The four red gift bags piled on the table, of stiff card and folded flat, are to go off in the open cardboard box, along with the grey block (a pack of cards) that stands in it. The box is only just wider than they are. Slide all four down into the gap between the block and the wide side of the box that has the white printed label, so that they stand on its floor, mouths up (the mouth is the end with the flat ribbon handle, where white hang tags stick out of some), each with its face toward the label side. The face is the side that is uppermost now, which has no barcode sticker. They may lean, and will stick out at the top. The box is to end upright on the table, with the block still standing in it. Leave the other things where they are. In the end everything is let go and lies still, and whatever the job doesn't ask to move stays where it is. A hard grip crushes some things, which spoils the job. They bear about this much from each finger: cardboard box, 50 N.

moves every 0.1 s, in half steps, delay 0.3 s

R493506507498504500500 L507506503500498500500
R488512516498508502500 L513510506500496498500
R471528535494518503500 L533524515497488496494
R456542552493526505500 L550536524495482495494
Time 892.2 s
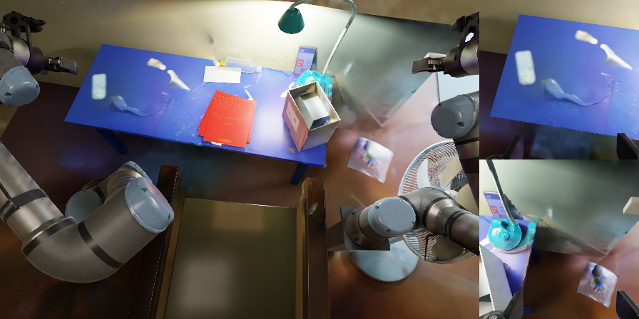C568 R636666384502586551600501496087 L368673391504590544600498497088

R426560567493538507493 L577554536493474491488
R402572574493546509493 L598568545490466489488
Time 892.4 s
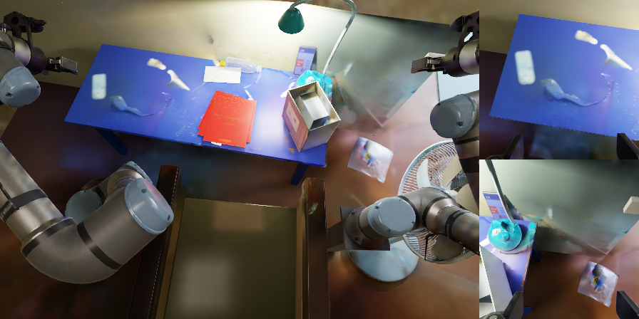C568 R636667385502586551600501494087 L368674391503590544600498497088

R373582565500554510490 L616582552490460487485
R351586554504558510490 L629590558490456487487
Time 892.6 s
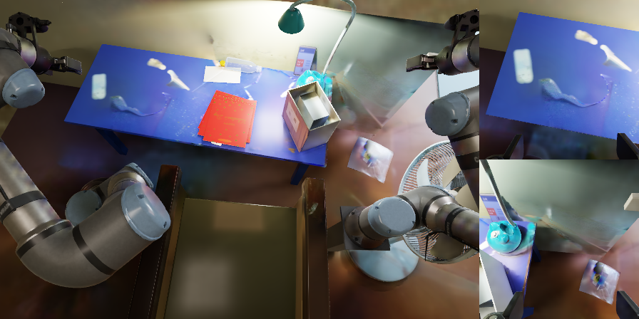C568 R633669388504587549599502489087 L371676393503590544600496501086

R328586529511560508492 L635596561490454487484
R313584509517562507494 L640598563490452485486
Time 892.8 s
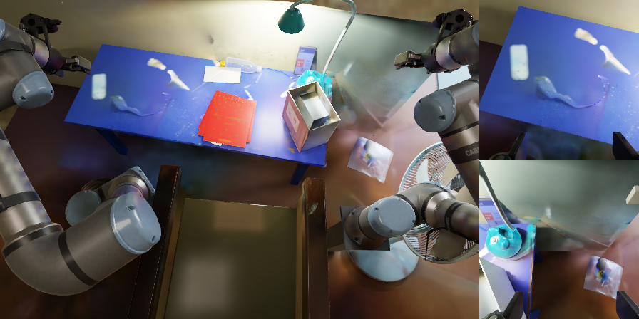C568 R628673392506588547598504480085 L376679395502591542600494507080

R302582493523562506494 L642600563490452485483
R297580484527562506495 L644600562488452486486
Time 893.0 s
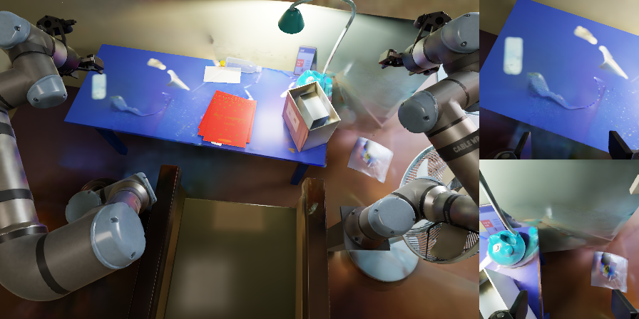C568 R619678396510588546595506468079 L384685399501592540598492517073

R296580478529560505494 L644602562488452486483
R295578474529560505495 L644602562488452486486
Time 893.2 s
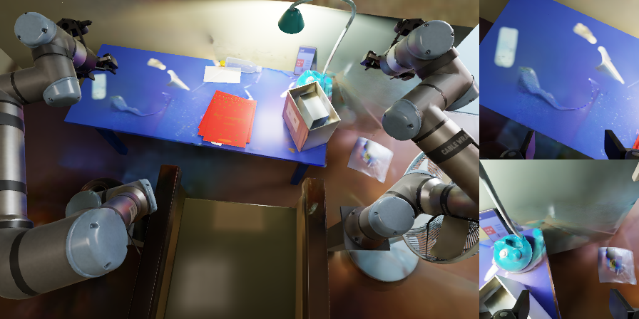C568 R608684397515587547590508456076 L392691403500593538596489526067

R295578472529560505494 L644598564488452486484
R293578472529560505495 L644598564490452485486
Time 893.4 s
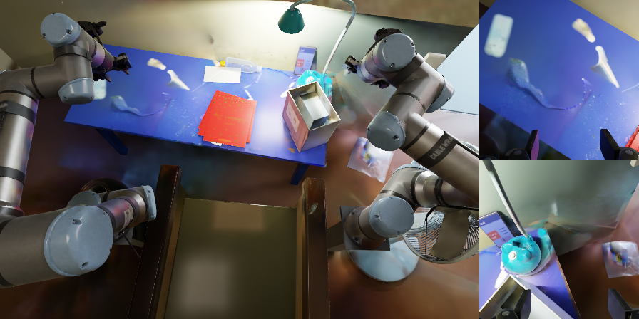C568 R596688396520585549583512445074 L400697407499594535592487536059

R294578468532556509494 L644598564490452485484
R294580464534552511495 L644600564490452485486
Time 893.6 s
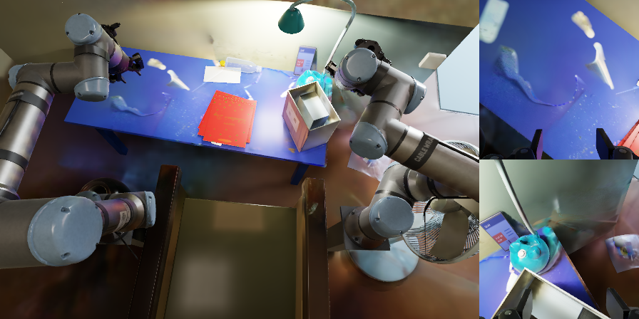C568 R584694395526582551575516436071 L409703410499595532588486546052

R299584457537544516495 L644600564488452486483
R300588451542538522500 L644600564488452486486
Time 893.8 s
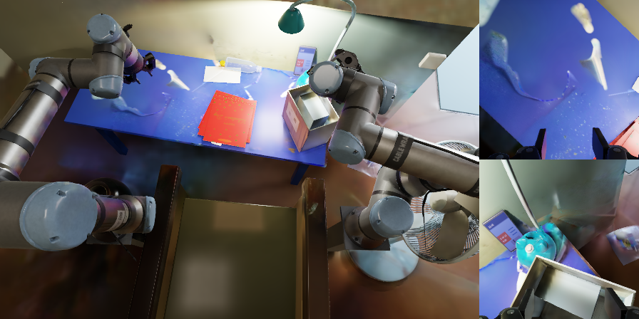C568 R571698393532579552566521428069 L417709414498595530582484555046

R304592442547530527495 L644600564488452486483
R307594435551524530500 L644600564488452486486
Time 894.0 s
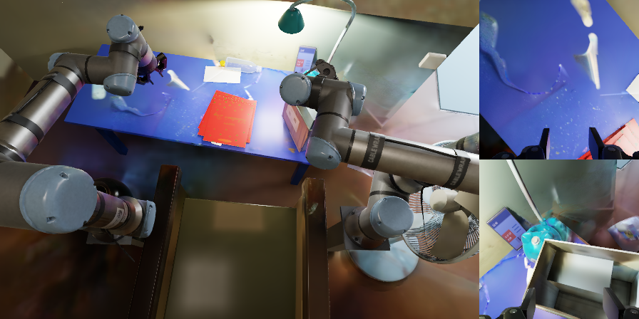C568 R559703391536577553557527422066 L426715418498596528576483563039

R309596431554518534495 L644600564488452486484
R310598427556516536500 L644600564488450486486
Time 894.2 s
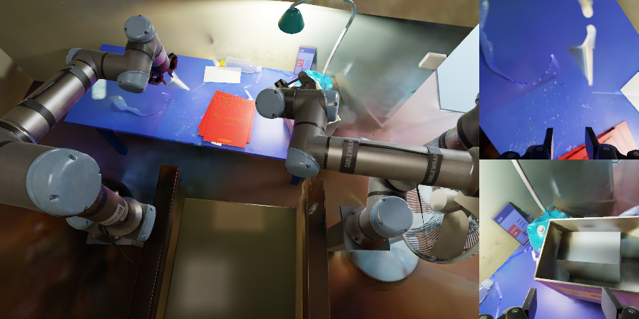C568 R547708389538573556549536421064 L435721422499597525568483571032

R310598425558512535495 L644600564488452486484
R312598425559512537500 L644602564490452485487
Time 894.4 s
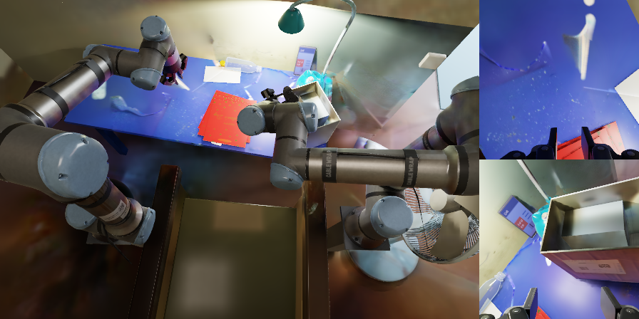C568 R536714385537569562543547422062 L443727426499598522560483578025

R314604426559510539500 L643600560490456487486
R318608428557508542500 L643598556492460487489
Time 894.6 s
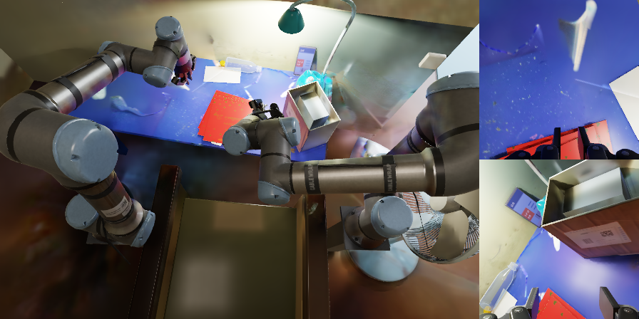C568 R524720381535564568536558427060 L452733430500598519551483584018

R327620432556502548500 L642596550493470491491
R334630437555498552500 L641594544495476493493
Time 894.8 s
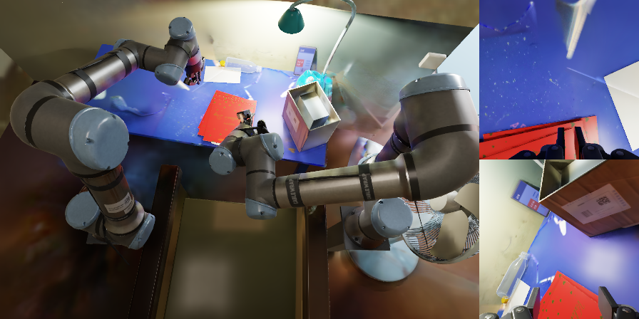C568 R513726376532558575529569434058 L460739434501599517542484589011

R354640450551492553500 L636590539495484495500
R370648462549488551500 L631588536497490496500
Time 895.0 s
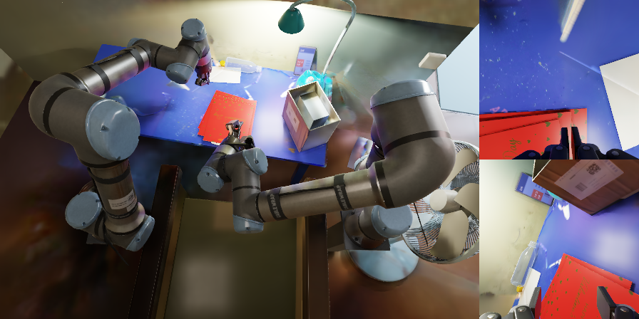C568 R502732372529551581522579443056 L469745437502599515534485593005

R402646481541486544500 L616584532
R427642497536488535500 L602580530
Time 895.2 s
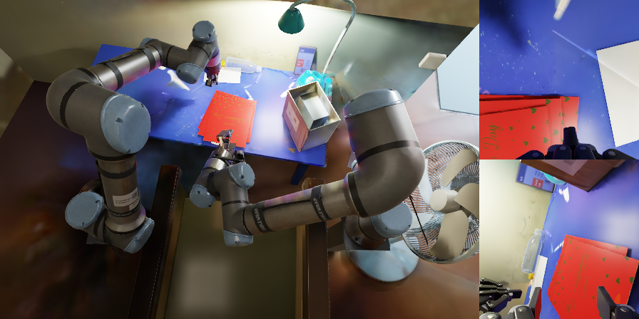C568 R492740369524543587513587453056 L477750440503599514528486595001

R456624519526490524500 L579570526
R479610536521494515500 L560562523
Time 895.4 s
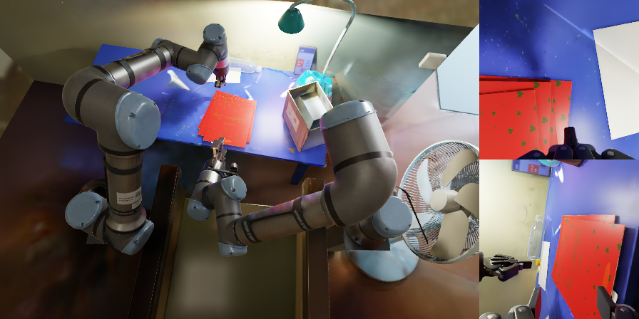C568 R484748366518536591505592462056 L485756442503599513526486596000

R495584543513496508500 L539548518
R506564550509498503500 L525536514
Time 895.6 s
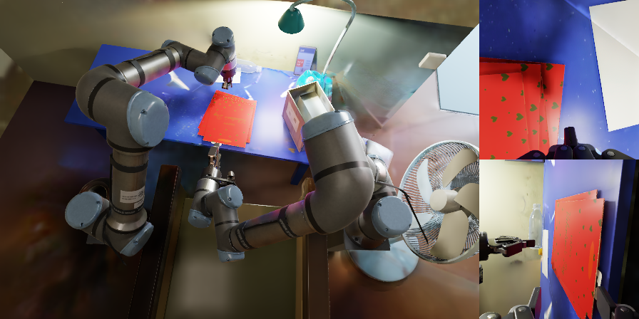C568 R479757366513530594498595470056 L491760444504599513525486596000

R509542541 L514522510
R510528535 L507514507
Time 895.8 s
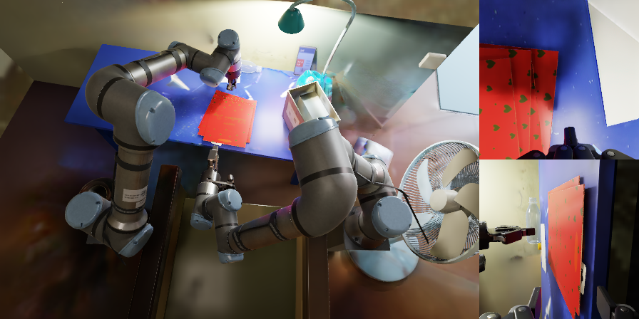C568 R477764367510526596495596474056 L495764446504599513525486596000

R506516523 L505506503
R504508515 L502504502
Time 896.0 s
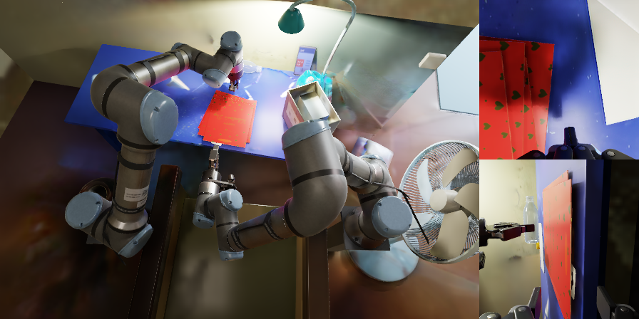C568 R477768370510524596494597476056 L497767447504599513525486596000

R503504508
R501502504
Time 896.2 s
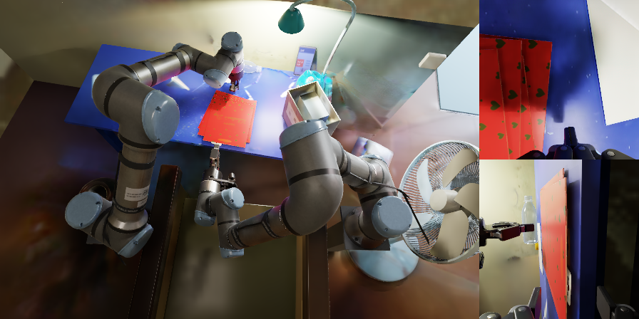C568 R478770372509524597494597477056 L497768447504599513525486596000

hold
hold
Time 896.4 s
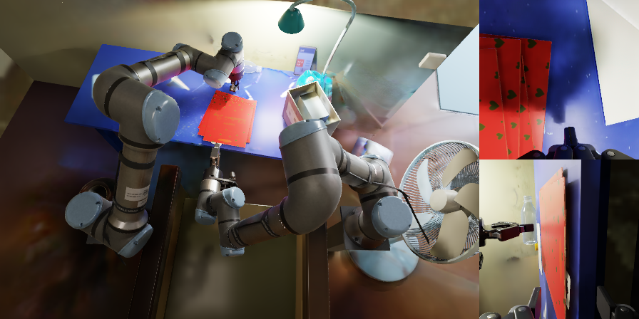C568 R478770373509524597494597477056 L497768447504599513525486596000

hold
hold
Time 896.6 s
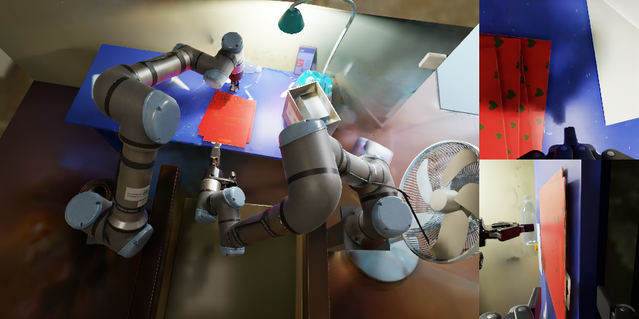C568 R478770374509524597494597477056 L497768447504599513525486596000

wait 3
L500510500
L500522498
L500528498
L497534494
L497530492
L496524490
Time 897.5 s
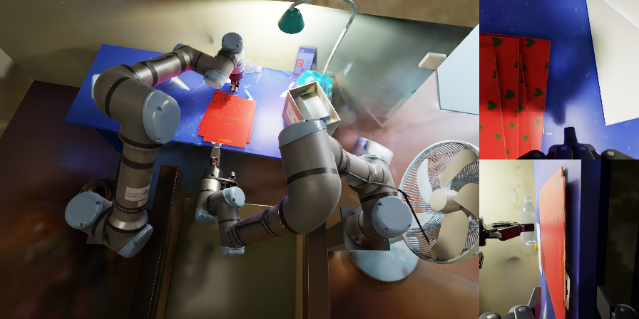C568 R478771374509524597494597477056 L497769447504599514525486596000

L496518488
L496514488
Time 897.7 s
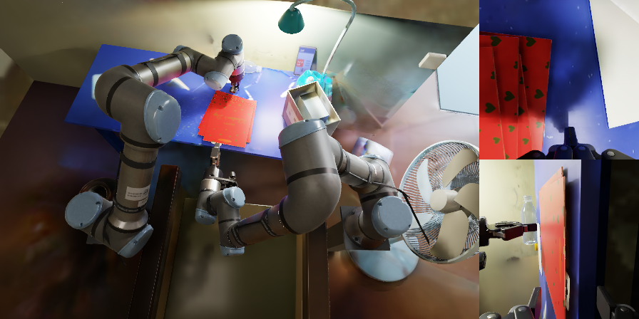C568 R478770374509524597494597477056 L497771447504599514525486596000

L496512486
L496510485
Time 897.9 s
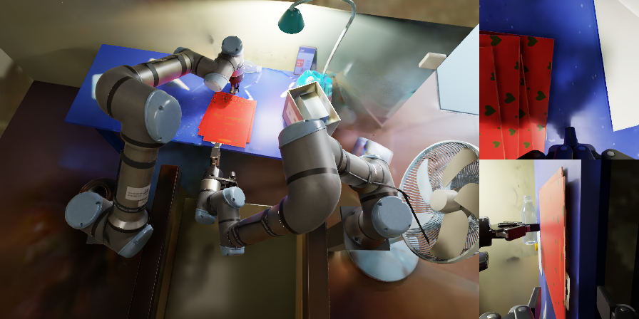C568 R478770374509524597494597477056 L497772447504599513525486596000

L495508481
L494506477
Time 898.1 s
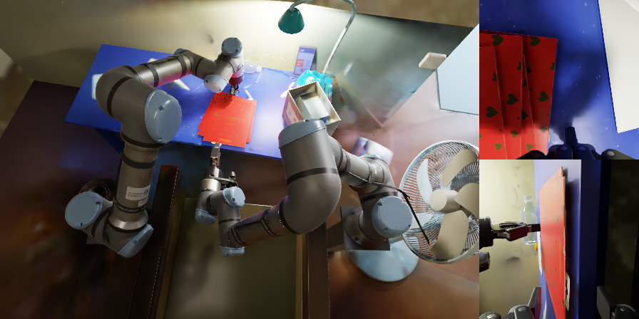C568 R478770374509524597494597477056 L497773446504599513525486596000

L493504467
L489504459
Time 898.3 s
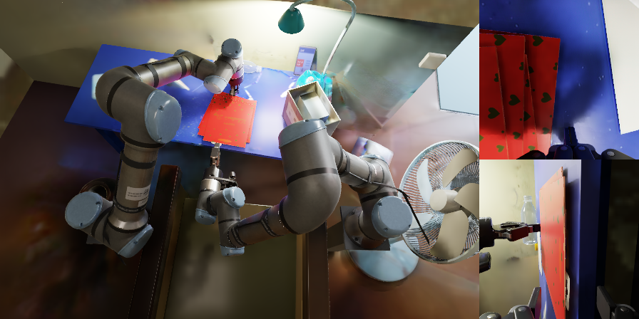C568 R478770374509524597494597477056 L497773445504599514525486596000

L489504455
L486504452
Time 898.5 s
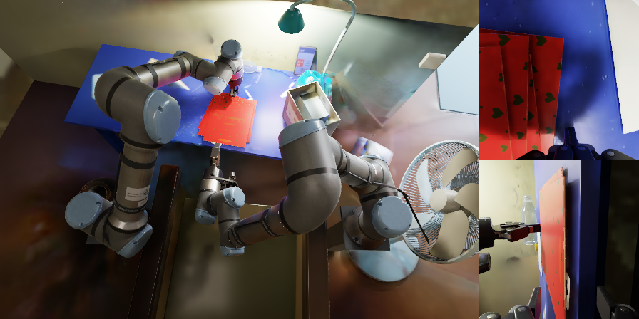C568 R478770374509524597494597477056 L497773444504599514525485596000

L486504450
L486504450
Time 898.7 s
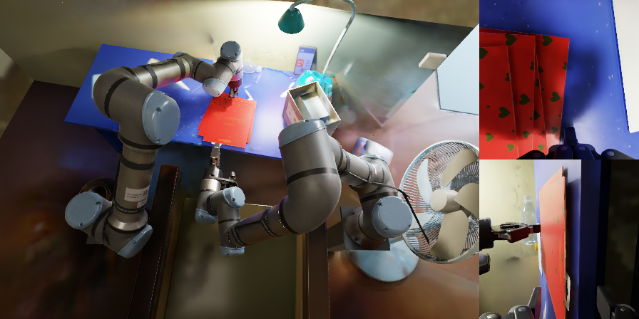C568 R478770374509524597494597477056 L496773443504599514525485596000

L486504450
L488504447
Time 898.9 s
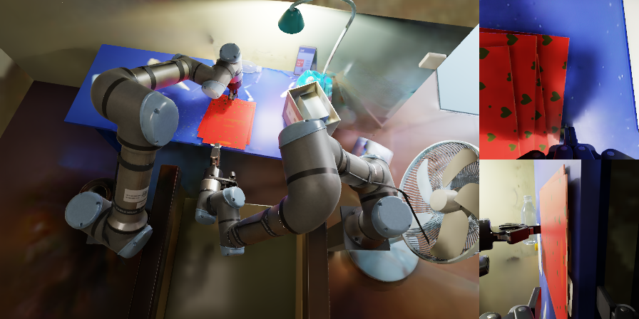C568 R478771374509524597494597477056 L495773440504599514525485596000

L485504444
L483504434
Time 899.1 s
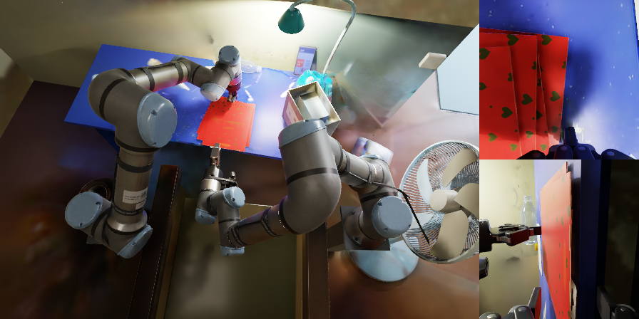C568 R478771374509524597494597477056 L495773438504599514525485596000

L484504438
L486504448
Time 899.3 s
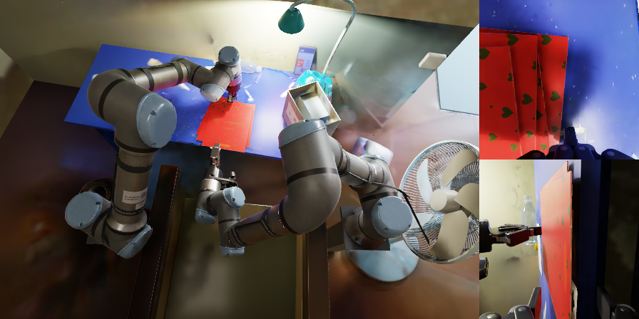C568 R478771374509524597494597477056 L494773436504599514525486596000

L486504448
L489504453
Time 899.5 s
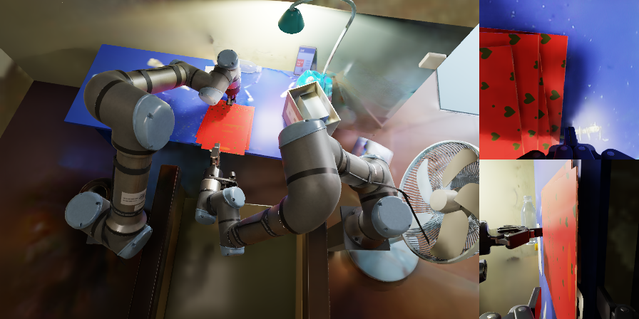C568 R478771374509524597494597477056 L494773433504599514525486596000

L489502459
L490502463
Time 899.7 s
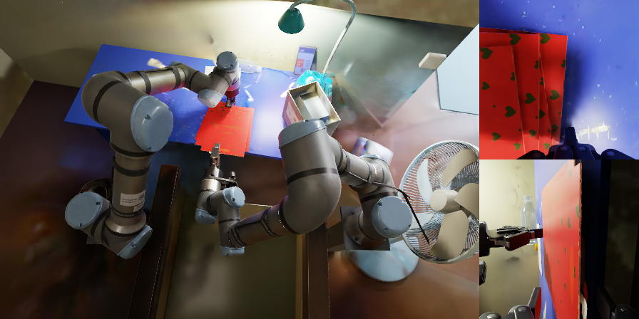C568 R478771374509524597494597477056 L493773430504599514525486596000

L489502459
L490502463
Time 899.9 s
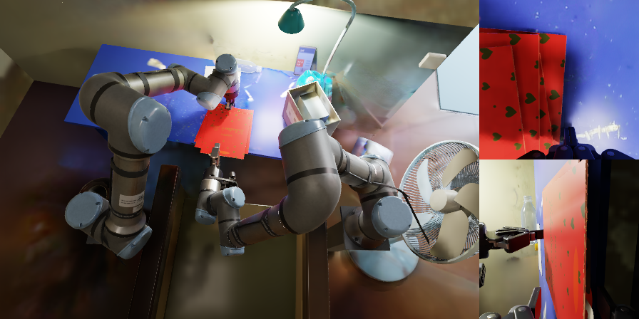C568 R478771374509524597494597477056 L492773428504599514525486596000

L491502469
L494502477
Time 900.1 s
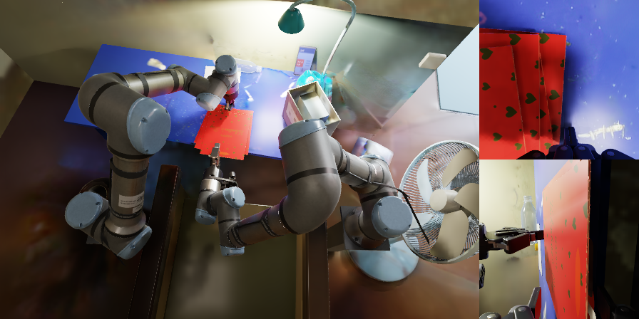C568 R478771374509524597494597477056 L492773427504599514525486596000

L495502479
L495502483
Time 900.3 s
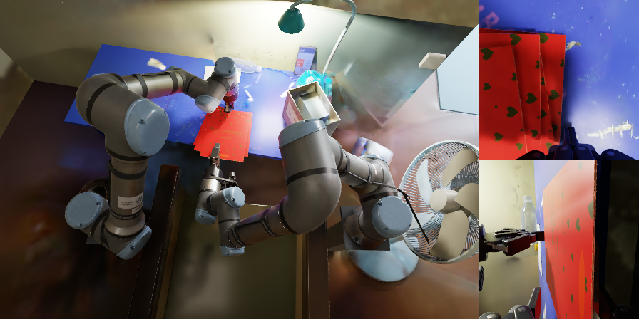C568 R478771374509524597494597477056 L491773424504599514525486596000

L495502483
L496502485
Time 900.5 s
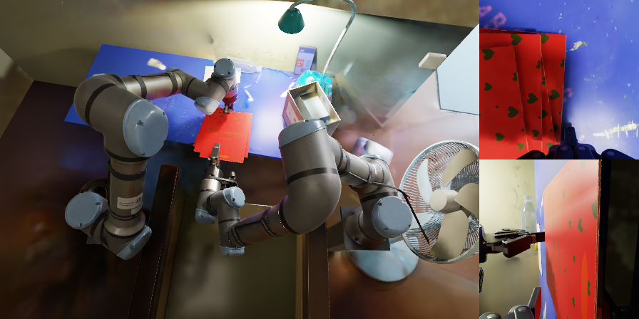C568 R478771374509524597494597477056 L491773423504599514525486596000

L496502485
L496502486
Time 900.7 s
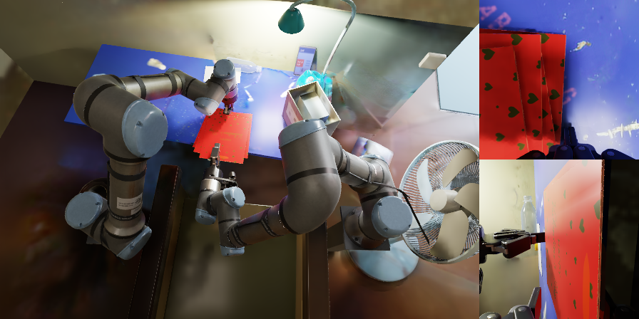C568 R478771374510524597494597477056 L491773422504599514525486596000

L496502486
L496502488
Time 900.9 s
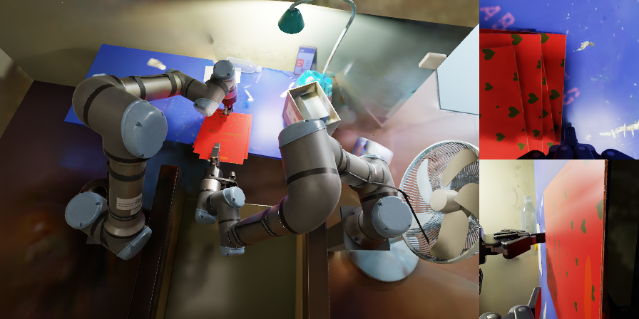C568 R478771374510524597494597477056 L491773421504599514525486596000

L496502488
L498502488
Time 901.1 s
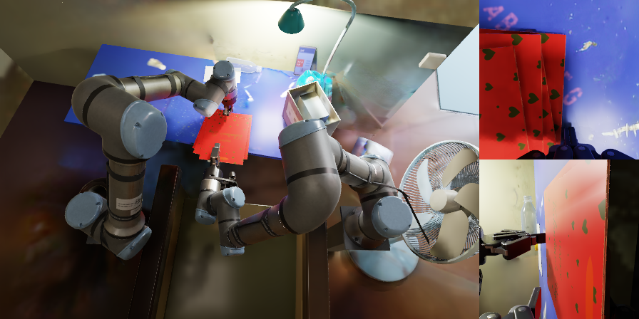C568 R478771374510524597494597477056 L490773421504599514525486596000

L498502488
L498502486
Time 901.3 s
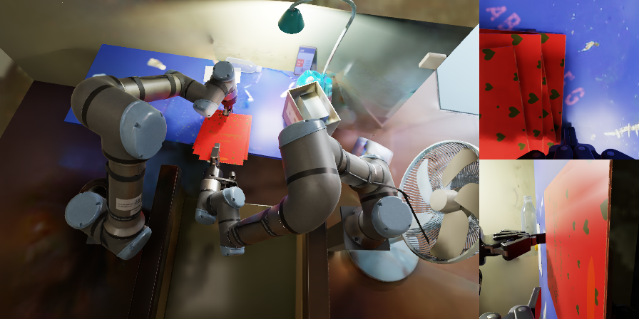C568 R478771374510524597494597477056 L490773420504599514525486596000

L496502486
L496502486
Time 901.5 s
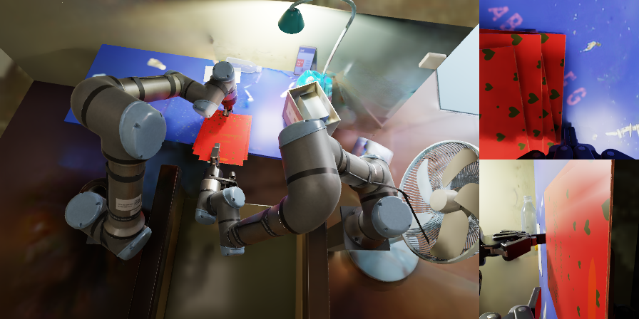C568 R478771374509524597494597477056 L490773420504599514525486596000

L496502488
L496502490
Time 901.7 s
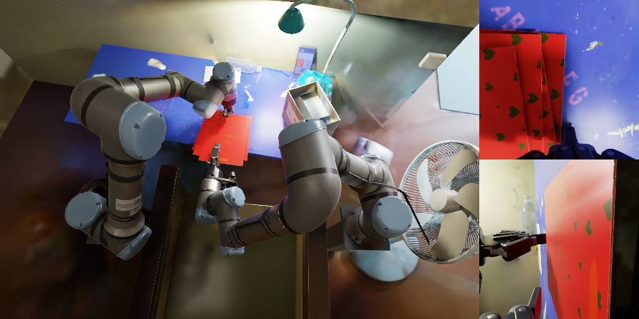C568 R478771374509524597494597477056 L490773419504599514525486596000

L499502492
L499502494
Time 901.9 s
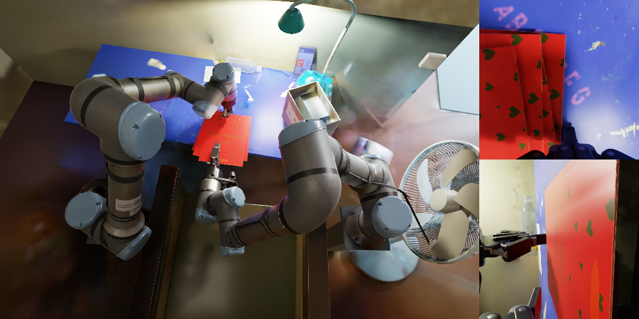C568 R478771374509524597494597477056 L490773419504599514525486596000

L499502494
L499502494
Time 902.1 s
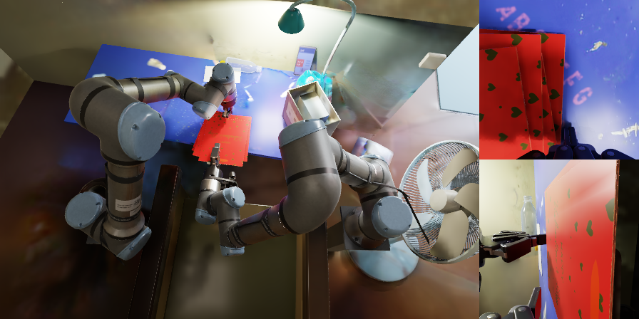C568 R478771374509524597494597477056 L490773418504599514525486596000

L500500500
hold
L500498500
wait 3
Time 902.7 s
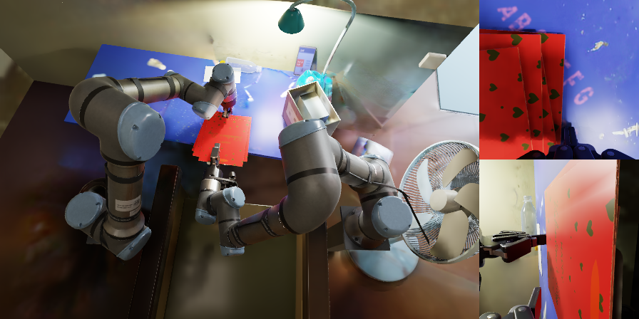C568 R478771374509524597494597477056 L490773418504599514525486596000

hold
hold
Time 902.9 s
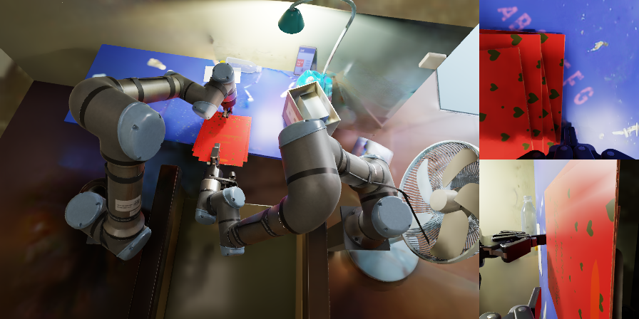C568 R478771374509524597494597477056 L490773418504599513525486596000

R500498500500500500495
R500494500500500500495
R500484498500500500485 L501496504
R499476496500500500485 L501494508
R499466496500500500475 L496484515
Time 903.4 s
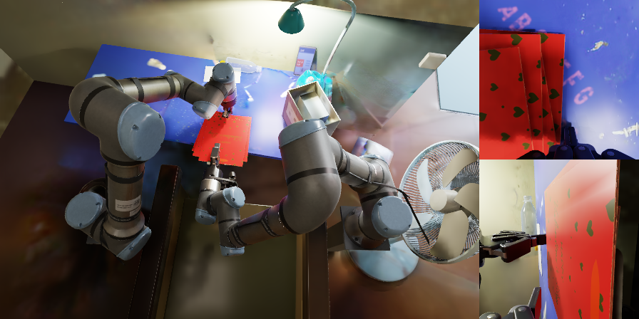C568 R478770374509524597494597477056 L490773418504599513525486596000

R499460494500500500477 L491474522
R499458494500500500473 L471452533
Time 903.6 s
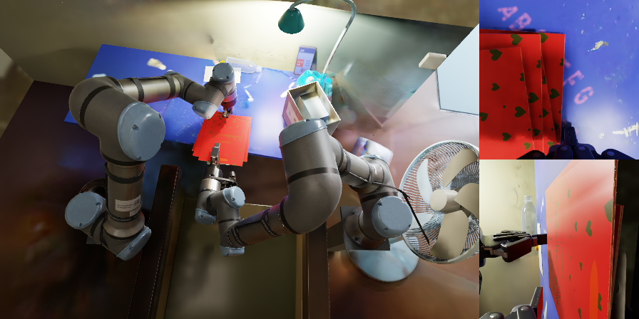C568 R478770374509524597494597477052 L490773418504599513525486596000

R499458494500500500477 L452432540
R499466494500500500481 L420416543502500500514
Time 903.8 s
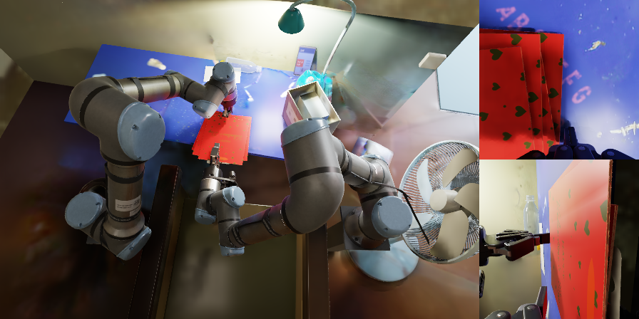C568 R478768374509524597494597477043 L490773419504599513525486596000

R499472496500500500486 L393406543
R497482496500500500478 L367406539502500500514
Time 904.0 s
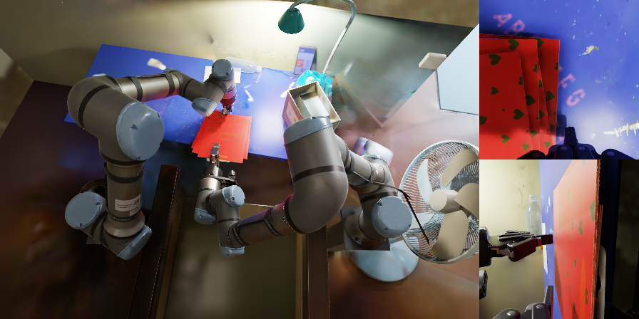C568 R478765373509524597494597477031 L489770420504599513525486596000

R498488498500500500481 L347412532500500500514
R498494498500500500484 L332420527500500500518
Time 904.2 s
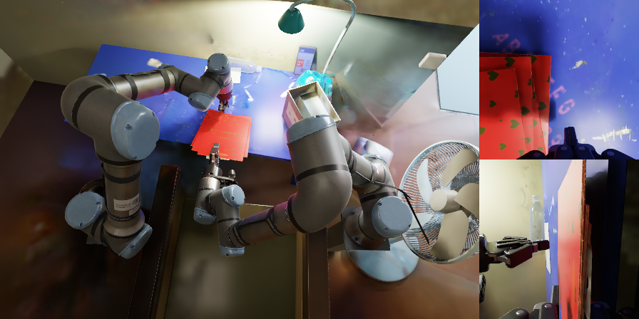C568 R478763373509524597494597477020 L485765423504599513525486596000

R498496498500500500485 L321428522500500500512
R500496500501500496490 L317434519500500500525
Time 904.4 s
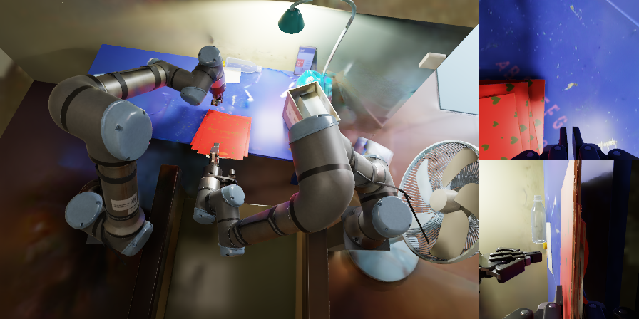C568 R478762373509523597494597477015 L477760426504599514525486596011

R500492502502498489490 L314438517500500500525
R501484506504496475490 L328444513500500500525
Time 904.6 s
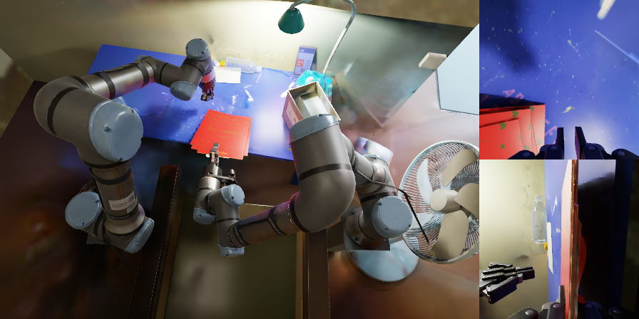C568 R477761373509523597494597477009 L467755428504599514525486596014

R501476508506494461490 L342450511500498500521
R502466514505490442490 L376462508500498500516
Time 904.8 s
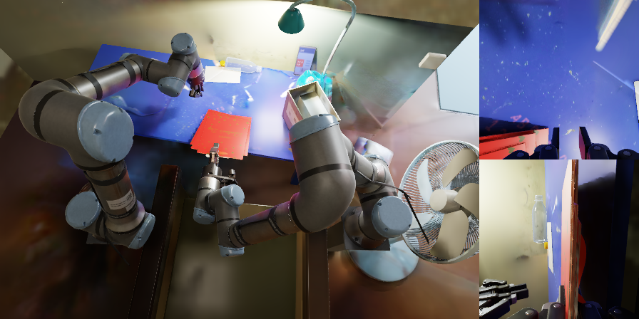C568 R477761373509523597495597477009 L456750429504599514525486596024

R503458516503490429490 L404470505500500500511
R503452520499488417490 L438482504500500500506
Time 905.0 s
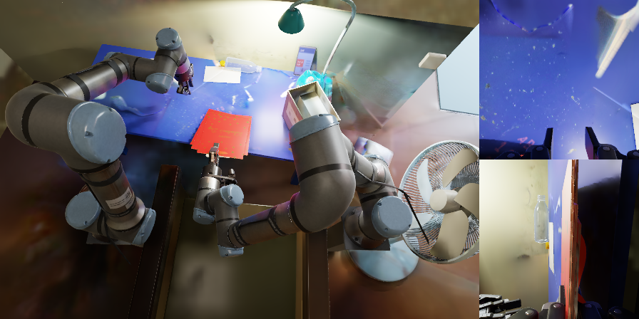C568 R478760373510522597499598478009 L446747430504599514525486596036

R503448520496488412490 L462490502
R503448522491490408490 L480494501
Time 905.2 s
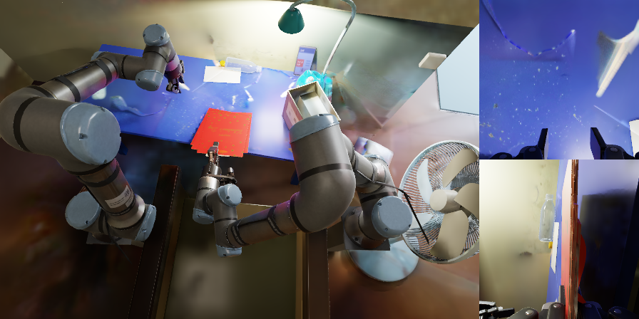C568 R478759373510520597510597479009 L437744431504599514525486596045

R505448521489490407490 L490498500
R506452523485492405490 L494500499
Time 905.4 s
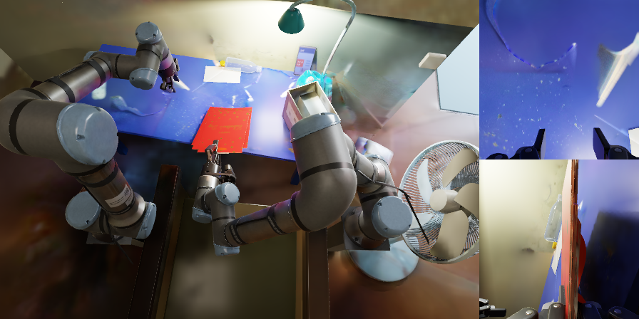C568 R478756374511518598527594480009 L433743431504599514525486596049

R506454523483492406490
R506460523481494406490
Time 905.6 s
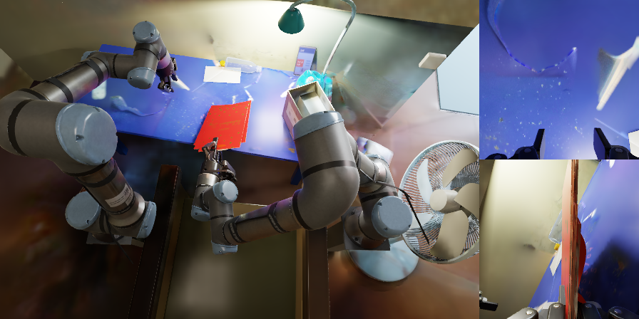C568 R478753376512517598545587479009 L432742431504599514525486596050

R506464523481494406490
R505474521479494406490
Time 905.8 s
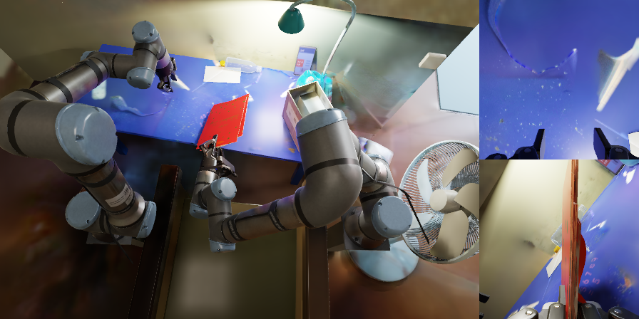C568 R478749377514517598561576478009 L431742431504599514525486596050

R505482521477496406490
R505492519478496414490
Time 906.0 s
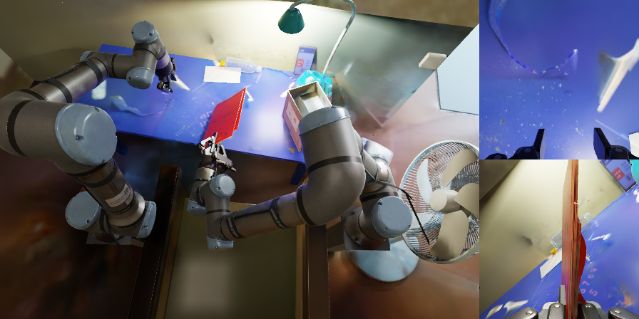C568 R478747378516518597575561476009 L431742431504599514525486596050

R505498517479496420490
R506504513484498436490
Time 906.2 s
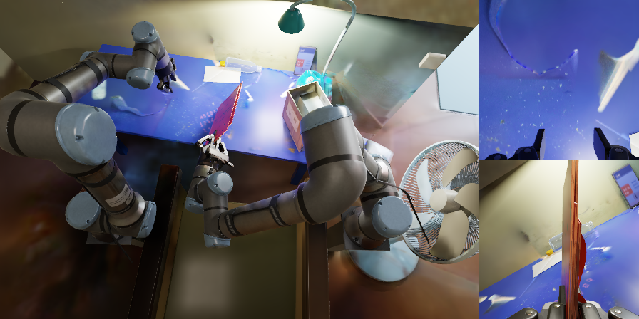C568 R479745379518519597586544475009 L431742431504599514525486596050

R504508510488498449490
R503514506491498467490
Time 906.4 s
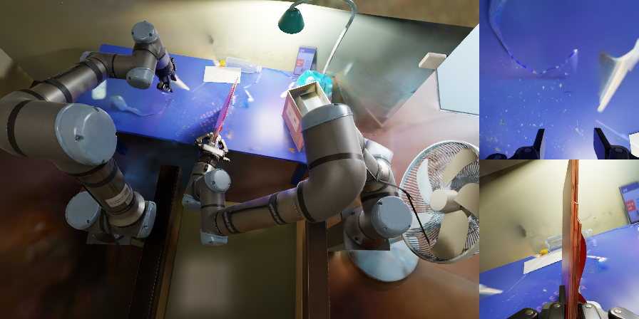C568 R479744381521519596593526474009 L431742431504599514525486596050

R503520504495500481490
R503526504496500490490
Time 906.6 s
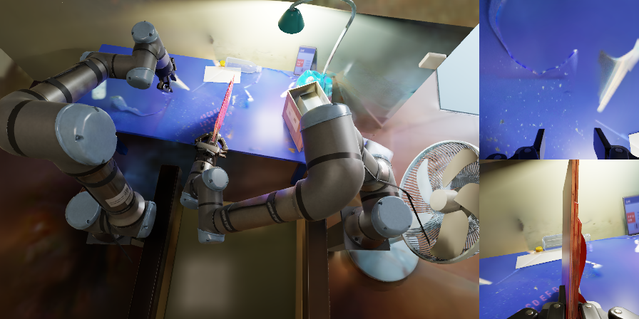C568 R479744381523520595596512474009 L431742431504599514525486596050

R502530502
R500526502500500498514
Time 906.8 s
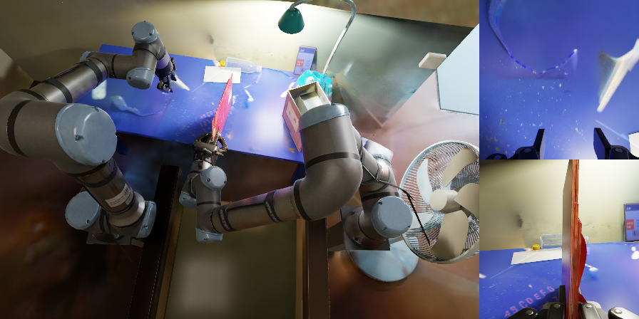C568 R479744382524520595597503474009 L431742431504599514525486596050

R502522502500500498507
R502518502502500498507
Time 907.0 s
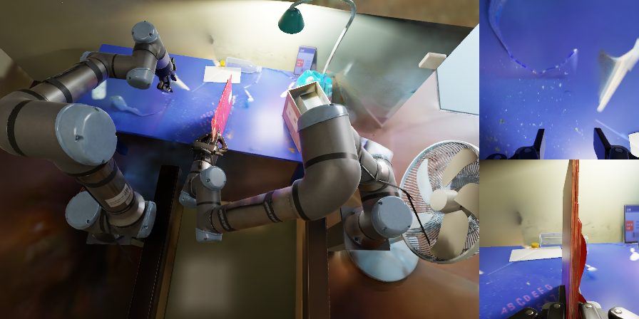C568 R479745382525520595597501475009 L431742431504599514525486596050

R502514502506500497507
R502512502508500497500
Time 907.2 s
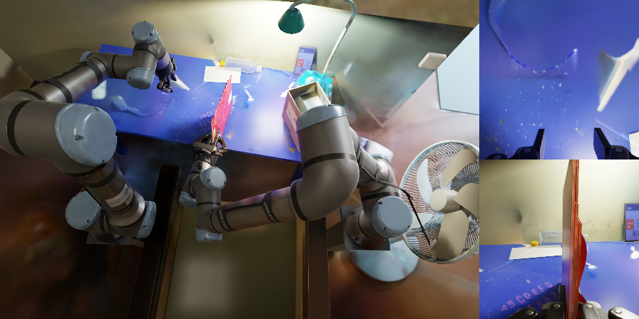C568 R479747382525520595597501475009 L431742431504599514525486596050

R500510502508500497500
R501510508506500497500
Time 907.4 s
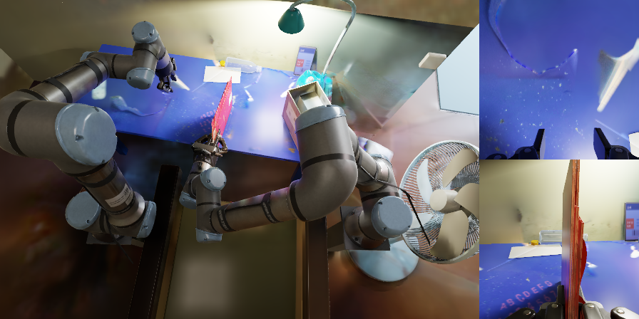C568 R479748382525520595597500475016 L431742431504599514525486596050

R504508514
R506508523
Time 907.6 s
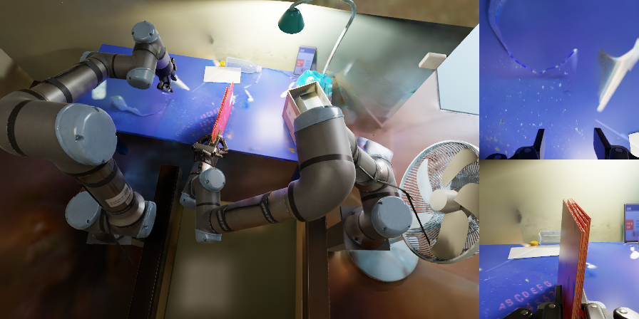C568 R480748382525518595597500474016 L431742431504599514525486596050

R509508531
R509508533
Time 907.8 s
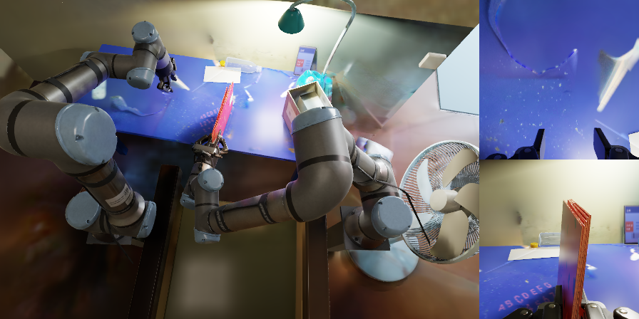C568 R480748382525517595597500475016 L431742431504599514525486596050

R511508533
R508508525502500500483
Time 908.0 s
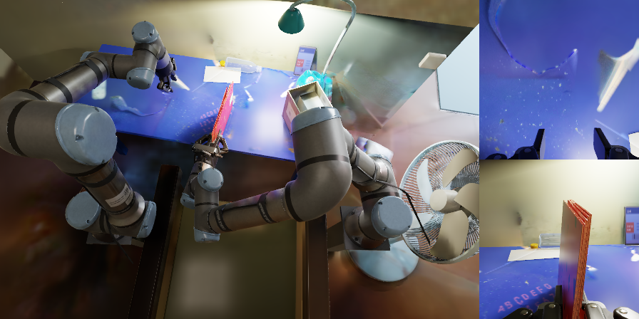C568 R480748383525516595597500475016 L431742431504599514525486596050

R507506519502500500483
R504506512500500500483
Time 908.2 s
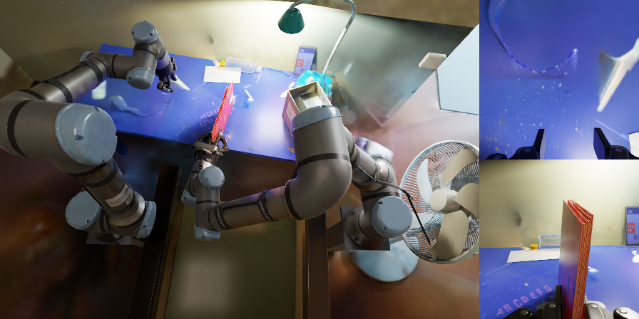C568 R480749385525516595597500475016 L431742431504599514525486596050

R503506508
R503506504500500500489
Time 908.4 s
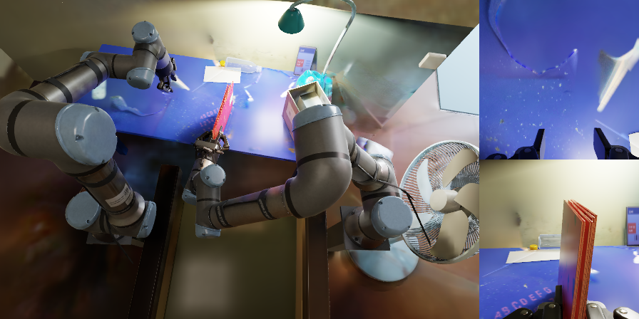C568 R481749387525516595597500475016 L431742431504599514525486596050

R505506503500500500490
R505506503500500500490
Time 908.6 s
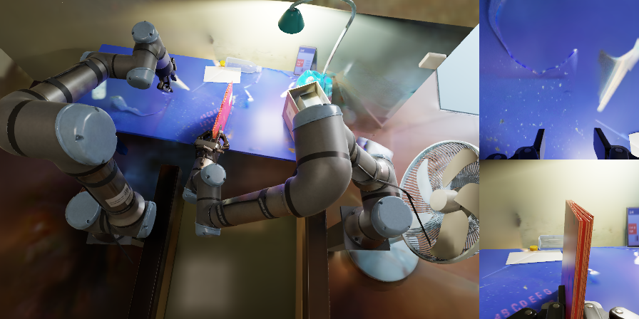C568 R481749388525516596597500475010 L431742431504599514525486596050

R505506503
R504506501
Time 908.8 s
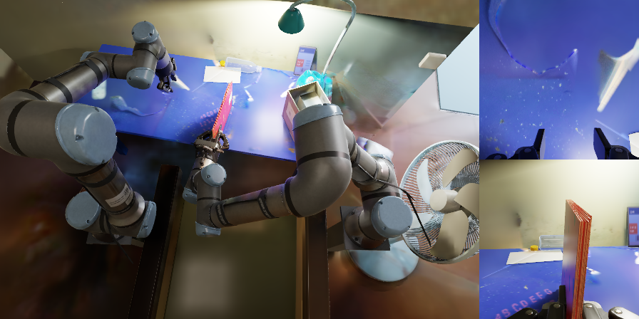C568 R481749388525516596597500475009 L431742431504599514525486596050

R504506501
R504506501
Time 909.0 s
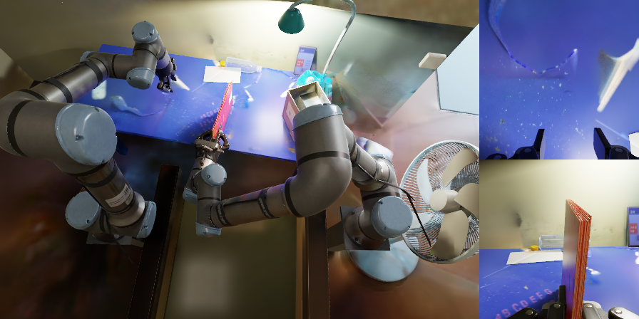C568 R481749388525516596597500475009 L431742431504599514525486596050

R506494501
R508484501
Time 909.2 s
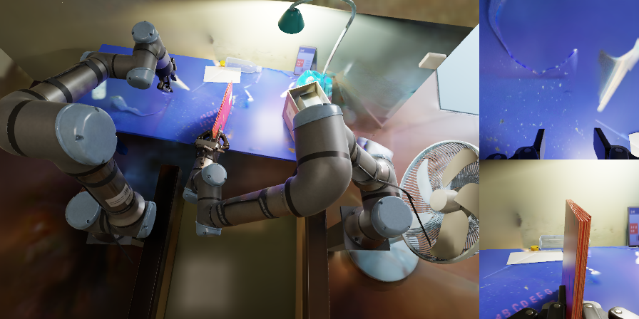C568 R481749388525516596597501475009 L431742431504599514525486596050

R516456501496502499490
R522430500494500499490
R540398500490500500490
R557374499488500502490
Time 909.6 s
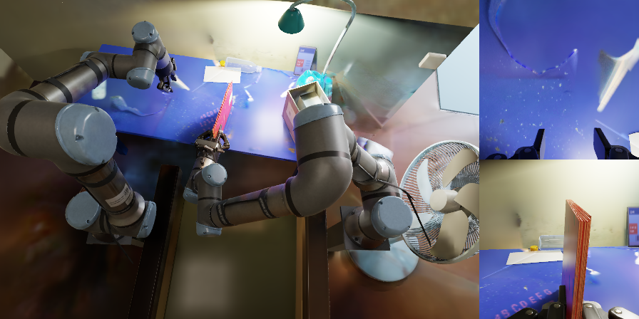C568 R481748388525516596597500475009 L431742431504599514525486596050

R583358499486500502490
R603350498486500502490
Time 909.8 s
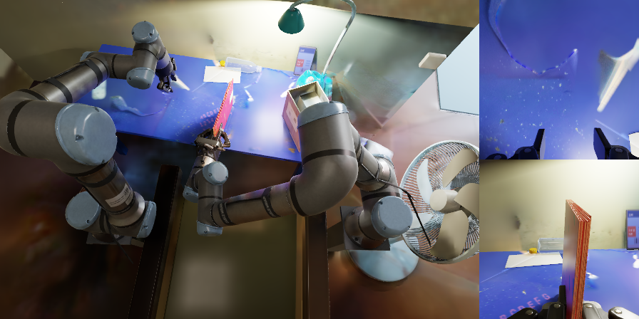C568 R482744388525517595597500475009 L431742431504599514525486596050

R623350499486498502490
R637352498486498502490
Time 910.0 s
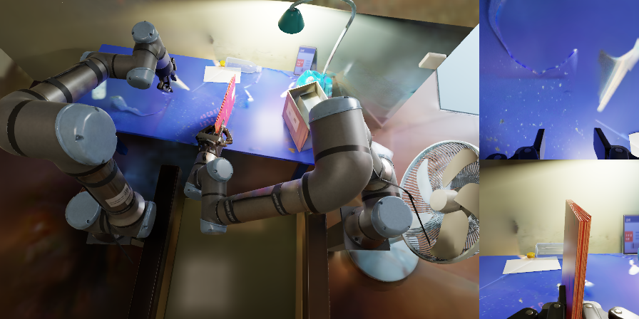C568 R485737388525519595597499475009 L431742431504599514525486596050

R645356497484498503490
R651358496484498503490
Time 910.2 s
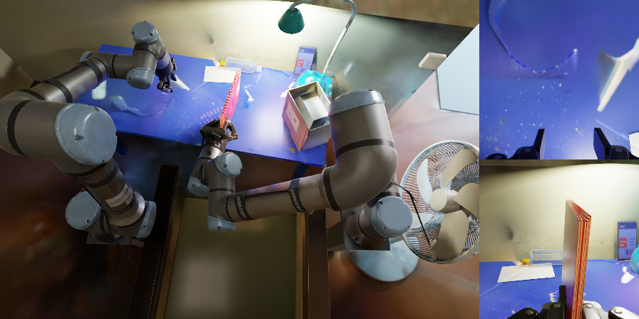C568 R491728388525522594597499475009 L431742431504599514525486596050

R653360496482498503490
R655362496480498503490
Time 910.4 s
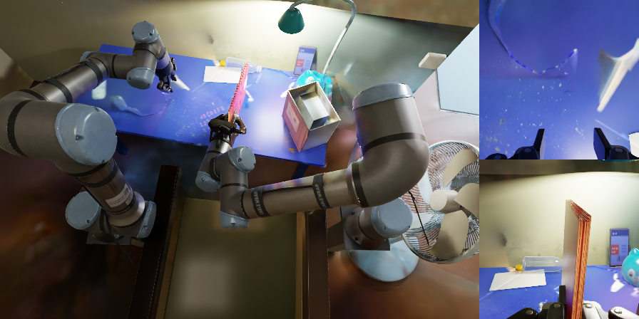C568 R498718387524525594597499475009 L431742431504599514525486596050

R659368497474498504490
R663374496468498505490
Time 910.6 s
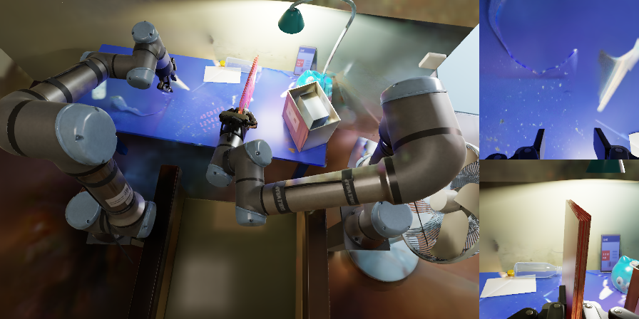C568 R507709387523528593597499476009 L431742431504599514525486596050

R670382497457496507490
R674390497447496508490
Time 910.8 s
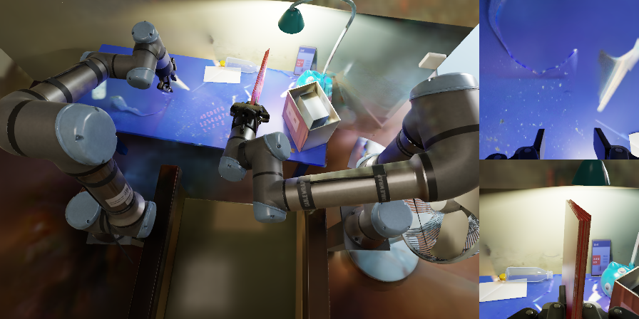C568 R516701387523532592597499476009 L431742431504599514525486596050

R668402500437494512490
R662410501429492513490
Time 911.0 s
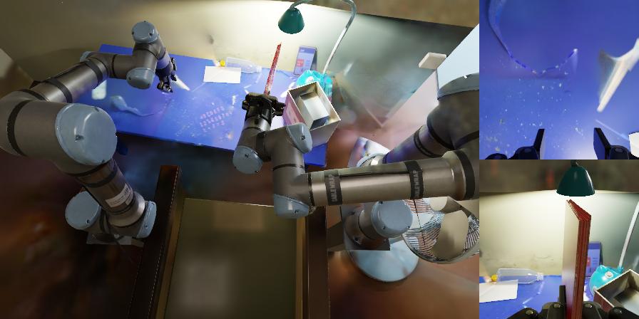C568 R526692387522538590597498477009 L431742431504599514525486596050

R640424504423492514490
R625434508418490517490
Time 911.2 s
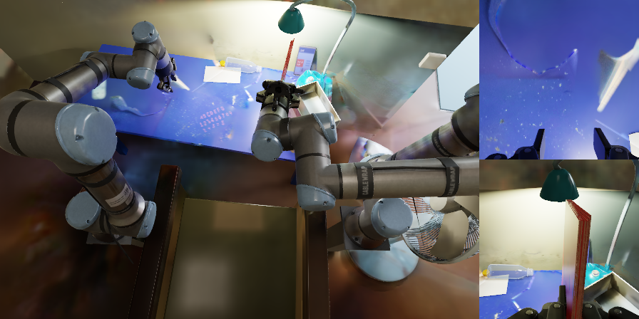C568 R537686387521547585597497477009 L431742431504599514525486596050

R600452515414490518490
R580466522412490518490
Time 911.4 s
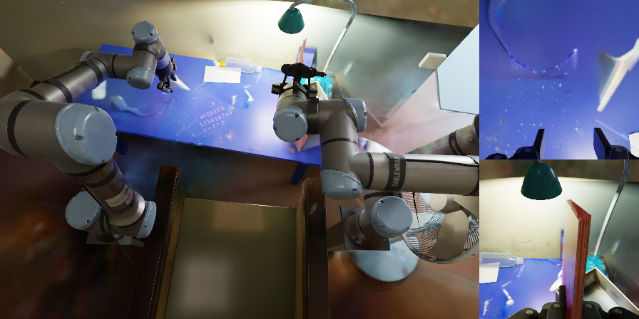C568 R547680387520560578598496478009 L431742431504599514525486596050

R559484529410490520490
R546500535408490521490
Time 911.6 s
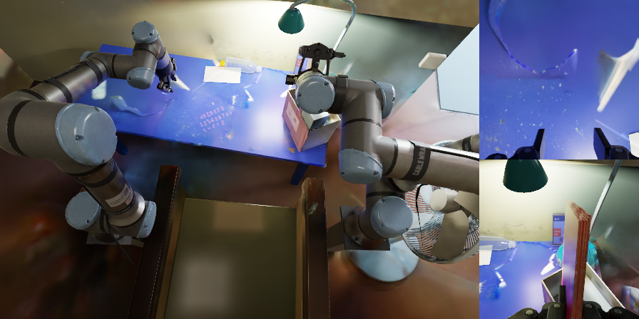C568 R555676388517573566598495480009 L431742431504599514525486596050

R535518543408490521490
R530532546410492520490
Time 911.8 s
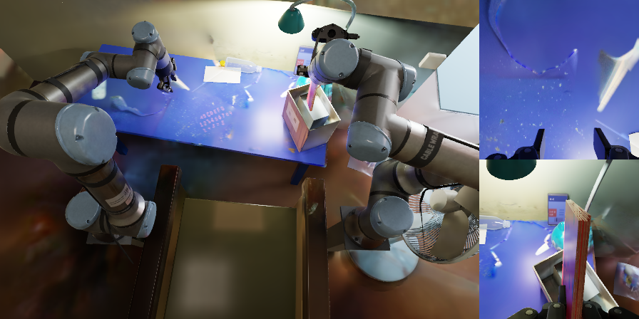C568 R561674388514585551598495483009 L431742431504599514525486596050

R524538547418492519490
R517542544428494516490
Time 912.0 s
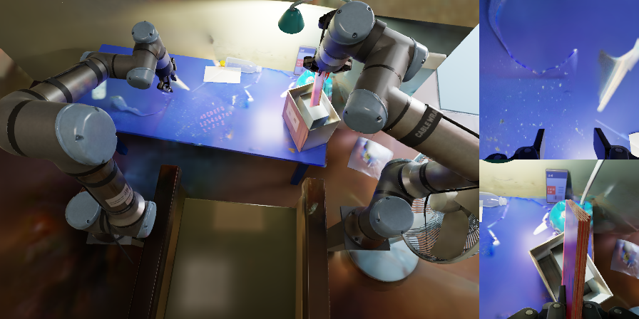C568 R564674390510593534599495486009 L431742431504599514525486596050

R512536537443496513490
R509530529457496509490
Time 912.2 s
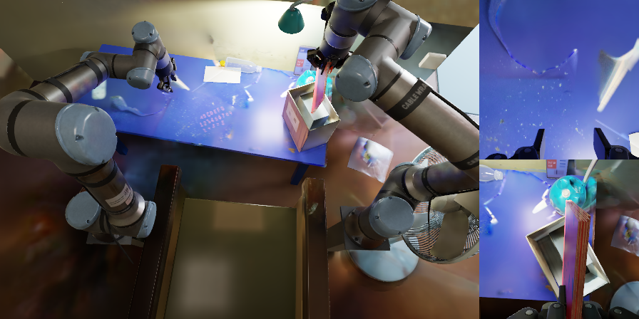C568 R566676393506599516599496488009 L431742431504599514525486596050

R505522519473498506490
R502514512483498505490
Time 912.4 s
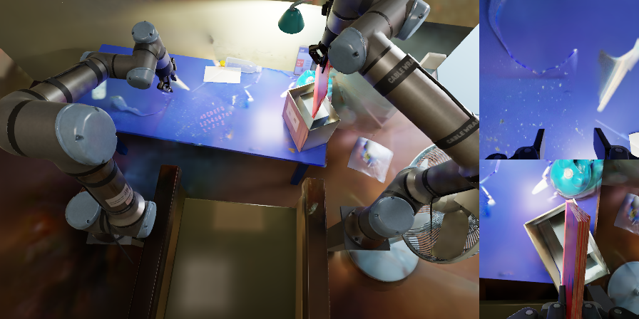C568 R567678395502600500599498490009 L431742431504599514525486596050

R501508508490500504490
R501506504
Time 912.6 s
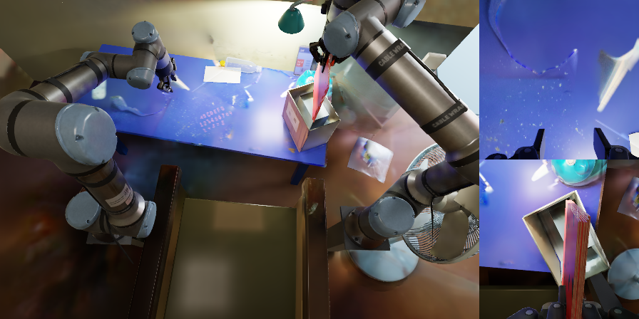C568 R568680397500599490600499491009 L431742431504599514525486596050

R501504504
R499504504
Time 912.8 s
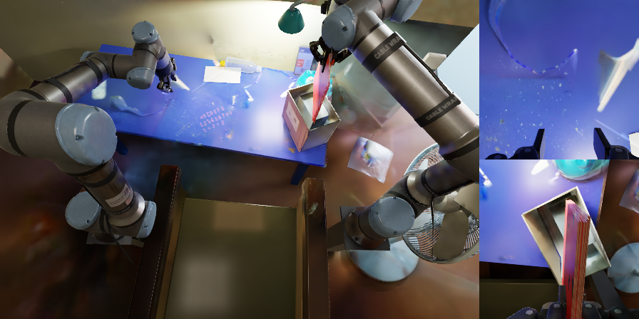C568 R568681398499599486600500491009 L431742431504599514525486596050

R498502502
hold
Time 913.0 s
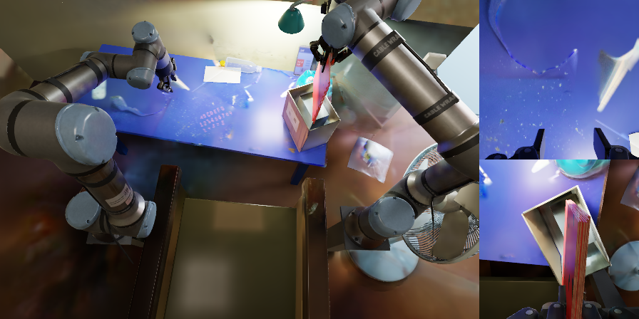C568 R568681398499599485600500491009 L431742431504599514525486596050

hold
hold
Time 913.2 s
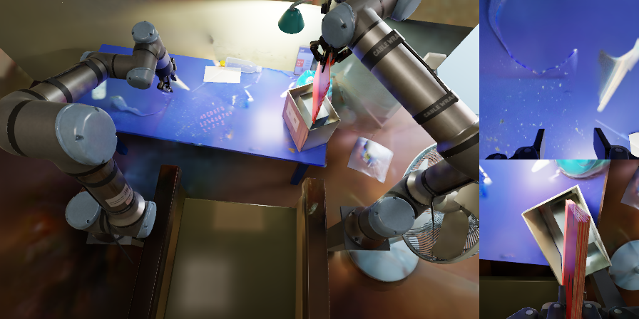C568 R568681398498599484600500491009 L431742431504599514525486596050

hold
R500504500
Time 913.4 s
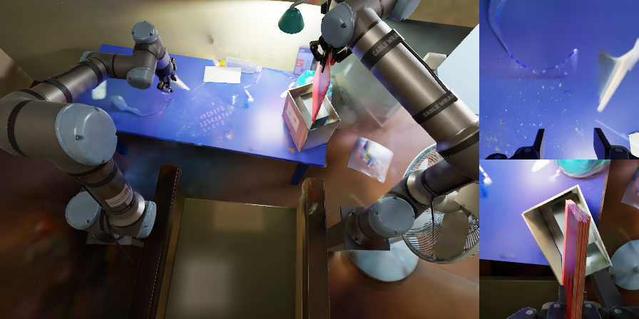C568 R568681398498599484600500491009 L431742431504599514525486596050

R502508502
R502520502500498500490
R504534501500496498490
R504546501500494498490
R504558499500492498490
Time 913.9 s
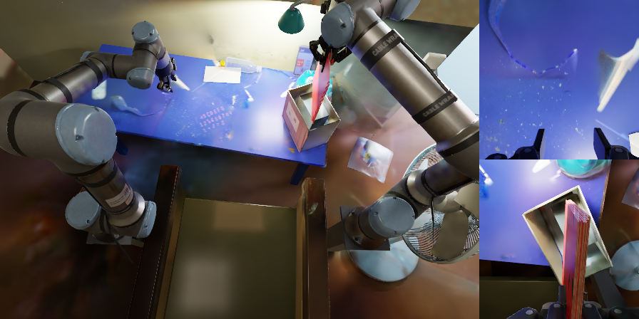C568 R568682398498599484600501491009 L431742431504599514525486596050

R502560498500488500490
R497560496500484500490
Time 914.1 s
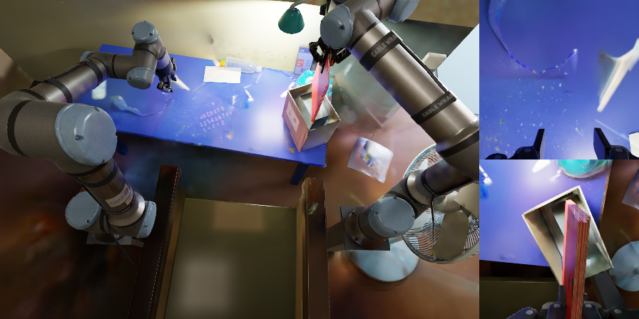C568 R568683399498599484600500492009 L431742431504599514525486596050

R489550494500472500490
R480540491500462500490
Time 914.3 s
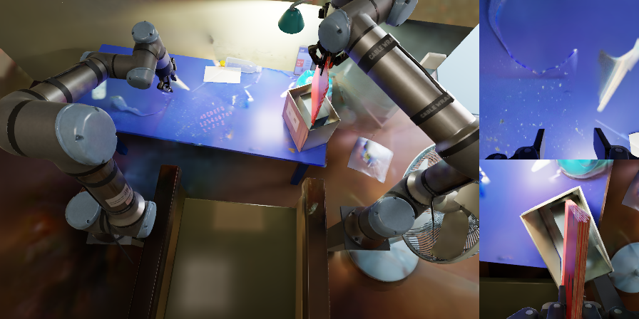C568 R568687399499599484600500493009 L431742431504599514525486596050

R474528488500450500490
R468522487500442500490
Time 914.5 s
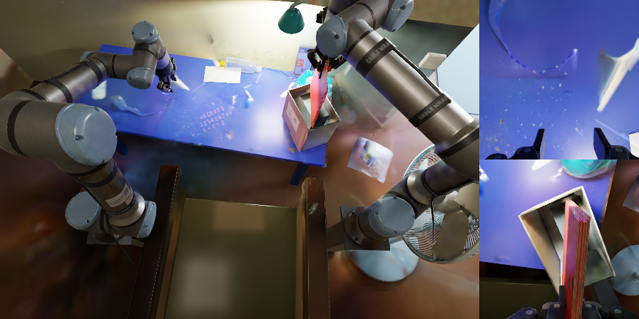C568 R568690399499599484600500496009 L431742431504599514525486596050

R468522487500440500490
R468524487500442500490
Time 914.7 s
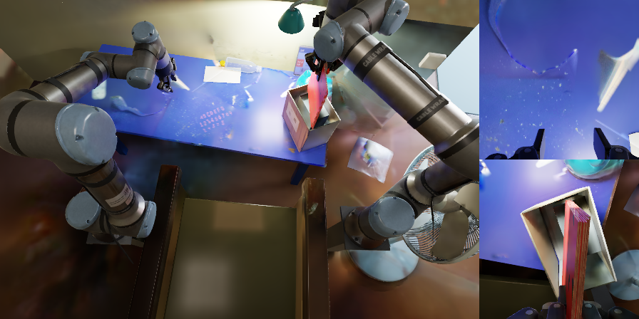C568 R567693398500599484600500504009 L431742431504599514525486596050

R476538490500452500490
R483550493500464502490
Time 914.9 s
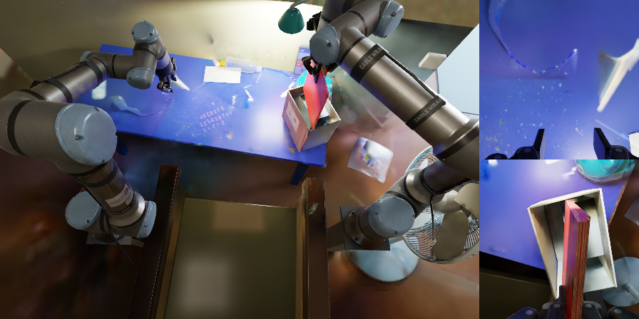C568 R565694398502599484599500515009 L431742431504599514525486596050

R491564495498478502490
R498574498498486502490
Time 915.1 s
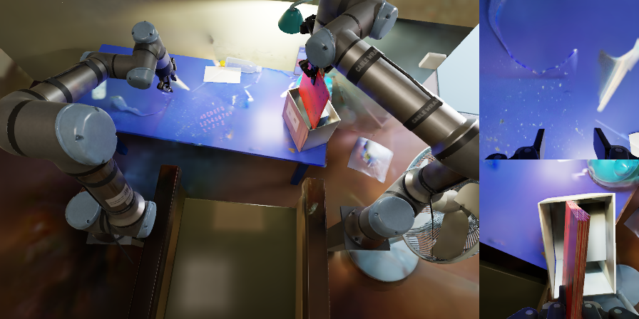C568 R563695397504599485596501527009 L431742431504599514525486596050

R502582500499494504490
R504586499
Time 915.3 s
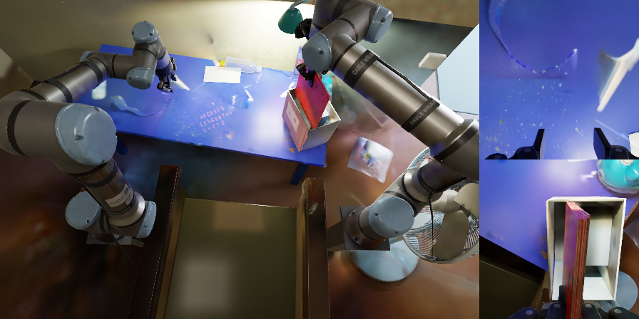C568 R562698396505599485594501535009 L431742431504599514525486596050

R506588501497498505490
R506590501
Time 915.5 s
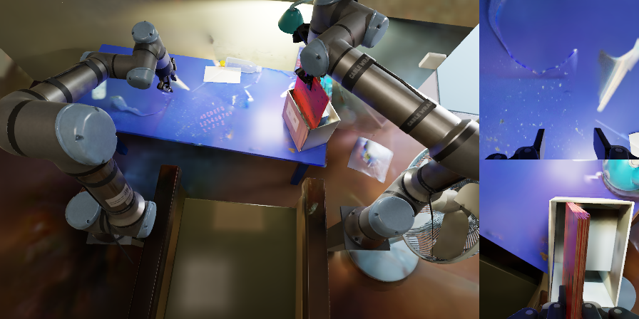C568 R561702396505599485592501539009 L431742431504599514525486596050

R506590501497500505490
R506590501
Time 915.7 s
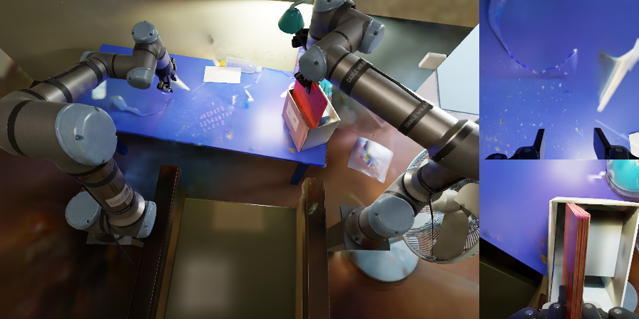C568 R562707396504599485592502539009 L431742431504599514525486596050

R506586499
R506580499499500504490
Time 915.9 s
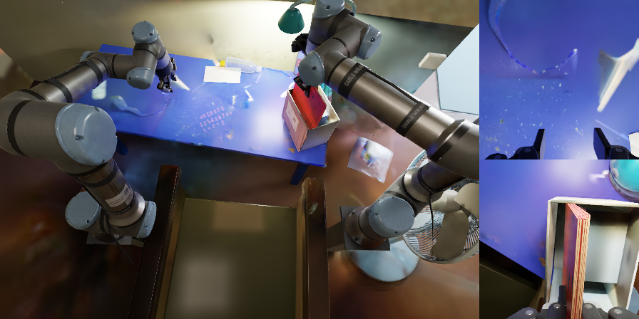C568 R562712397503599484592503539009 L431742431504599514525486596050

R506570499
R506562499497500505490
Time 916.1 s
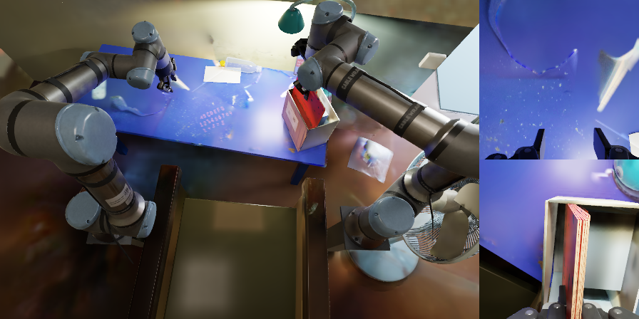C568 R562718397502599484592504539009 L431742431504599514525486596050

R506552499
R506546499
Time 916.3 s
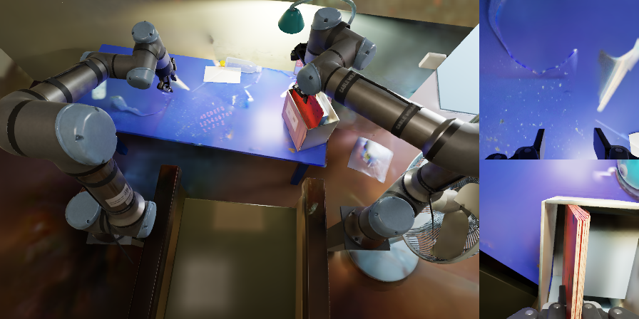C568 R562722397501599484592505539009 L431742431504599514525486596050

R504536499
R504528499
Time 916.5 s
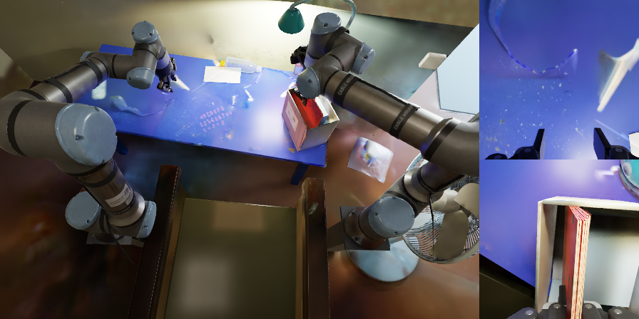C568 R563726397500599484592506539009 L431742431504599514525486596050

R504520499
R502512498
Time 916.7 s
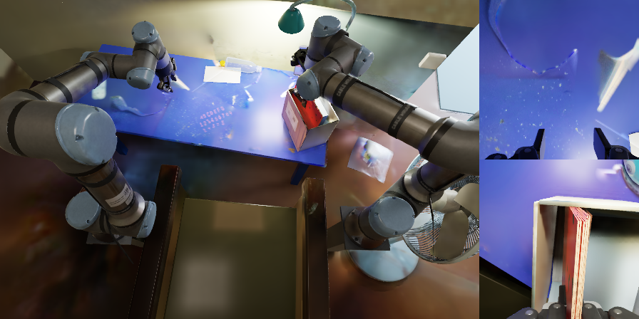C568 R563729397500599483592507539009 L431742431504599514525486596050

R502508498
R502506498
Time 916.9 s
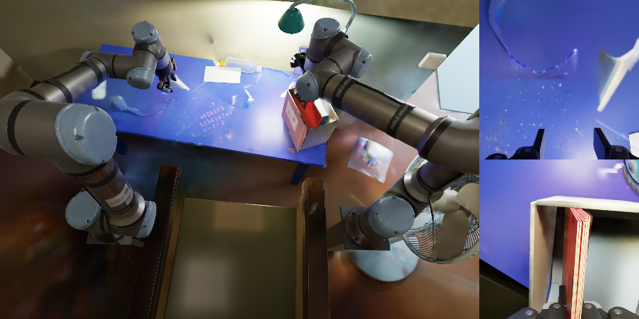C568 R563731397499599483592507539009 L431742431504599514525486596050

R502504498
R502504498
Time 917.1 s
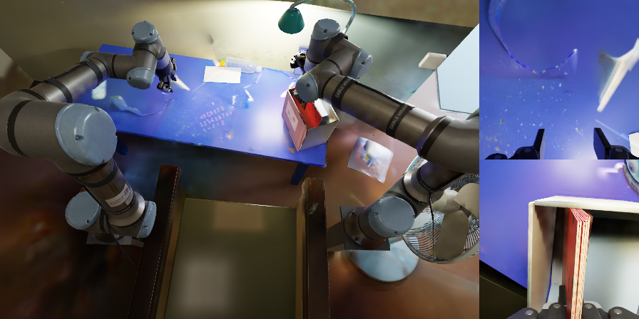C568 R563731397499598483592507539009 L431742431504599514525486596050

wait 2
R502500500500500500516
R502500500500500500516
R502498500500500500516
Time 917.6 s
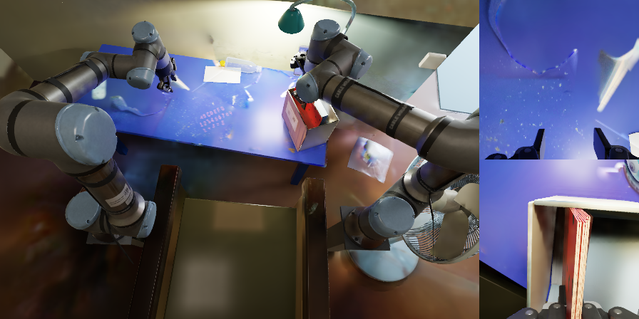C568 R563732397499598483592508539009 L431742431504599514525486596050

R502498500500500500516
R504492499500500500512
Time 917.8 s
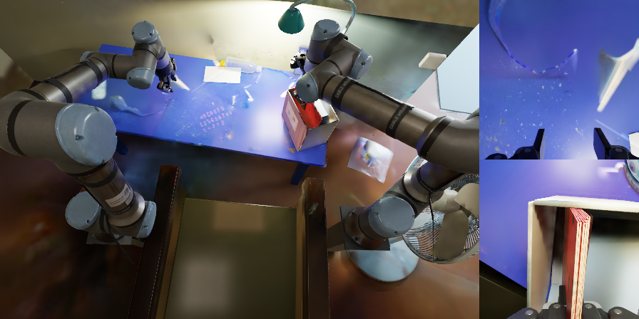C568 R563732397499598483592508539009 L431742431504599514525486596050

R504486499
R508470499
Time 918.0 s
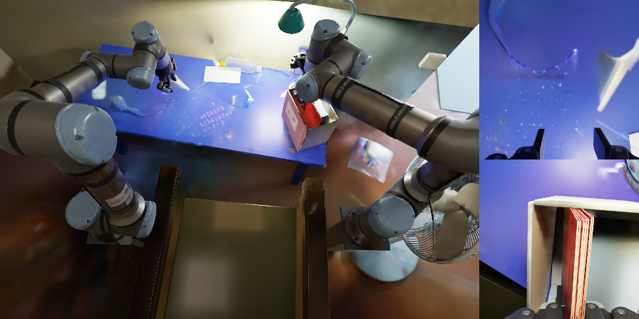C568 R563732397499598483592508539019 L431742431504599514525486596050

R508454501
R512434502
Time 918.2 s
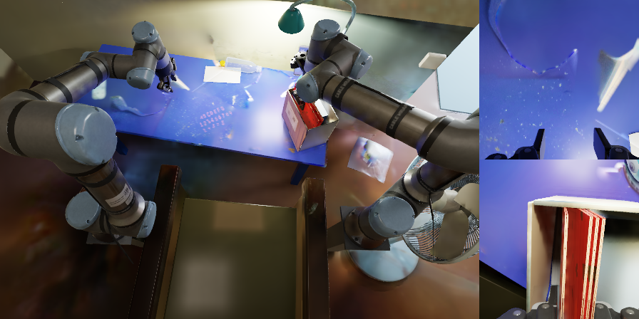C568 R563732397499598483592508539025 L431742431504599514525486596050

R516420501
R520408501500500500506
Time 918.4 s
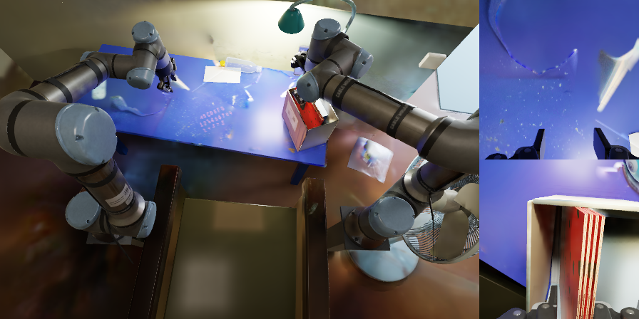C568 R563730397499598483592508539025 L431742431504599514525486596050

R522400497500500500506
R526392486500500500521
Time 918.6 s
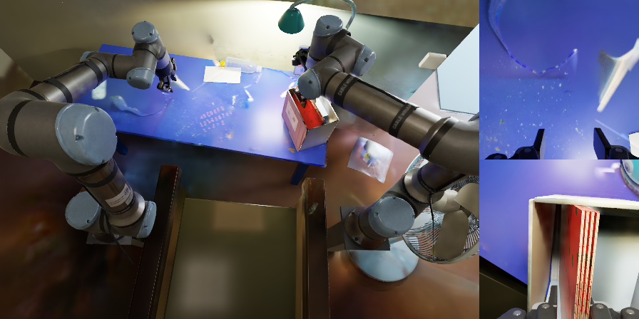C568 R564727397499598482592508539025 L431742431504599514525486596050

R526386474500500500521
R529388463500500500534
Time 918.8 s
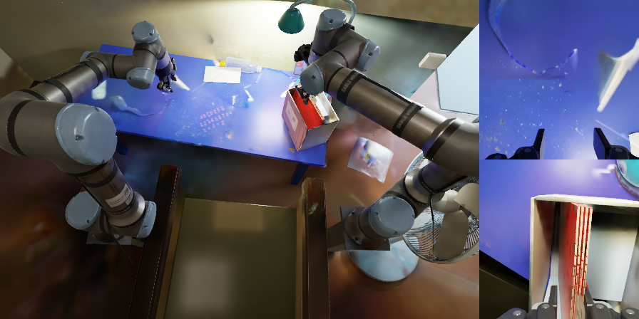C568 R565722397499598482592508539025 L431742431504599514525486596050

R527392453500500500532
R523410456500500500529
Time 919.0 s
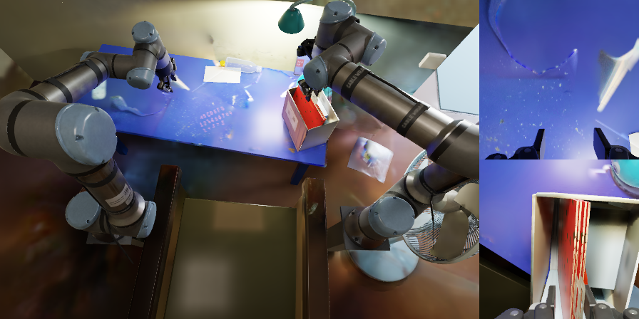C568 R566716397499598482592508539030 L431742431504599514525486596050

R518428461500500500524
R512452472500500500514
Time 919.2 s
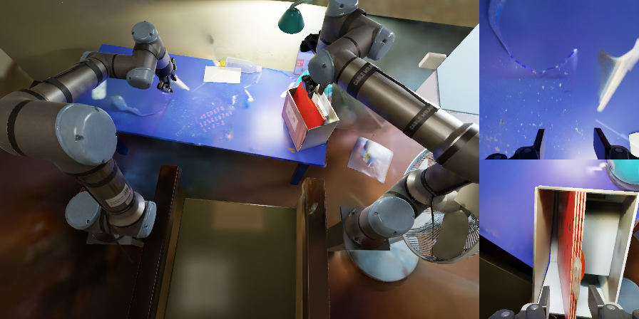C568 R568709395499598482592508539043 L431742431504599514525486596050

R507470483500500500507
R504482489
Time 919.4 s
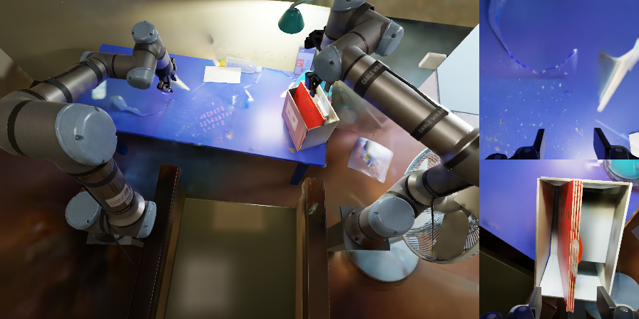C568 R569703392499598482592508539059 L431742431504599514525486596050

R503490493
R502494498
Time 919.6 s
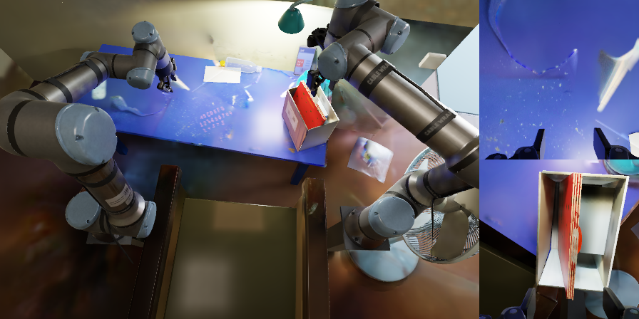C568 R570700390499598482592508539068 L431742431504599514525486596050

hold
hold
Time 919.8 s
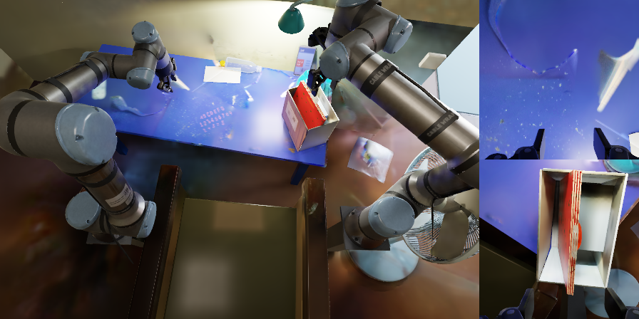C568 R571699389499598482592508539069 L431742431504599514525486596050

hold
hold
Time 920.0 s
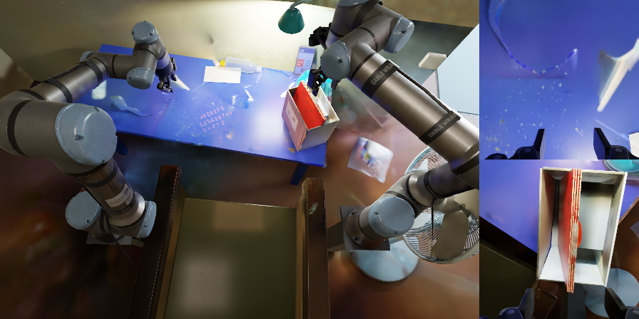C568 R571698389499598482592508539069 L431742431504599514525486596050

hold
hold
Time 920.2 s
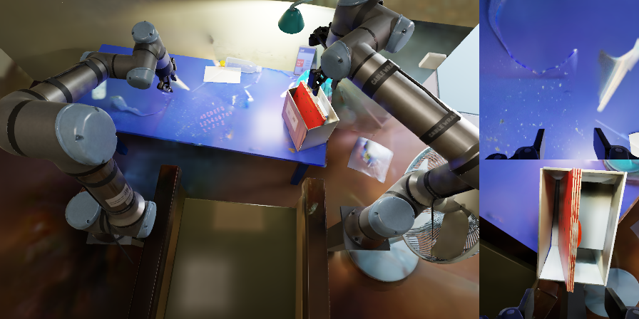C568 R571698389499598482592508539069 L431742431504599514525486596050

hold
hold
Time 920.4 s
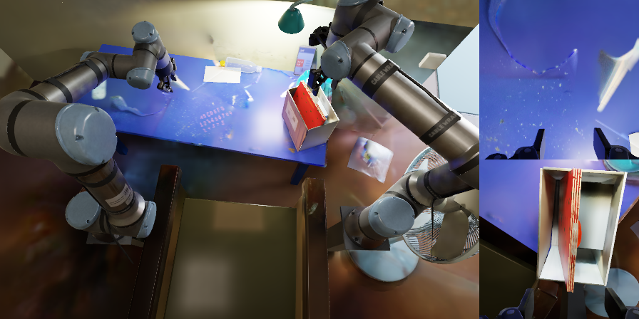C568 R571698389499598482592508539069 L431742431504599514525486596050

hold
hold
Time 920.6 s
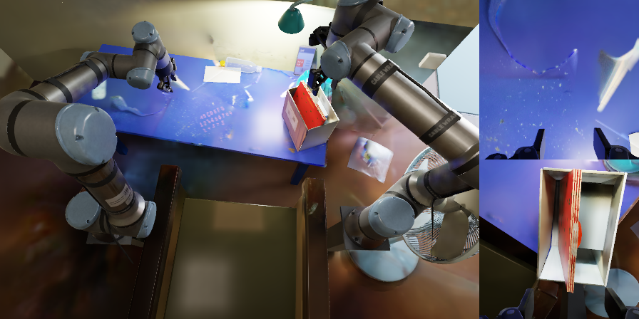C568 R571698389499598482592508539069 L431742431504599514525486596050

hold
hold
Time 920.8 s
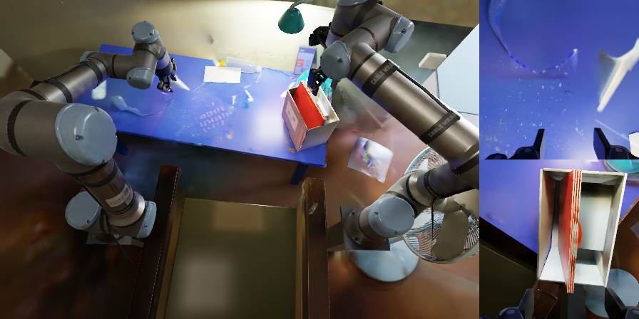C568 R571698389499598482592508539069 L431742431504599514525486596050

hold
hold
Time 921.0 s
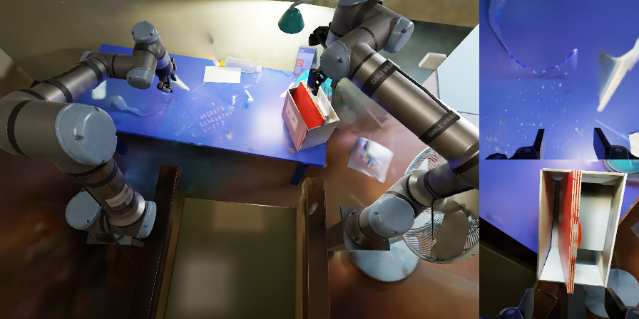C568 R571698389499598482592508539069 L431742431504599514525486596050

hold
hold
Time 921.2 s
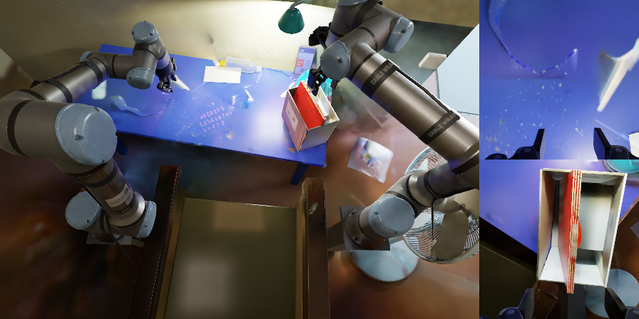C568 R571698389499598482592508539069 L431742431504599514525486596050

done
